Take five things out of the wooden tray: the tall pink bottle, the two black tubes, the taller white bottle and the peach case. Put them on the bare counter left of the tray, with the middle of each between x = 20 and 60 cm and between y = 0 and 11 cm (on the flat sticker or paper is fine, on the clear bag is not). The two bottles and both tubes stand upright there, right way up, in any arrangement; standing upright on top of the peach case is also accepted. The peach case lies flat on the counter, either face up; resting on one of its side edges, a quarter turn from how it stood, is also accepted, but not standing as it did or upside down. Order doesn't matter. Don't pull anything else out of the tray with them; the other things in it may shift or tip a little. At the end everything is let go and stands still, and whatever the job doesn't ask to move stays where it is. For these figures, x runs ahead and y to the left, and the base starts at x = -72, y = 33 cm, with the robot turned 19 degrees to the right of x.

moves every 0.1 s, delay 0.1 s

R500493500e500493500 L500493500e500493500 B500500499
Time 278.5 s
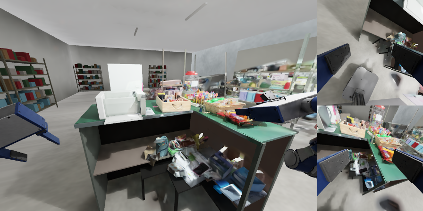C518 R596537356498537593596474512087e617566317 L403565326500583556580467550086e348543277 E500517

R499486500e500486500 L499486499e500486499
R499484500e500484500 L499484499e499483500
R499484499e499485500 L500484499e498482502
R499482499e499482500 L500482499e498480502
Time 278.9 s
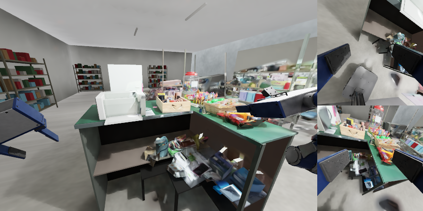C518 R596532356498537593596474512087e618562317 L403560326500583555579466551086e349540276 E500517

R499483499e500484500 L499483500e497481502
R499481500e500482500 L499482500e497479502
R499483500e500484500 L499483499e496480502
R499489500e499490500 L499489499e496486503
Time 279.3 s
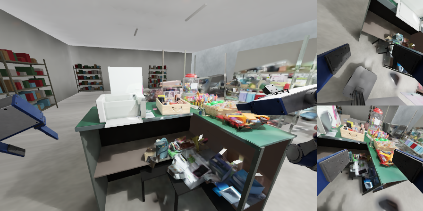C517 R588528361500537593596473511087e610559321 L395557333500583555580467549086e340538284 E500517

R499489499e499490500 L499489499e497486502
R499486499e500486500 L500486499e497483502
R499483500e500483499 L500482499e498480502
R499484500e500484500 L499483500e497481503
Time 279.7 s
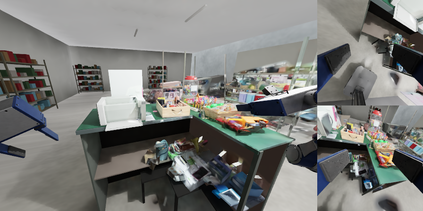C517 R592530356500537593596474511087e613561316 L398559328501583556580467549086e344539280 E500517

R499482500e499482500 L499482500e497479502
R499482499e499482500 L499482499e497479501
R500483499e500483500 L499483499e497480503
R499489500e500489500 L500489499e497486503
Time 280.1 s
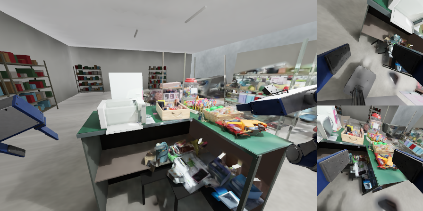C517 R592528358501536593596474509087e613559318 L399557334501583555581467548086e343537286 E500517

R499489500e499489500 L500489499e497486502
R499486500e499486500 L499486499e497483502
R499483499e500483500 L499483500e496481502
R499489499e500489500 L499489500e496486503
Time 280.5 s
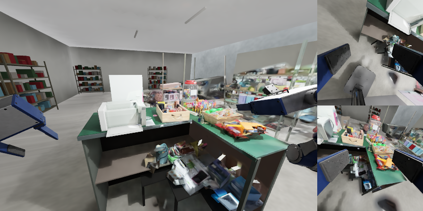C517 R591530355501537593596474510087e612560315 L397558330501583555581467549086e342538281 E500517

R499490500e500491500 L499491499e496487503
R499485500e499485500 L499485499e496481503
R499483499e499483500 L499482499e498480502
R499482500e500482500 L499482499e498480501
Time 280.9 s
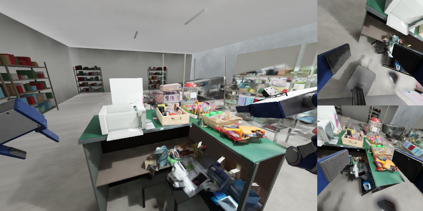C517 R597532356501536593596474509087e618563316 L403561331501583555581467548086e348541283 E500517

R499483500e500483499 L500483500e497481502
R499482499e499482500 L500482499e497480502
R499483499e499484500 L500483499e497480502
R499489500e500489500 L499489499e496486502
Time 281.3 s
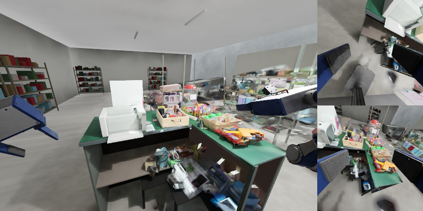C517 R592528357500536593596473510087e613559317 L398557330501583555581467549086e343537281 E500517

R499489500e500490499 L499489500e497487502
R499486500e500486500 L499486500e497484502
R499484499e499484500 L499484499e496481503
R499489499e499489500 L499489499e496486503
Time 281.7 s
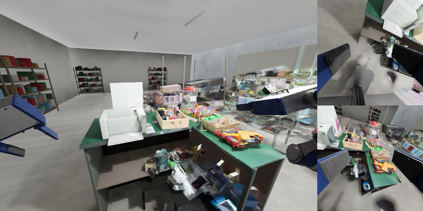C517 R590527353501536593596473510087e611558313 L396555327501583555581467549086e341536278 E500517

R499489500e500489500 L500489499e497486502
R499486500e500486500 L500486499e497483502
R499490499e499491500 L499490499e496487503
R499489500e499489500 L499489499e496486503
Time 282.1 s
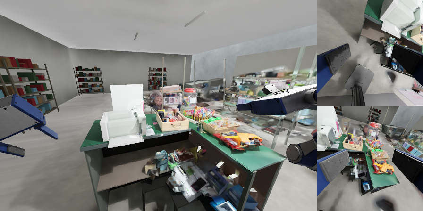C517 R595526357500536593596473511087e616556318 L401554330501583555580467549086e347534281 E500517

R499490500e500490500 L499490500e497486503
R499493500e500494499 L499493500e497490502
R499498500e500498500 L500498499e498495502
Re499500500 Le498498501
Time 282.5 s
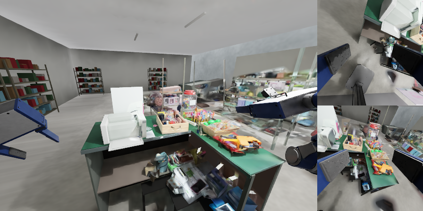C516 R593533356500537593596473510087e614563316 L399562329500583555581467549086e344541281 E500517

Re499500500 Le498498501
Re500500500 Le498498501
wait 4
B505499503
B510498506
B515497508
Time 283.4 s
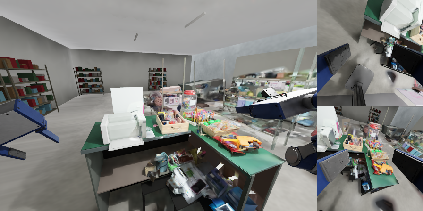C516 R592533356500537593596473511087e614563317 L399562329500583555581467549086e344541281 E500517

B518496508
B519495509
B519495510
B518495510
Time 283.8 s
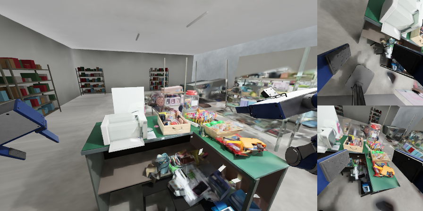C518 R592536358500537593596473511087e613566318 L398565330500583555581467549086e343544282 E500517

B518496510
B518496510
B518496510
B519495510
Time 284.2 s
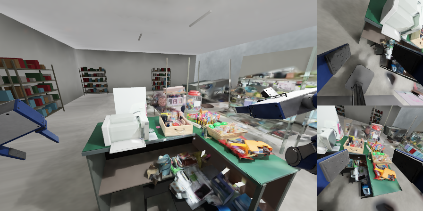C517 R590536357500537593596473511087e612567317 L397565329500583555581467549086e342544281 E500517

B519495510
B519495510
B519495510
B518495510
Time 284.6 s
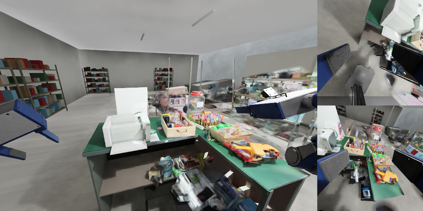C517 R593533359499537593596473511087e614564319 L399562330500583555580467550086e345541282 E500517

B518495510
B518495510
B518496510
B519496510
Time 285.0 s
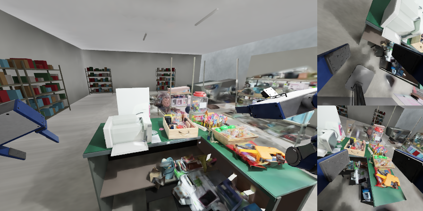C517 R592537360499537593596473512087e614567320 L399565330500583555580467550086e345545281 E500517

B519496510
B519495510
B518495510
B518495510
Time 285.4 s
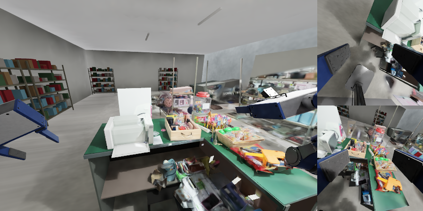C517 R586533358499537593596473512087e608564318 L393562329500583555580467550086e338541281 E500517

B518495510
B518495510
B519495510
B519495510
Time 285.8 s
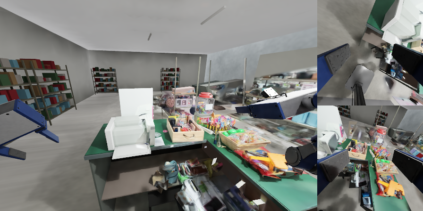C517 R591535358499537593596473512087e612566319 L397564329500583555580467550086e343543281 E500517

B519495510
B518495510
B518495510
B518496510
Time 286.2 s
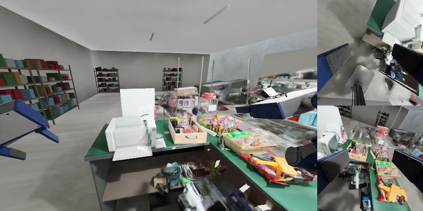C517 R594532359499537593596473511087e616562319 L401561331500583555580467550086e346540283 E500517

B518496510
B518496510
B518495510
B518495510
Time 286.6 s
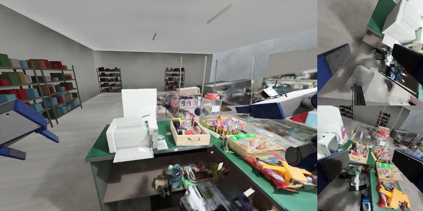C517 R592534360498537593596473512087e614565320 L399563329499583555580467551086e345542280 E500517

B519495510
B519495510
B519495510
B518495510
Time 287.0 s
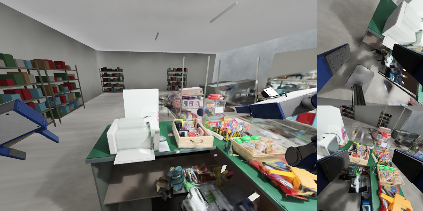C516 R593532360499537593596473512087e614562320 L399561330500583555580467550086e345540281 E500517

B518495510
B518495510
B518495510
B519495510
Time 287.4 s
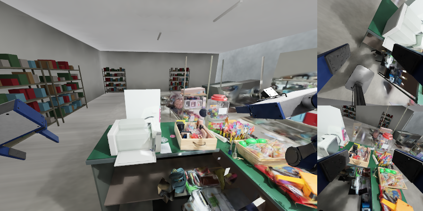C516 R589534354499537593596473512087e611565314 L396563325500583555580467550086e342542277 E500517

B518495510
B519495510
B518495510
B518496510
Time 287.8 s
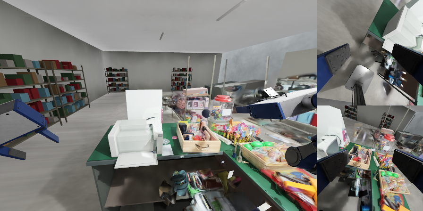C517 R591534359499537593596473512087e613564319 L398563330500583555580467550086e344542281 E500517

B518496510
B518496510
B519496510
B519496510
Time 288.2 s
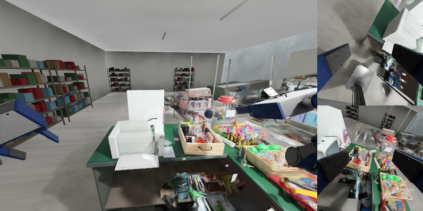C516 R592531355501537593596473510087e613562315 L399560330501583555581467548086e343539282 E500517

B519496510
B519496510
B518496510
B518497510
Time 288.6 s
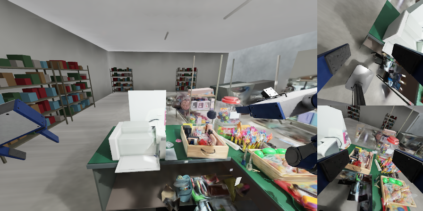C518 R594540356500537593596473511087e616571316 L401569328500583555581467549086e346548280 E500517

B518497510
B519497510
B519497510
B519497510
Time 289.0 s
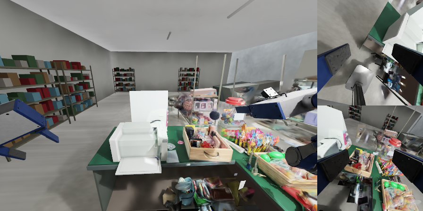C517 R591535358499537593596473511087e612565318 L398564329500583555580467550086e343543281 E500517

B519497510
B519497510
B519497510
B519497510
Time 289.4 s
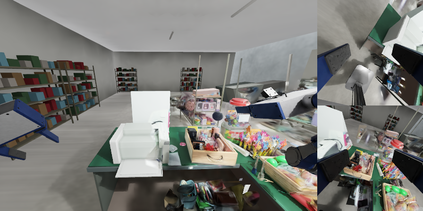C517 R588535357500537593596473511087e610565317 L395563329500583555580467549086e340542281 E500517

B519498510
B519498510
B519498510
B519497510
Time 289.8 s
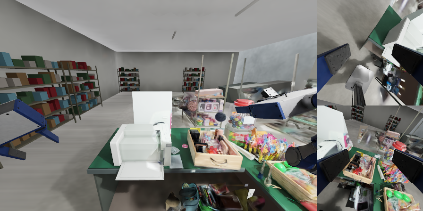C517 R587530357498537593596473512087e609560318 L394558327499583555580467550086e340538278 E500517

B519497510
B518497510
B518497510
B518497510
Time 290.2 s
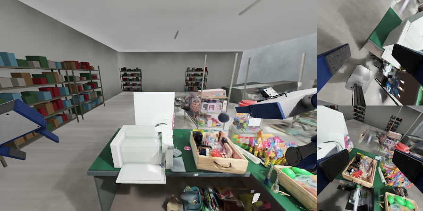C517 R592533357500537593596473511087e613564317 L398562329500583555580467549086e344541281 E500517

B519497510
B519497510
B519497510
B519497510
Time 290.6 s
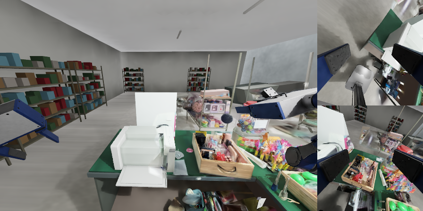C518 R591533361498537593596473512087e613564321 L397562331499583555580467550086e343541282 E500517

B519497510
B519497510
B519497510
B519497510
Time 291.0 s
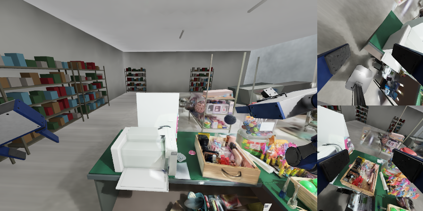C517 R595538360500537593596473511087e616568320 L401567332500583555581467549086e346546284 E500517

B519498510
B519498510
B519497510
B519497510
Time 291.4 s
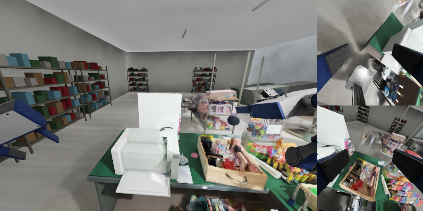C517 R592535356500537593596473511087e613565316 L399564329500583555581467549086e344543281 E500517

B519497510
B519497510
B519497510
B519497510
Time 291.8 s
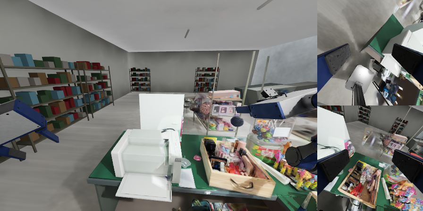C517 R591534359500537593596473511087e613565319 L398563331500583555581467549086e343542283 E500517

B519497510
B519497510
B519497510
B519497510
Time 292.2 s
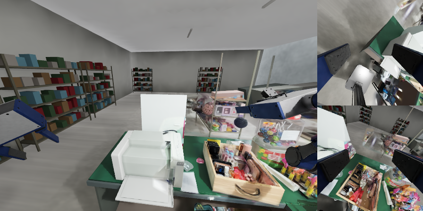C518 R592534358499537593596473512087e614565318 L399563329500583555580467550086e345542280 E500517

B519497510
B519497510
B519497510
B519497510
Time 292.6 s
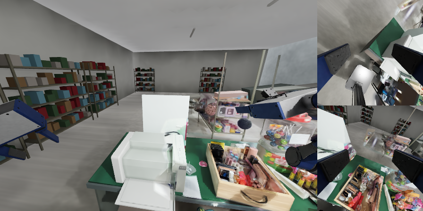C517 R590531361500537593596473511087e611562321 L397560334500583555581467549086e342539286 E500517

B518497510
B518497510
B519497510
B519497510
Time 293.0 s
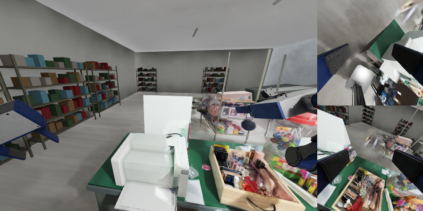C516 R593532360500537593596473511087e614563320 L399561332500583555580467549086e345540283 E500517

B519497510
B519497510
B519497510
B519497510
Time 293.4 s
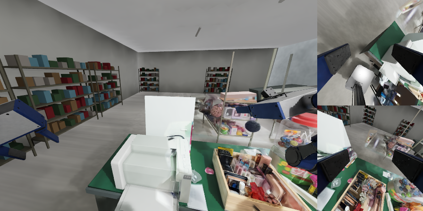C518 R590536356500537593596473511087e612567316 L397565329500583555581467549086e342544281 E500517

B514498507
B509499504
hold
hold
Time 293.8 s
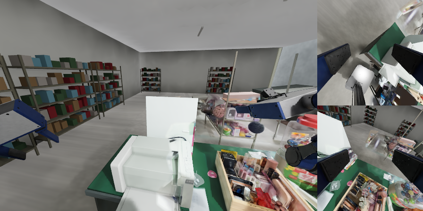C517 R593534357499537593596473512087e614565317 L399563328500583555580467550086e345542280 E497520

hold
hold
E328592
E328592
E374546
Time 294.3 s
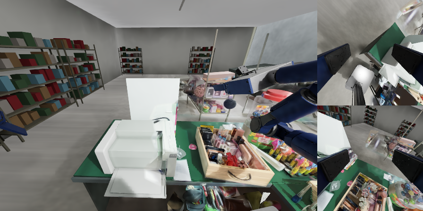C526 R573533366485537592593473526087e601563330 L387561308491583555572467562086e340541252 E485529

E444509
E488501
hold
hold
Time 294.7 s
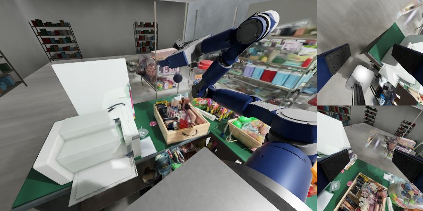C536 R509532384447536577573473563087e550562364 L364561253469583546539467586086e346540183 E466535

R500498499e500498500
R497496497501499499500e502495501
R493494495503497498500e503493501
R490491493504496497500e504489501
R487490491504496495500e506485501
R485490489504495494500e508481501
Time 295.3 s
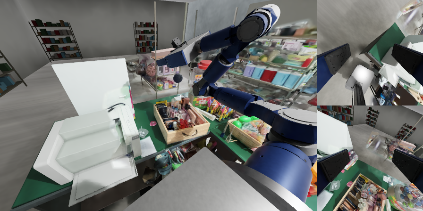C536 R505529381445535576568467565087e551558364 L364561253469583546539467586086e346540183 E466535

R484491487505495493500e510479501
R484493485505495492500e511477501
R484496485504495492500e513475500
R485500486503495491500e516474499
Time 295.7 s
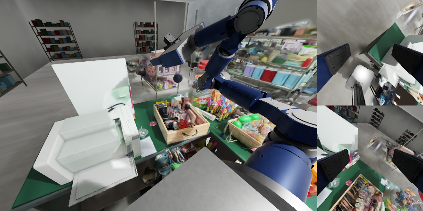C536 R497527375443537574559455568087e556549364 L364561253469583546539467586086e346540183 E466535

R488505486502496490500e518472498
R491510488500498489500e519471496
R495514492498500489500e521471495
R500518495496502490500e524472494
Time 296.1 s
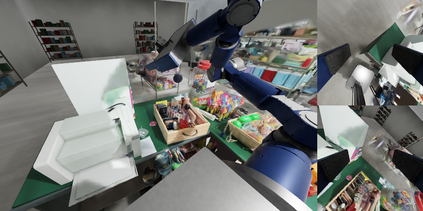C536 R493531370447546571548447570087e565537363 L364561253469583546539467586086e346540183 E466535

R506521498495504491500e526473492
R512523502493506492500e527475491
R517525505491508492500e529475489
R522526507490511494500e529476488
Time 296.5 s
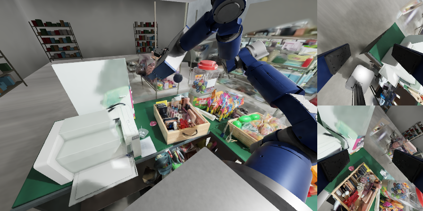C536 R497542371460560569548449572087e576527359 L364561253469583546539467586086e346540183 E466535

R527525509489513496500e530479487
R530524510488514498500e531481486
R532522511488516500500e531483485
R534520510488518501500e530484484
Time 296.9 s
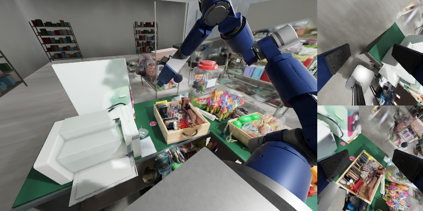C536 R510553375477574564562460568087e589518353 L364561253469583546539467586086e346540183 E466535

R534518509487519503500e529487483
R532515509488518505500e528490484
R530513508489518506500e527493485
R529512507489518507500e525494485
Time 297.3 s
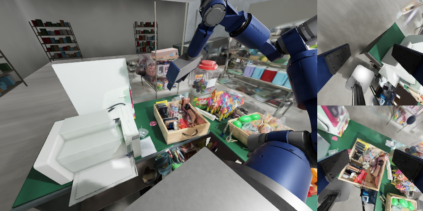C536 R524561378488584554581477553087e600514346 L364561253469583546539467586086e346540183 E466535

R526510506490517507500e523496486
R522508505492515507500e520497487
R519507505493513506500e517498489
R516504504494512506500e514499491
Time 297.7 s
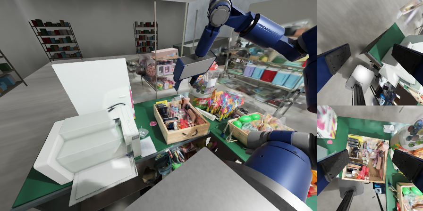C536 R534565380491589545593492535087e609512341 L364561253469583546539467586086e346540183 E466535

R512503503495510505500e511500493
R508502502497506504500e508500494
R505501501499503502500e505500496
R502500501e501499499
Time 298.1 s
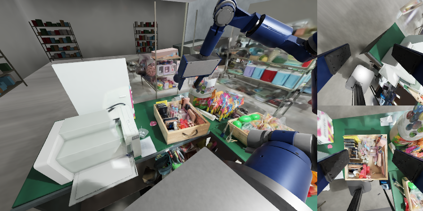C536 R538566381490591541597499525087e613513338 L364561253469583546539467586086e346540183 E466535

hold
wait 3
R505507514500499500491
R511515528501498501491
R516523538502497501483
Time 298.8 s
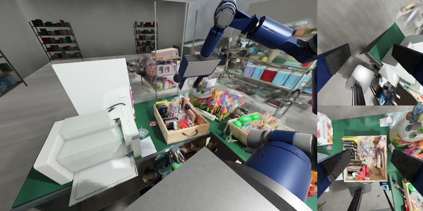C536 R540569387488590542596500526079e615516339 L364561253469583546539467586086e346540183 E466535

R517527545502497501485
R515531538502498501486
R513534530502498501490
R507533516
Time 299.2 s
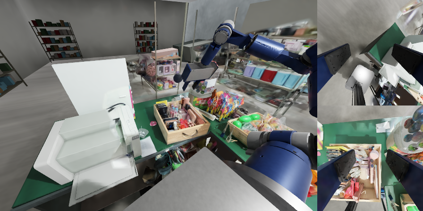C536 R546582404485588544595501531058e621524340 L364561253469583546539467586086e346540183 E466535

R502532504
R500524500
R501517500
R501508500
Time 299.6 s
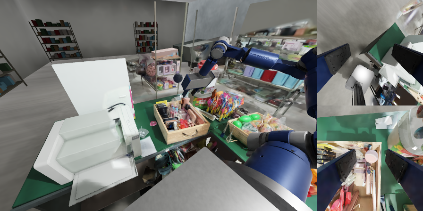C536 R547593405485588545595500531057e623527341 L364561253469583546539467586086e346540183 E466535

hold
hold
hold
R501508501
R502517503
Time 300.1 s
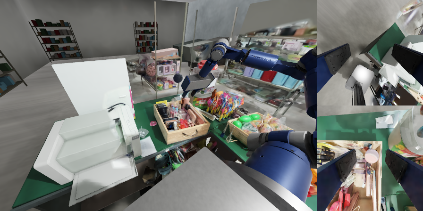C536 R547595405485588545595500531057e623528341 L364561253469583546539467586086e346540183 E466535

R501517502
R500515500
R500511499
R501508500
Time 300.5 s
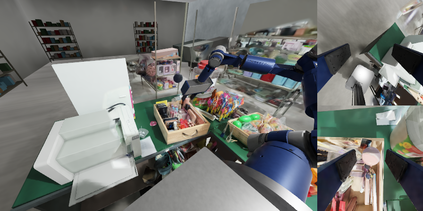C536 R547601406485588544595500531057e624530342 L364561253469583546539467586086e346540183 E466535

R500504500500500500494
R500501500500500500494
R500500500500500500488
R500500500500500500488
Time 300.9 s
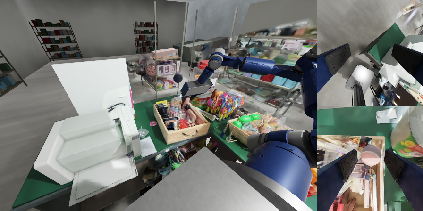C536 R547602406485588544595500531046e624530342 L364561253469583546539467586086e346540183 E466535

R500499500500500500488
R500499500500500500488
R500500500500500500488
R500499500500500500488
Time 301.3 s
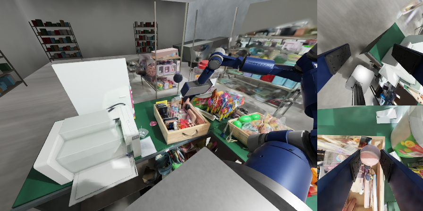C536 R547602406485588544595501531033e624530342 L364561253469583546539467586086e346540183 E466535

R500499500500500500488
R500500500500500500494
R500500500500500500494
R500491500500500500494
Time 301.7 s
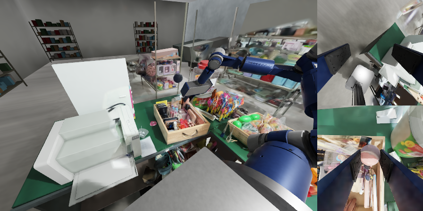C536 R547602406485588544595501531032e624530342 L364561253469583546539467586086e346540183 E466535

R500482501500500500504
R500473501
R500465501
R500457501
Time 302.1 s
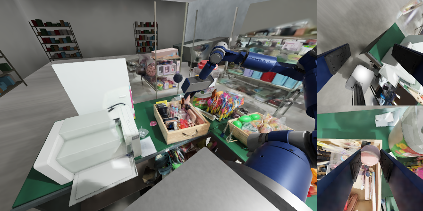C536 R548593406486589544595500531032e623527341 L364561253469583546539467586086e346540183 E466535

R499452501
R499454501
R500458501
R500476501
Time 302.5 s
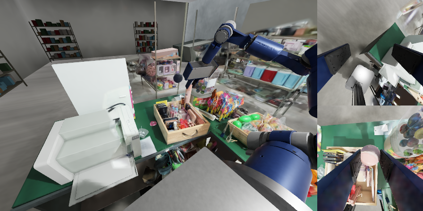C536 R548573406486589544595500531032e620523340 L364561253469583546539467586086e346540183 E466535

R499494500
hold
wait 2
R478500502500494500500
R455500504500489500500
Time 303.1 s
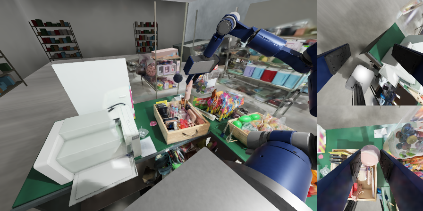C536 R544571407484589544594500534032e616520342 L364561254469583546539467586086e346540183 E466535

R444501505500487499500
R440501506500485499500
R439501506500485500500
R438501506500485500500
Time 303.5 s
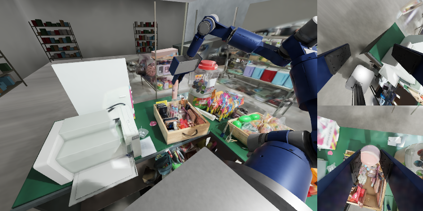C536 R519571410476589540585499553032e600518348 L364561253469583546539467586086e346540183 E466535

R438500505500485500500
R439501505499486500500
R438501505499485500500
R438501505500485500500
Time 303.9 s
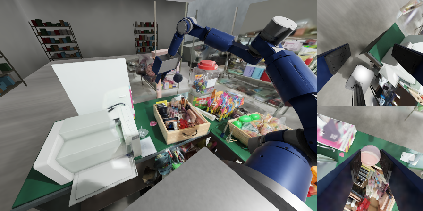C536 R492571413467589533570499572032e578519353 L364561253469583546539467586086e346540183 E466535

R440505504500486500500
R441509504500486500500
R457525502500490500500
R473540500499494500500
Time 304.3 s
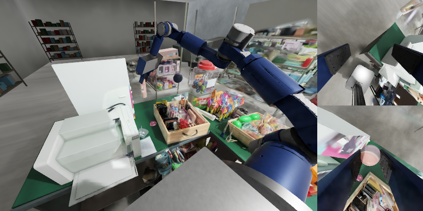C536 R468576415460588526554500584032e558524355 L364561253469583546539467586086e346540183 E466535

R488544501
R498545500
R501537500
R501530500
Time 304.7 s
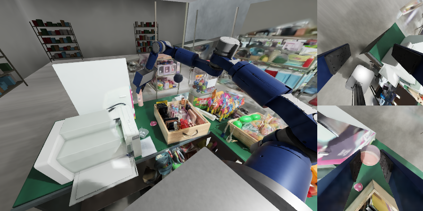C536 R466594415460589524552500585032e556532358 L364561253469583546539467586086e346540183 E466535

R501523500
R501518500
R500510500
R500502501
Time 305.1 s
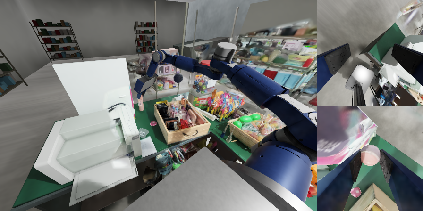C536 R466602415461589524552500585032e558535360 L364561253469583546539467586086e346540183 E466535

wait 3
R500501500
R500503500
R500503500
R500502500
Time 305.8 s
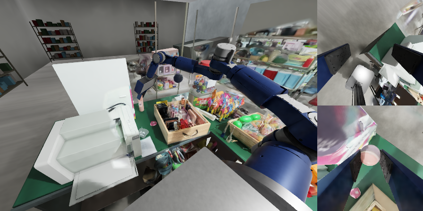C536 R466603415460589524552500585032e558536360 L364561253469583546539467586086e346540183 E466535

R500502500
R500503500
R500503500
R500503500
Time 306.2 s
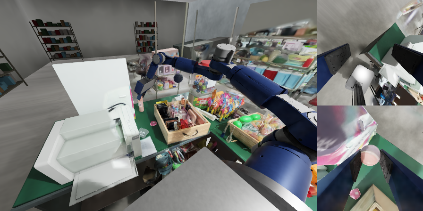C536 R466604415460589524552500585032e558536361 L364561253469583546539467586086e346540183 E466535

R500502500
R500503500
R500503500
R500502500
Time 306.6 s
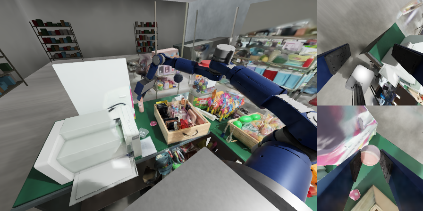C536 R465605415460588524552500585032e558537361 L364561253469583546539467586086e346540183 E466535

R500500500
hold
hold
hold
R500500500500500500516
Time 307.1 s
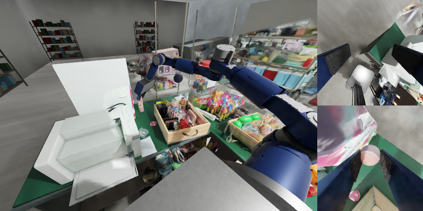C536 R465605415460588525552500585032e558537361 L364561253469583546539467586086e346540183 E466535

R500500500500500500516
R500500500500500500505
hold
hold
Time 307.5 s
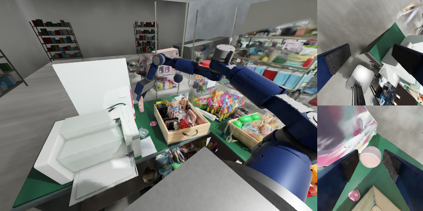C536 R465605415460588524552500585047e558536360 L364561253469583546539467586086e346540183 E466535

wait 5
R500488500
R500476500
R503463500
R506455499500502500500
R529468496500508500500
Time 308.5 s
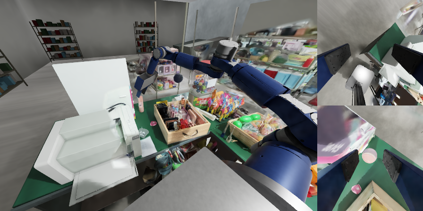C536 R468592415461589525553500584047e562531359 L364561253469583546539467586086e346540183 E466535

R550484492500512500500
R559493492500514499500
R561498493499514499500
R560498493499514499495
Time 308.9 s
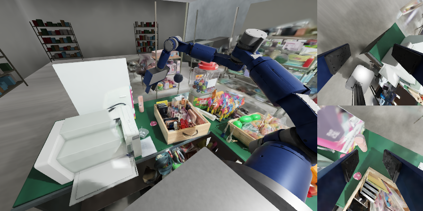C536 R490588411467589531570501572047e580524357 L364561253469583546539467586086e346540183 E466535

R561499493500515499495
R560499492500514500495
R560498492499514500500
R560498492499515499500
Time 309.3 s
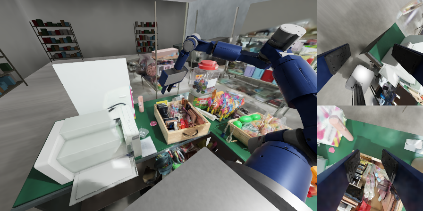C536 R517588407475590536584501554041e601522351 L364561253469583546539467586086e346540183 E466535

R560499492500515499500
R558501492500514500500
R556503492499513500500
R535515495499509500495
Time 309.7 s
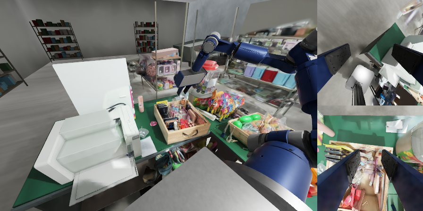C536 R542589403485591539594501535041e616524345 L364561253469583546539467586086e346540183 E466535

R515527498500504500495
R506524499
R502517500
R500508500
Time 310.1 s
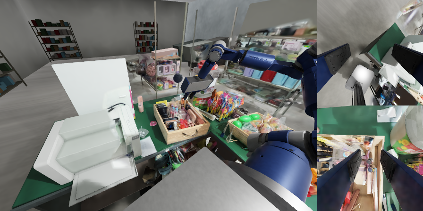C536 R546598403486591540595500531037e622528342 L364561253469583546539467586086e346540183 E466535

hold
hold
hold
R500508499
R500517498
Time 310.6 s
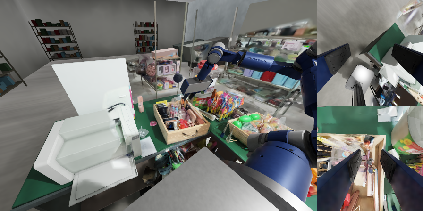C536 R546600403486591540595501531037e622528343 L364561253469583546539467586086e346540183 E466535

R501517499
R501514500
R500511500
R500508500
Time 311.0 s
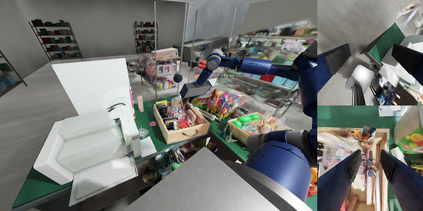C536 R546606402486591540595500531037e622530343 L364561253469583546539467586086e346540183 E466535

R500504500500500500494
R500501500500500500494
R500499500500500500488
R500499500500500500488
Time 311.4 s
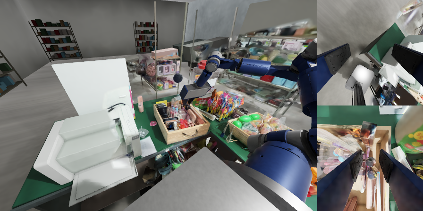C536 R546607402486591540595500531025e622530343 L364561253469583546539467586086e346540183 E466535

R500500500500500500488
R500500500500500500488
R500499500500500500490
R500499500500500500494
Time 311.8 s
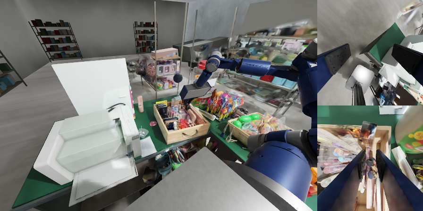C536 R546607402486591540595500531019e622530343 L364561253469583546539467586086e346540183 E466535

R500500500500500500494
R500491500500500500494
R500482501500500500504
R500474502
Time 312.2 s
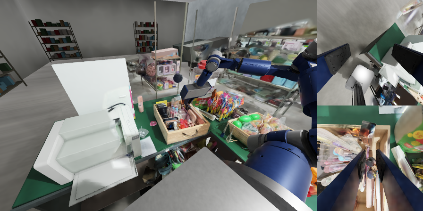C536 R547605402487591540595500531019e622529343 L364561253469583546539467586086e346540183 E466535

R500467502
R500459502
R500453502
R499455502
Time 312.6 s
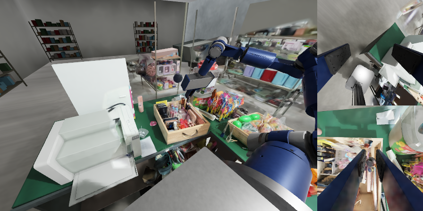C536 R547588403487591540595500531019e621525342 L364561253469583546539467586086e346540183 E466535

R499459502
R500477501
R500494500
hold
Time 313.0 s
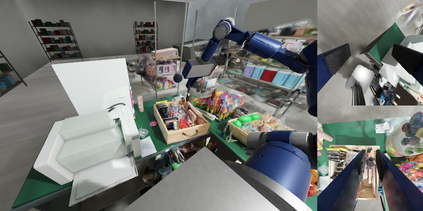C536 R546576404486590541595501531019e617521342 L364561253469583546539467586086e346540183 E466535

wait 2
R479500499500494500500
R457500498500489500500
R446500497500486500500
R442500496500485499500
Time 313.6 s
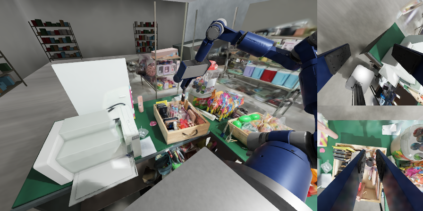C536 R532577403481591538590500544019e609519345 L364561253469583546539467586086e346540183 E466535

R441500496500485499500
R441500496500485500500
R441500497500485500500
R440501496500485500500
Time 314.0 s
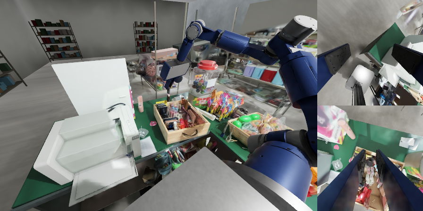C536 R506577402474591533577499563019e592517351 L364561253469583546539467586086e346540183 E466535

R440501496500485500500
R441501496500485500500
R443506495500486500500
R445510496500487500500
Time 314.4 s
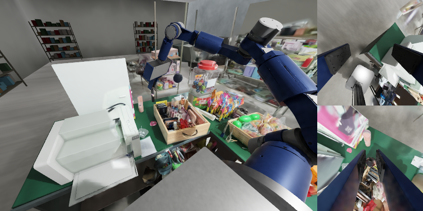C536 R481577401467591527561499579019e573520355 L364561253469583546539467586086e346540183 E466535

R461525497499490500500
R477539497499494500500
R491543499
R498543500
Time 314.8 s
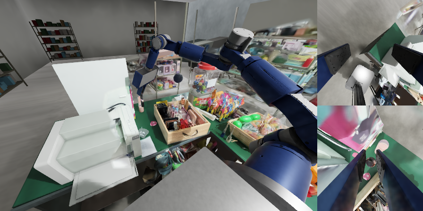C536 R468591400464591522551500586019e563526357 L364561253469583546539467586086e346540183 E466535

R500535500
R500527500
R501521500
R500517500
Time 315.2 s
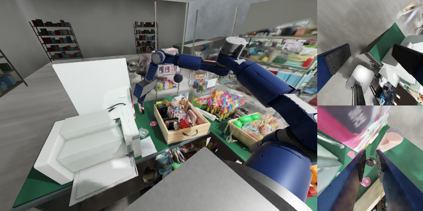C536 R468604400464591522552500586019e564531360 L364561253469583546539467586086e346540183 E466535

R500509501
R500502500
hold
hold
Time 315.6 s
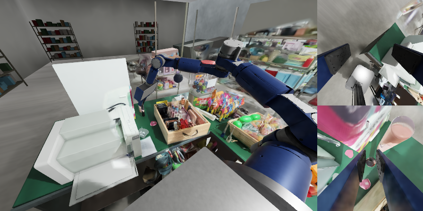C536 R468607400464591522552500586019e564533361 L364561253469583546539467586086e346540183 E466535

R500501500
R500502500
R500503500
R500503500
R500502500
R500503500
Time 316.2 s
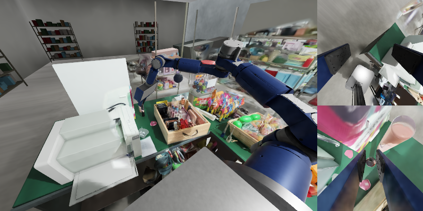C536 R468608400464591522552500586019e564533361 L364561253469583546539467586086e346540183 E466535

R500504500
R500503500
R501502501
R500503500
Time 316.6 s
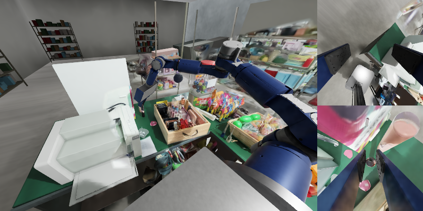C536 R468609400464591522552500586019e564534361 L364561253469583546539467586086e346540183 E466535

R500503500
R500502500
R500500500
hold
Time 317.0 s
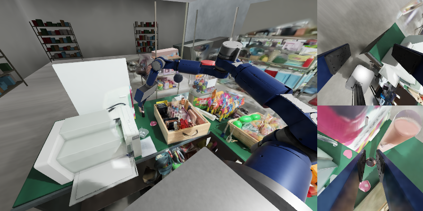C536 R468609400464591522552500586019e564534361 L364561253469583546539467586086e346540183 E466535

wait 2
R500500500500500500516
R500500500500500500516
R500500500500500500506
hold
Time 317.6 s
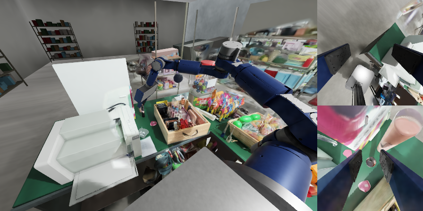C536 R468610400464591522552500586034e564534361 L364561253469583546539467586086e346540183 E466535

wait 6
R500488500
R500475500
R500462500
R501452500
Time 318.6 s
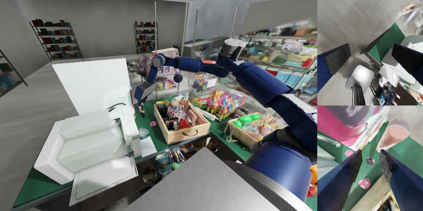C536 R469601401465591522552500585034e566530360 L364561253469583546539467586086e346540183 E466535

R521459499500505500500
R541469498500511500500
R554483499501513500500
R560494499501515500500
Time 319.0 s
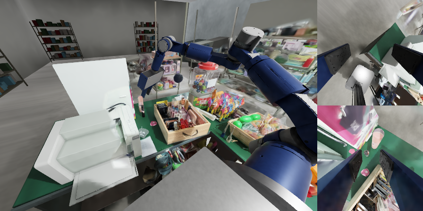C536 R483587399467590527563500578034e576523356 L364561253469583546539467586086e346540183 E466535

R562499499500515500500
R562499499500515500500
R563498500500516500500
R562498499500515500500
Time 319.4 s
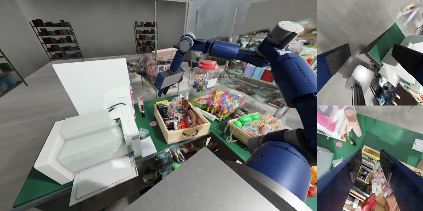C536 R510588398475591533580500560034e598521351 L364561253469583546539467586086e346540183 E466535

R562499499500515500500
R562499498501515500500
R560501498501515500500
R558502499500515500500
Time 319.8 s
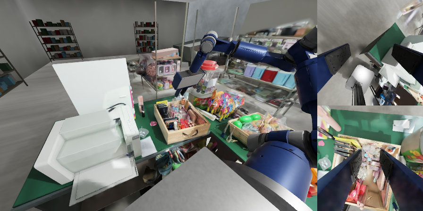C536 R537588397483591539592500540034e616523344 L364561253469583546539467586086e346540183 E466535

R538514499500509501500
R518526499500504501500
R508524500
R502518500
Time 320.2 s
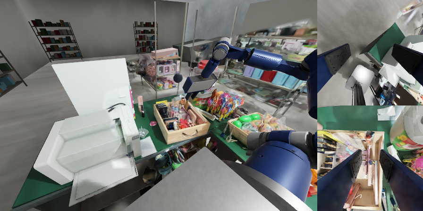C536 R549596397487591540595500531034e625528340 L364561253469583546539467586086e346540183 E466535

R500509500
hold
hold
hold
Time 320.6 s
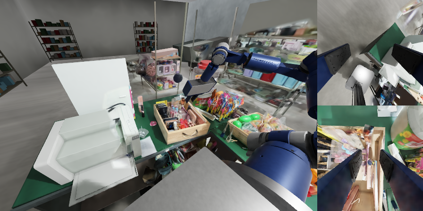C536 R549598397487591540595500531034e625529340 L364561253469583546539467586086e346540183 E466535

R501508499
R502516499
R502517499
R500514500
R500510500
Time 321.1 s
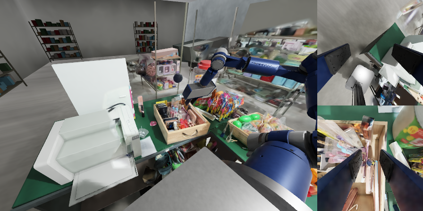C536 R549605397486591540595500532034e626531340 L364561253469583546539467586086e346540183 E466535

R500508500
R500505500500500500494
R501501500500500500494
R500499500500500500488
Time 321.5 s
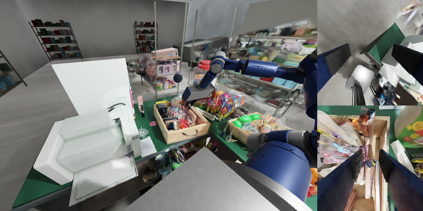C536 R549607397486591540595500532029e626531341 L364561253469583546539467586086e346540183 E466535

R500500500500500500488
R500500500500500500488
R500499500500500500489
R500500500500500500491
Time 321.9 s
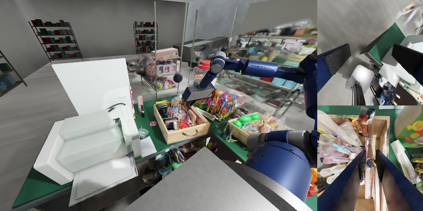C536 R549607397486591540595500532017e626531341 L364561253469583546539467586086e346540183 E466535

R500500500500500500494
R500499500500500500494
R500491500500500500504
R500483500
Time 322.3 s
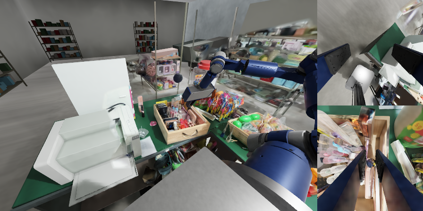C536 R549607396487591540595500531017e626531340 L364561253469583546539467586086e346540183 E466535

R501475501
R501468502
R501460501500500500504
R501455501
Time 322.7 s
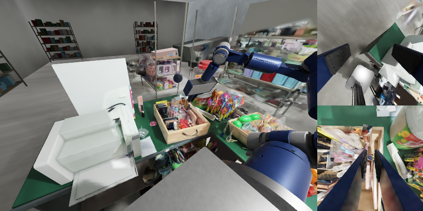C536 R550593397487591540595500531010e625528340 L364561253469583546539467586086e346540183 E466535

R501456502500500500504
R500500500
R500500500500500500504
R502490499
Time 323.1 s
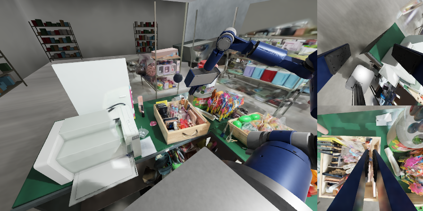C536 R551586397488591539595499531003e624526339 L364561253469583546539467586086e346540183 E466535

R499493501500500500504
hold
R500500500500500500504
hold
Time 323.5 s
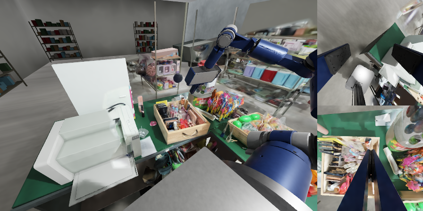C536 R550583398487591540595500531000e624525339 L364561253469583546539467586086e346540183 E466535

hold
R499508501500500500514
R497517503500500500512
R497520503500500500515
R498519503501500500511
R498519503501500500514
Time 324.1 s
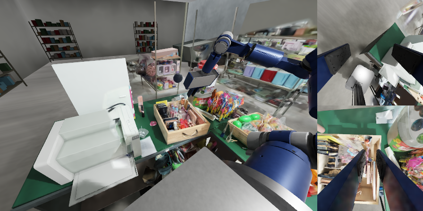C536 R549590399487591540595500532023e624527340 L364561253469583546539467586086e346540183 E466535

R498519503500500500511
R499516502
R500513501
R500507500
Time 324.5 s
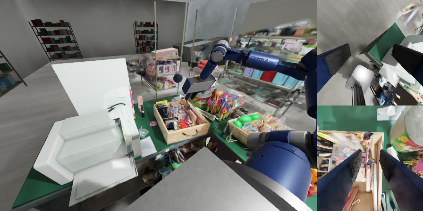C536 R548597400487591540595500532033e624528341 L364561253469583546539467586086e346540183 E466535

hold
hold
hold
R500508500
R500517500
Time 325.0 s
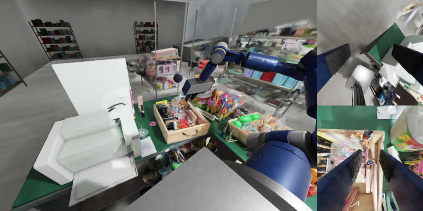C536 R548599400487591540595500532033e624529341 L364561253469583546539467586086e346540183 E466535

R501517500
R501515499
R500511500
R500508500
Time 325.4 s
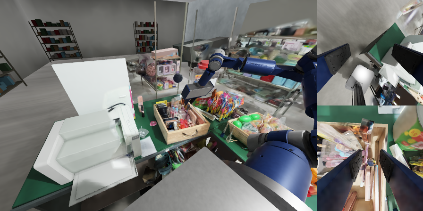C536 R548606400487591540595500532033e624530342 L364561253469583546539467586086e346540183 E466535

R500504500500500500494
R500501500500500500494
R500500500500500500488
R500499500500500500488
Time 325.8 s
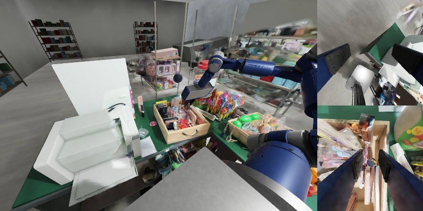C536 R548607400487591540595500532023e624531342 L364561253469583546539467586086e346540183 E466535

R500500500500500500488
R500500500500500500490
R500499500500500500491
R500500500500500500494
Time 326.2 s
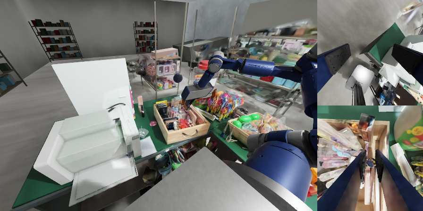C536 R548607400487591540595500532016e624531342 L364561253469583546539467586086e346540183 E466535

R500500500500500500494
R500491500500500500504
R501483501
R501475501
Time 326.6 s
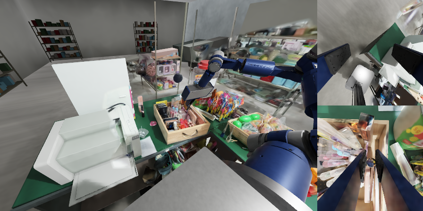C536 R549605399487591540595500531016e624530341 L364561253469583546539467586086e346540183 E466535

R501468501
R501460501
R501455501
R501456501
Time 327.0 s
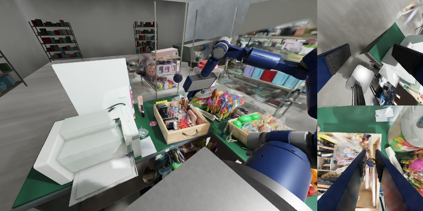C536 R549588400487591540595500531016e623526340 L364561253469583546539467586086e346540183 E466535

R502460502
R500478501
R499495500
hold
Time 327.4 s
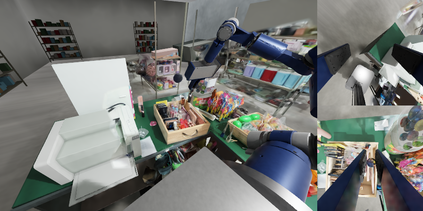C536 R549577401486590540595500531016e621523340 L364561253469583546539467586086e346540183 E466535

hold
R480499496500495500500
R459498493500489500500
R448498492500486500500
R444498491500485500500
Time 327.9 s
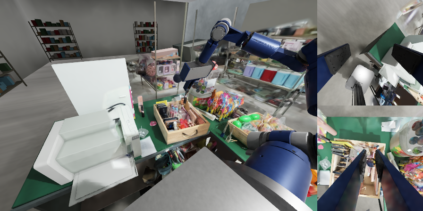C536 R535577398482591538590500543016e614520343 L364561253469583546539467586086e346540183 E466535

R443498490500484500500
R443498490500484500500
R442498490500484500500
R442498490500485500500
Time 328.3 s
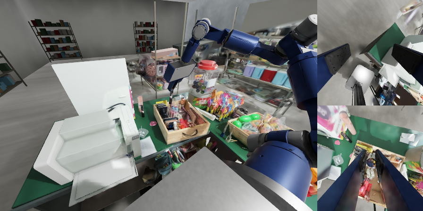C536 R510576395473591533577500564016e598517349 L364561253469583546539467586086e346540183 E466535

R443498489500485500500
R443499489500484500500
R446507490499485500500
R450515491499487500500
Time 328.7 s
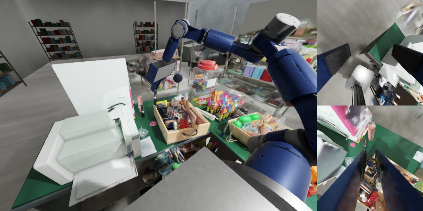C536 R486576391466591525560500580016e581517353 L364561253469583546539467586086e346540183 E466535

R468527494500492500500
R484540497500496500500
R494543499
R498543500
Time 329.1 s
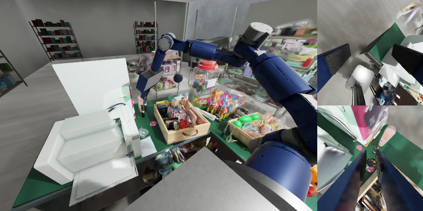C536 R476591389464591522553500585016e574522357 L364561253469583546539467586086e346540183 E466535

R501534500
R501526500
R500521500
R500518500
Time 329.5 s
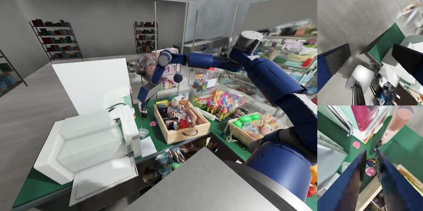C536 R476603389464591522552500585016e574527359 L364561253469583546539467586086e346540183 E466535

R500509500
hold
hold
hold
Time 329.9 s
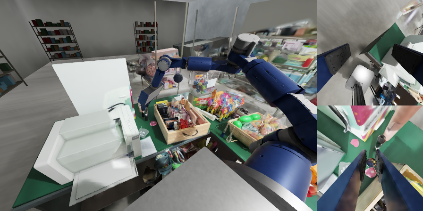C536 R476606389464591522552500585016e574528360 L364561253469583546539467586086e346540183 E466535

R500501500
R500503500
R500503500
R500502500
R500503500
R500503500
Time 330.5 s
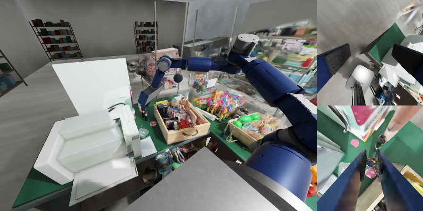C536 R476607389464591522552500585016e574529360 L364561253469583546539467586086e346540183 E466535

R500503500
R500503500
R500503500
R500503500
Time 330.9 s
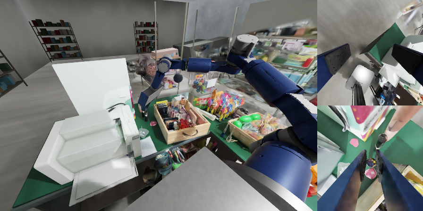C536 R476608389464591522552500585016e574529360 L364561253469583546539467586086e346540183 E466535

R500503500
R500503500
R500503500
R500500500
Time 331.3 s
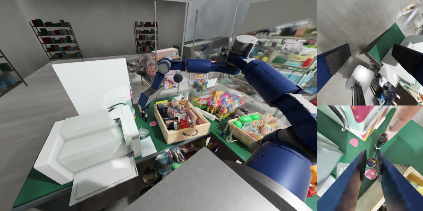C536 R475609389463590522552500585016e574529360 L364561253469583546539467586086e346540183 E466535

R500500500
hold
hold
R501500500500500500516
R500500500500500500516
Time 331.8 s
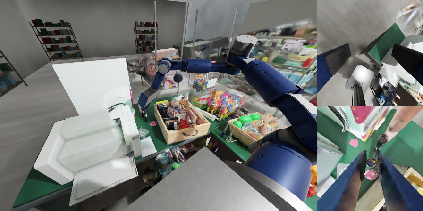C536 R475609389463590522552500585025e574530360 L364561253469583546539467586086e346540183 E466535

R500500500500500500506
hold
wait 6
R500488500
R500476500
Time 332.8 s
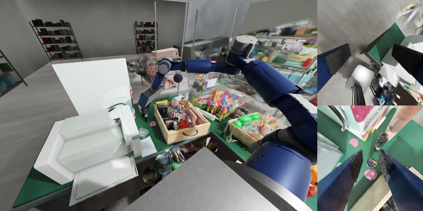C536 R477609389465591522553500585031e574528360 L364561253469583546539467586086e346540183 E466535

R500462499
R501453499
R517459487500498500500
R534470474500496500500
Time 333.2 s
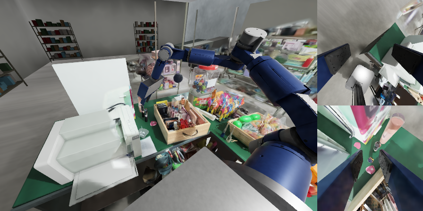C536 R478591386463591522551500586031e579523357 L364561253469583546539467586086e346540183 E466535

R544484469500495500500
R548495466500495500500
R549498465500496500500
R549499465500496500500
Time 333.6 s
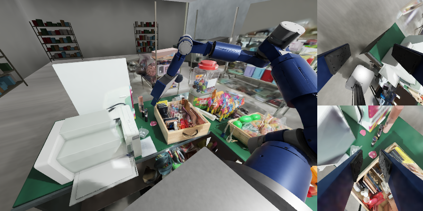C536 R498587371462591519545500589031e599521351 L364561253469583546539467586086e346540183 E466535

R548501466501495500500
R547502467501495501500
R532514478500497501500
R516525490
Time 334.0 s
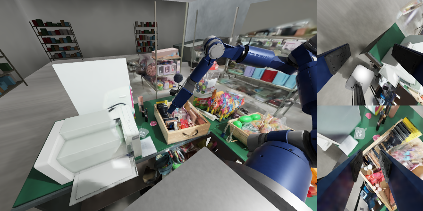C536 R517590358461591517540500592031e616525345 L364561254469583546539467586086e346540183 E466535

R507523495
R501517499
R500509500
R500502500
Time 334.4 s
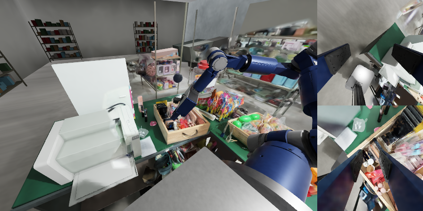C536 R518598357461591517539500592031e620528344 L364561253469583546539467586086e346540183 E466535

hold
hold
R501508499
R503517499
R503517500
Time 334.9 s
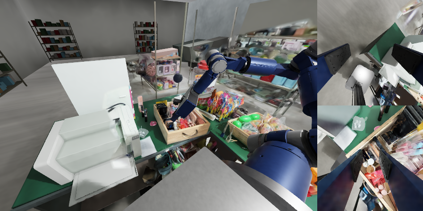C536 R519601357461590517539500592031e620529344 L364561253469583546539467586086e346540183 E466535

R501514500
R500511500
R500509500
R500504500500499500494
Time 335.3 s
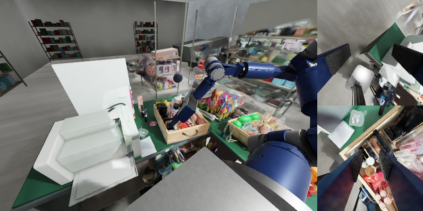C536 R519607357461590517539500592031e621531345 L364561253469583546539467586086e346540183 E466535

R500501500500499500494
R500500500500500500488
R500499500500500500488
R500500500500500500489
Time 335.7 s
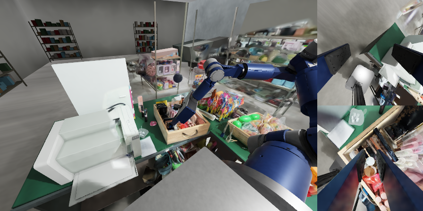C536 R519607357461590517539500592017e621531345 L364561253469583546539467586086e346540183 E466535

R500500500500500500491
R500499500500500500493
R500500500500500500494
R500500500500500500495
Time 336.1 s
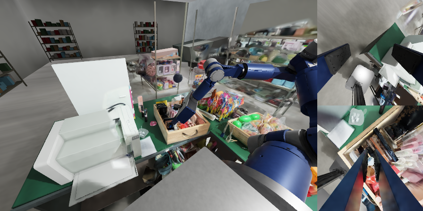C536 R519607357461590517539500592010e621531345 L364561253469583546539467586086e346540183 E466535

R500499500500500500495
R499492500500500500504
R499485501
R499477502
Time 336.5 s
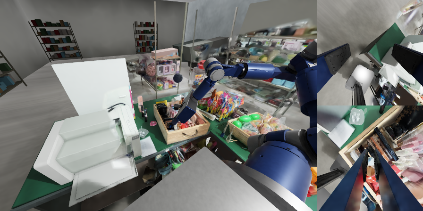C536 R519605356461591516539500592010e620530345 L364561253469583546539467586086e346540183 E466535

R498473502
R497465502
R497458502
R497460502
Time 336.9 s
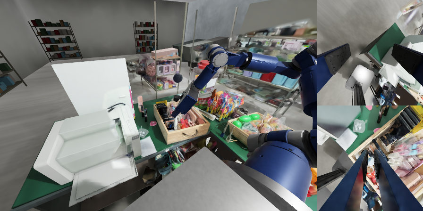C536 R518588358461591516539500592010e619526344 L364561253469583546539467586086e346540183 E466535

R497463503
R498479502
R499495500
hold
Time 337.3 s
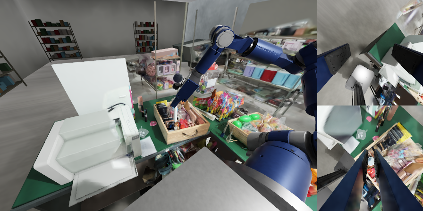C536 R517580359460590517539500592010e617523343 L364561253469583546539467586086e346540183 E466536

hold
hold
hold
hold
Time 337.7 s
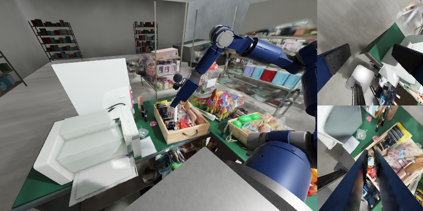C536 R517580359460590517539500592010e617523343 L364561253469583546539467586086e346540183 E466536

hold
hold
R482500507
R463500515
R451501520
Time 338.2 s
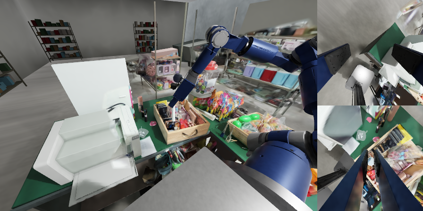C536 R510580362461591516539500592010e609521346 L364561253469583546539467586086e346540183 E466536

R444501522
R443501521
R444501521
R451514518
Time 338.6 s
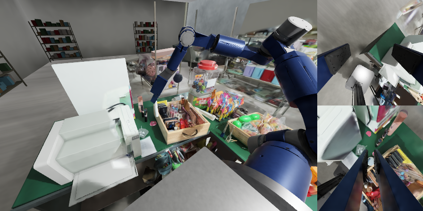C536 R486580372461591517539500592010e588519353 L364561253469583546539467586086e346540182 E466536

R458525515500500499500
R478536509
R493544502
R499538500
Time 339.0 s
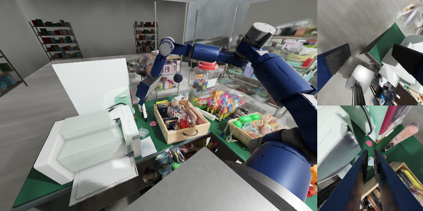C536 R474594376461591517538499592010e576522357 L364561253469583546539467586086e346540183 E466535

R500529500
R500523500
R500519500
R500510501
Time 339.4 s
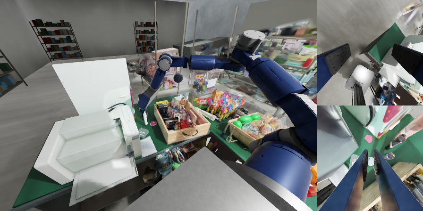C536 R474605376461591517538499592010e575526359 L364561253469583546539467586086e346540183 E466535

R500502500
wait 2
R500501501
R500503501
R500503500
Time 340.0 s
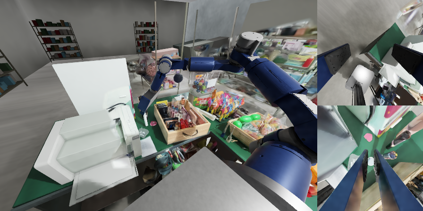C536 R475606376462591517538499592010e575527359 L364561253469583546539467586086e346540183 E466535

R500502500
R500502500
R500503500
R500503500
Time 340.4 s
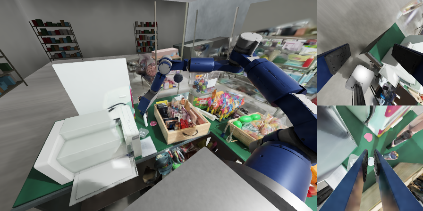C536 R474608376462591517538499592010e575528359 L364561253469583546539467586086e346540183 E466535

R500502500
R500503500
R500503500
R500503500
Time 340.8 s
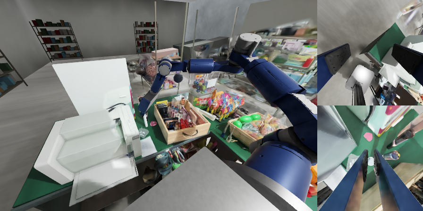C536 R474609376462591517538499592010e575528360 L364561253469583546539467586086e346540183 E466535

R500502500
R500502500
R500500500
R500500500
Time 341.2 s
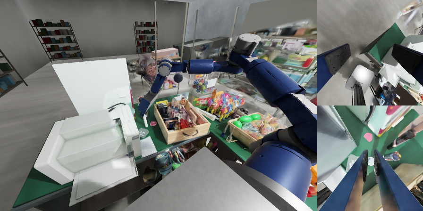C536 R474609376461590517538500592010e575528360 L364561253469583546539467586086e346540183 E466536

hold
hold
R501500500500500500516
R500500500500500500516
R500500500500500500506
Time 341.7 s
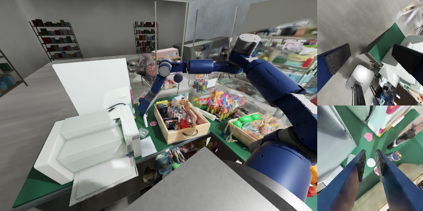C536 R474609376461591517538500592025e575528360 L364561253469583546539467586086e346540183 E466536

hold
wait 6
R499487500
R500474500
R501460500
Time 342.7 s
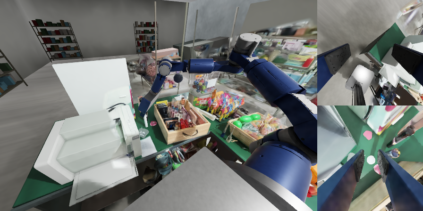C536 R475605376462591516539500592025e576526359 L364561253469583546539467586086e346540183 E466536

R502450500
R525459501503508503500
R548472503505516505500
R559486505506519505500
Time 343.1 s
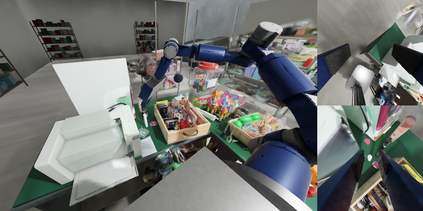C536 R485588376461589524550498587025e587520353 L364561253469583546539467586086e346540183 E466536

R562496505507520505500
R563498504507520506500
R563497504507520506500
R564498504506520506500
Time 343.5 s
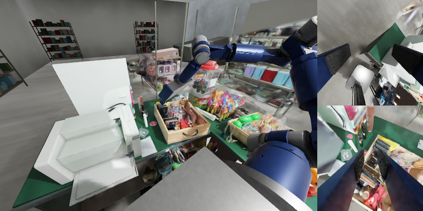C536 R512587378464582544574496567025e611519344 L364561253469583546539467586086e346540183 E466536

R564498504507519506500
R564498504507520506500
R563498503506520506500
R555509503505517505495
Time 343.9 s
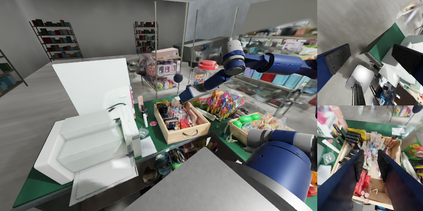C536 R540587379474574561591498541025e630528334 L364561253469583546539467586086e346540183 E466536

R546519503505515504495
R524528501503508502500
R506534500
R501528499
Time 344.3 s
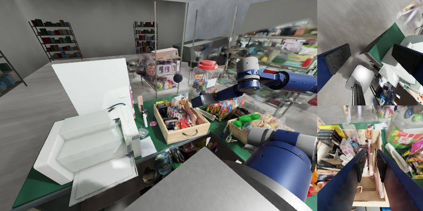C536 R552598380480570568596500528022e639538329 L364561253469583546539467586086e346540183 E466536

R500519500
R500510500
R500503499
hold
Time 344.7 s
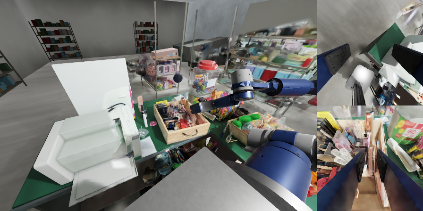C536 R553603379480571568596500528022e638538330 L364561253469583546539467586086e346540183 E466536

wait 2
R500500499
R500500498
R501501497499501500500
R501501497
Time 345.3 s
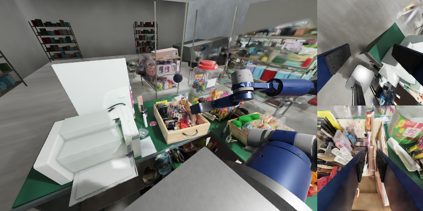C536 R552604379480571568596500528022e638538330 L364561253469583546539467586086e346540183 E466536

R501501497
R501501497500501500500
R501501497
R500502498
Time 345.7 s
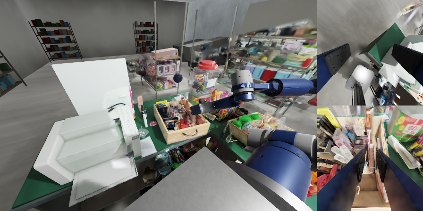C536 R553605377481571567596500527022e638537330 L364561253469583546539467586086e346540183 E466536

R500503500
R500503500
R500503500
R500503500
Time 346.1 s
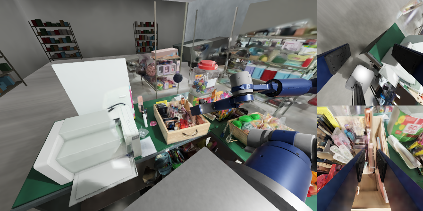C536 R553606378481571568596500526022e637537331 L364561253469583546539467586086e346540183 E466536

R500503500
R500503499
R500503499
R500503500e498494500
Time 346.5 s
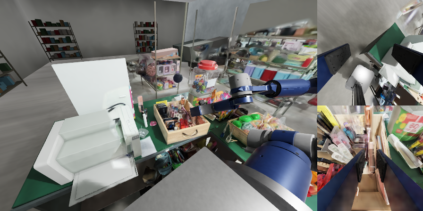C536 R553607377481571568596500526022e637536331 L364561253469583546539467586086e346540183 E466536

R500503500e498493499
R500502500
R500503500
R500503500
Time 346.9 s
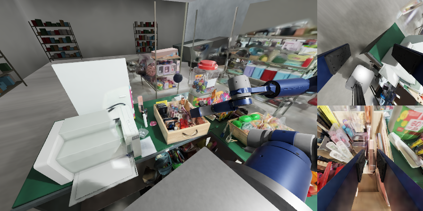C536 R553608377481571568596500527022e636535331 L364561253469583546539467586086e346540183 E466536

R500502500
R500502500
R500503499
R500503499
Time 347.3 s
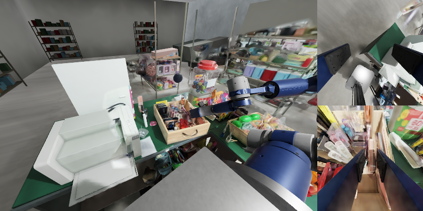C536 R553609377481571568596500526022e636535332 L364561253469583546539467586086e346540183 E466536

R500503500
R500500500
R500500500
hold
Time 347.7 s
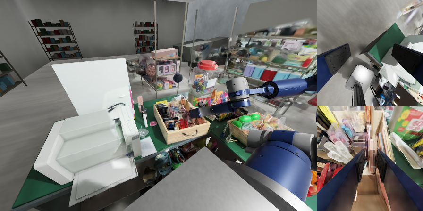C536 R553610378481570568596500527022e635534332 L364561253469583546539467586086e346540183 E466536

R500500500
R500498499
R501498499
hold
hold
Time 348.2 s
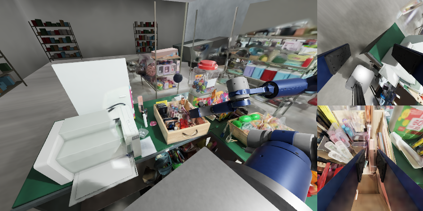C536 R552609378481571568596501527022e636534332 L364561253469583546539467586086e346540183 E466536

hold
hold
R500500500500500500479
R500500500500500500479
R500500500500500500489
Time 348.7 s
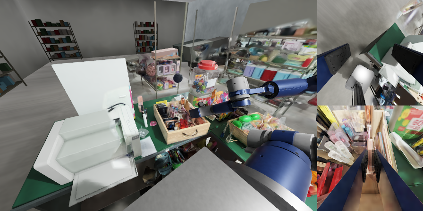C536 R552609378481571568596501527012e636535332 L364561253469583546539467586086e346540183 E466536

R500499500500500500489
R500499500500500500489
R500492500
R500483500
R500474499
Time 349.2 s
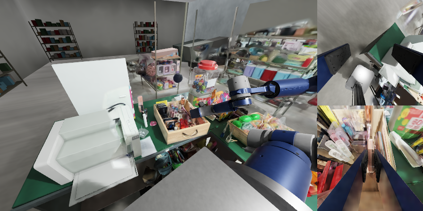C536 R553607377481572567596500527012e637535331 L364561253469583546539467586086e346540183 E466536

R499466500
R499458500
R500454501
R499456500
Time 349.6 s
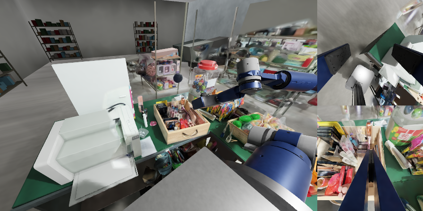C536 R553590377481572567596500527000e638535328 L364561253469583546539467586086e346540183 E466536

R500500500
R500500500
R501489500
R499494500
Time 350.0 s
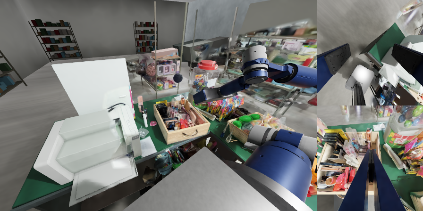C536 R553584378481571568596501526000e638534327 L364561253469583546539467586086e346540183 E466536

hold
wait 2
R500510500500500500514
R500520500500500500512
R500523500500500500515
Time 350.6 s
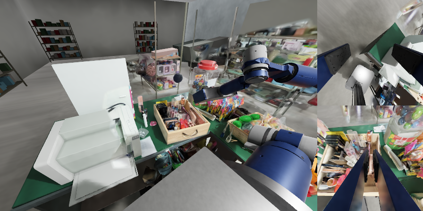C536 R553590378481571568596500526016e638535328 L364561253469583546539467586086e346540183 E466536

R500524500500500500510
R500524500500500500514
R501523499500500500512
R501518499
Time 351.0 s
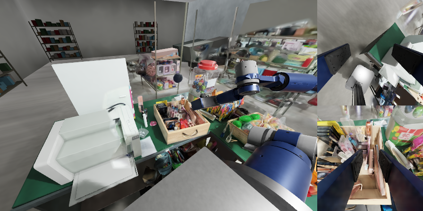C536 R553599378481571568596500526033e638535329 L364561253469583546539467586086e346540183 E466536

R500514500
R500507500
hold
hold
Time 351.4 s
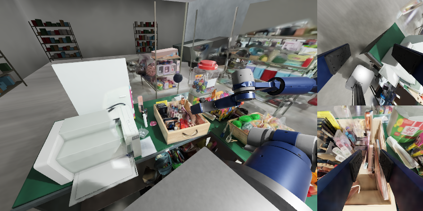C536 R553603377481571568596500526034e638536330 L364561253469583546539467586086e346540183 E466536

hold
R500500499500500500490
R500501498500501499490
R500501497
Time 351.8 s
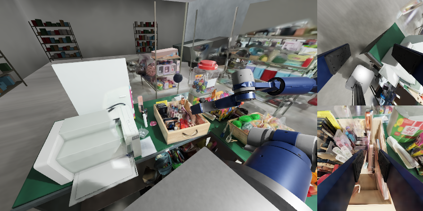C536 R553604377482571568597500526025e637535330 L364561253469583546539467586086e346540183 E466536

R500501496
R501500497500501500500
R501500497
R501501497500501500500
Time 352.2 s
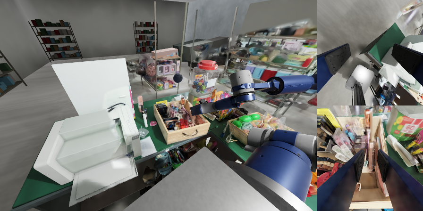C536 R553604375483571568597500525025e635532331 L364561253469583546539467586086e346540183 E466536

R500501498
R500501498e495491501
R501501497500501500500
R501501497
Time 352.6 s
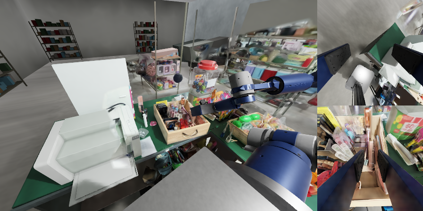C536 R553604375484571568597500523025e634530331 L364561253469583546539467586086e346540183 E466536

R500502497
R500502497500501500500
R501502498
R501502498
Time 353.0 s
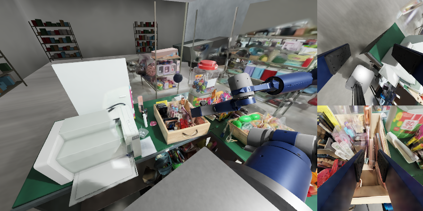C536 R553605373484571568597500523025e633528332 L364561253469583546539467586086e346540183 E466536

R501502497500501500500
R501501498
R500501499
R500502499
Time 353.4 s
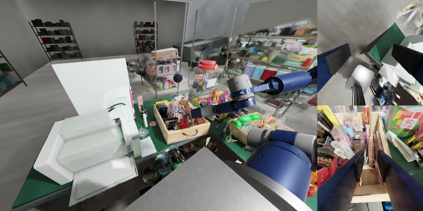C536 R554606373485571568598500522025e632528333 L364561253469583546539467586086e346540183 E466536

R500503499
R500503499
R500503499e496493500
R501503499e496492500
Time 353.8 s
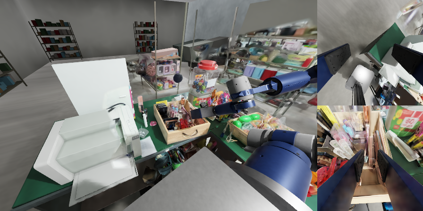C536 R554607372485571568598500521025e631527333 L364561253469583546539467586086e346540183 E466536

R500502500
R500503500
R500503500
R500503499
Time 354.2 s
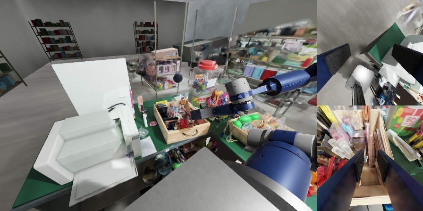C536 R554608373485571569598500521025e629525334 L364561253469583546539467586086e346540183 E466536

R500503500
R500503500
R500503499
R500502500
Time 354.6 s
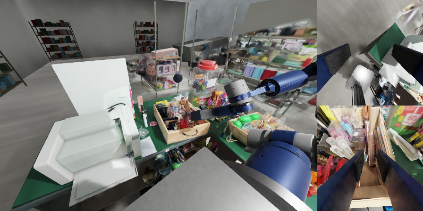C536 R554610372485571569598500521025e628525334 L364561253469583546539467586086e346540183 E466536

R500502500
R500503499e495494501
R500503500e494493501
R500502500
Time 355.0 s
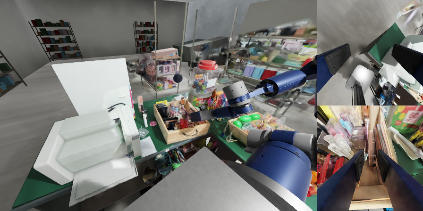C536 R554611372485571569598500521025e627524335 L364561253469583546539467586086e346540183 E466536

R500503500
R500503500
R500503500
hold
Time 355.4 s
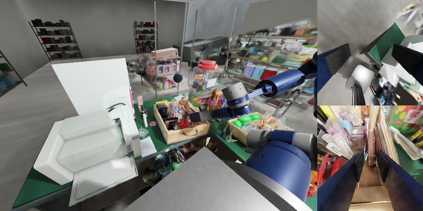C536 R554612373485571569598500521025e626523336 L364561253469583546539467586086e346540183 E466536

hold
hold
hold
R500500499500500500475
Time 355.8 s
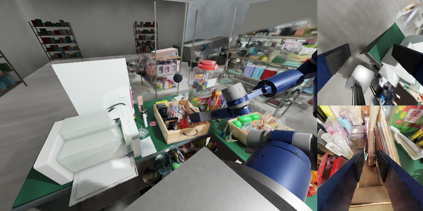C536 R554612373485571569598500521025e626523336 L364561253469583546539467586086e346540183 E466536

R500499499500500500475
R500499500500500500489
R500500500500500500489
R500500500500500500489
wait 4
R501495500
R500491500
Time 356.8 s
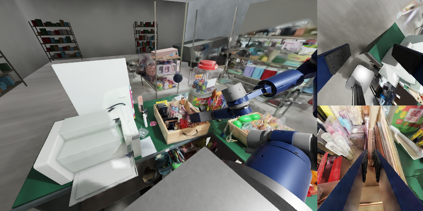C536 R554612372485571569598500522011e626523335 L364561253469583546539467586086e346540183 E466536

R500489500
R500489500
R500494500
R500498500
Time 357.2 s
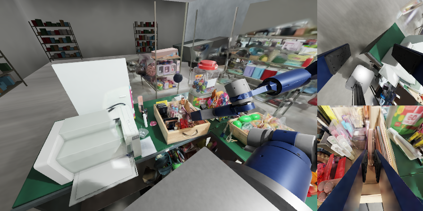C536 R554609372485571568598500522011e629523333 L364561253469583546539467586086e346540183 E466536

hold
hold
hold
R500487501
R500474500
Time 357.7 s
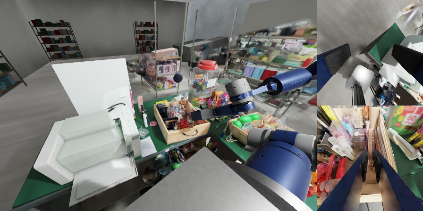C536 R554607371485572568598499522012e630524331 L364561253469583546539467586086e346540183 E466536

R499469500
R499469501
R500468501
R500468500
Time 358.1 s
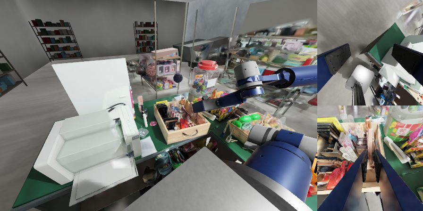C536 R554593372485571568598499522012e635525326 L364561253469583546539467586086e346540183 E466536

R499469500
R499470500
R500483500
R500496500
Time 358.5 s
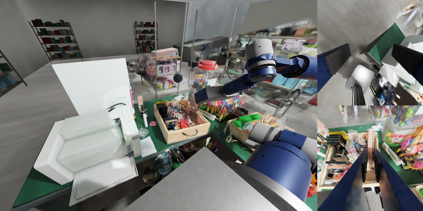C536 R553582372485571569598500521012e636524324 L364561253469583546539467586086e346540183 E466536

hold
hold
R492500496502491492490
R485500492505481483490
R479500490507475477490
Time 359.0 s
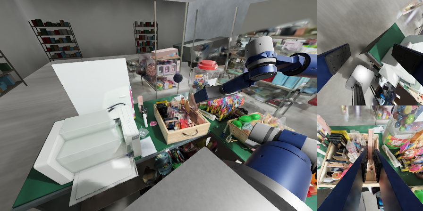C536 R551582371484571569593487534012e632520324 L364561253469583546539467586086e346540183 E466536

R476500489507472475490
R475500488507471474490
R475500488507471474490
R475500488507471474490
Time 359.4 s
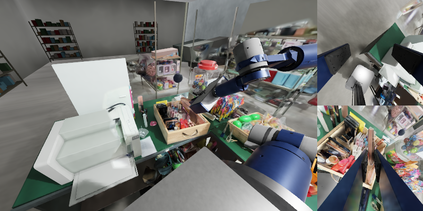C536 R540581366482570569557450565011e621509326 L364561253469583546539467586086e346540183 E466536

R475500488508472474490
R475500487508472474490
R475500487507471474490
R475501488508471474490
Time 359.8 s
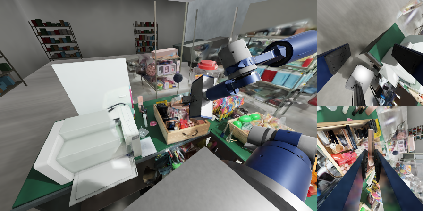C536 R529581361480570569499430571011e607501328 L364561253469583546539467586086e346540183 E466536

R475501488508471474490
R474500487508471474490
R474500488509472475490
R475500488510471475490
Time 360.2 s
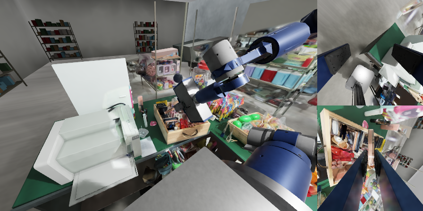C536 R518581356477570568443434549011e594496329 L364561253469583546539467586086e346540183 E466536

R475500487510471475490
R474501487510472475490
R474501488510471475490
R474505488509471474490
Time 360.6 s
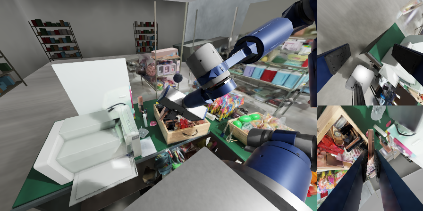C536 R506582350474569567408460505011e580493329 L364561253469583546539467586086e346540183 E466536

R475508487509472475490
R478522489508475479490
R482533491507480482490
R491540495504489490490
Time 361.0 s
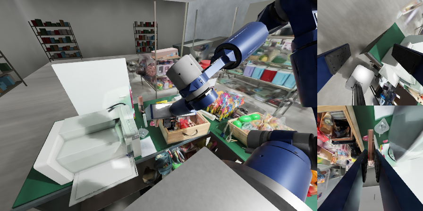C536 R497590346472570566406494466011e565495330 L364561253469583546539467586086e346540183 E466536

R498544498501497498490
R500537499
R499529499
R499522500
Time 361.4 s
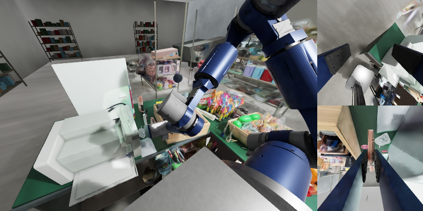C536 R495605345471570566407496464012e551499332 L364561253469583546539467586086e346540183 E466536

R500519500
R500511500
R500503499
hold
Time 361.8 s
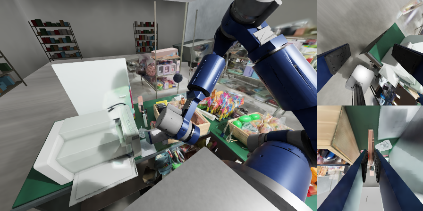C536 R495611345471570565407496463012e545502332 L364561253469583546539467586086e346540183 E466536

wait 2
R500501500
R500502500
R500503500
R500503500
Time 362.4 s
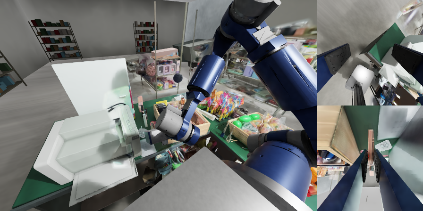C536 R495611345471570565407496463012e544502332 L364561253469583546539467586086e346540183 E466536

R500502500
R500503500
R500504500
R500502500
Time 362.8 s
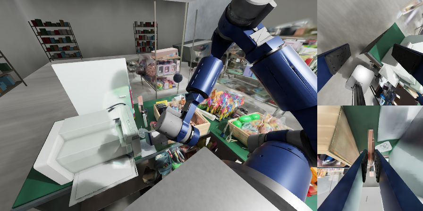C536 R495613345471570565407496463012e543503332 L364561253469583546539467586086e346540183 E466536

R500502500
R500503500
R501503500
R500503500
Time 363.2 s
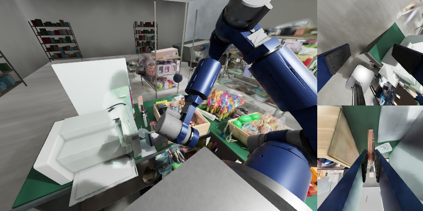C536 R495614345471570565407496463012e542504332 L364561253469583546539467586086e346540183 E466536

R500503500
R500500500
R500500500
hold
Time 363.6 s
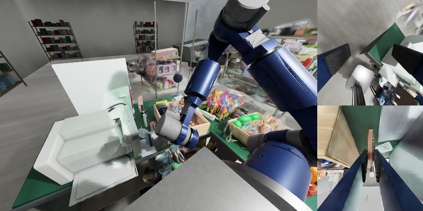C536 R495614346471569566407496463012e541504332 L364561253469583546539467586086e346540183 E466536

hold
R500500500500500500518
R500500500500500500518
R500500500500500500507
hold
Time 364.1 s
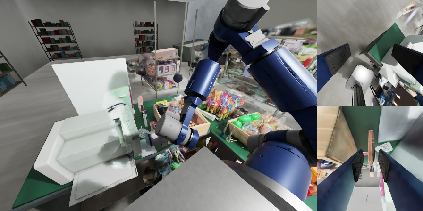C536 R495614345471569566407496463029e542504332 L364561253469583546539467586086e346540183 E466536

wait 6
R503492494
R505484488499500499500
R504470491492500497511
R502458497486500494511
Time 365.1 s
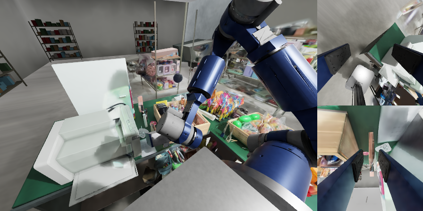C536 R498608342474574562407499462036e550501333 L364561253469583546539467586086e346540183 E466536

R500451500483502495514
R500452499483502494511
R501455499484501494513
R501458498484501494510
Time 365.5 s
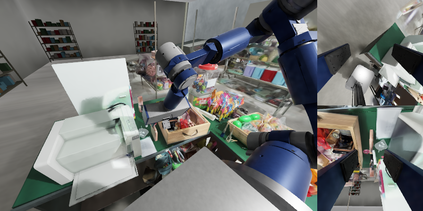C536 R498588342482589542407499464057e571500338 L364561253469583546539467586086e346540183 E466536

R500477499491501497500
R500495500
hold
hold
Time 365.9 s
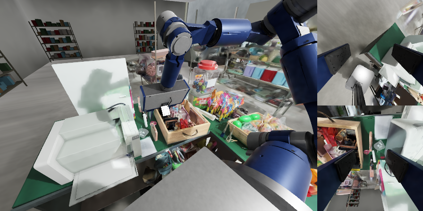C536 R497581342484592535407498464059e575501340 L364561253469583546539467586086e346540183 E466536

hold
hold
hold
hold
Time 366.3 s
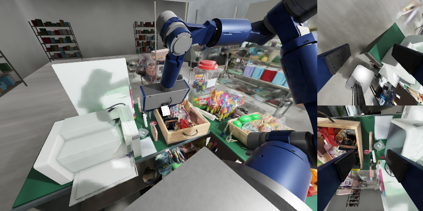C536 R497581342484592535407498464059e575501340 L364561253469583546539467586086e346540183 E466536

hold
hold
hold
hold
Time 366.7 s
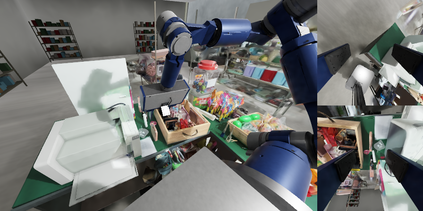C536 R497581342484592535407498464059e575501340 L364561253469583546539467586086e346540183 E466536

hold
hold
hold
hold
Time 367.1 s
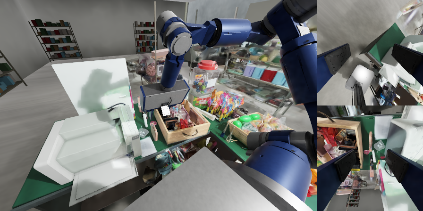C536 R497581342484592535407498464059e575501340 L364561253469583546539467586086e346540183 E466536

done
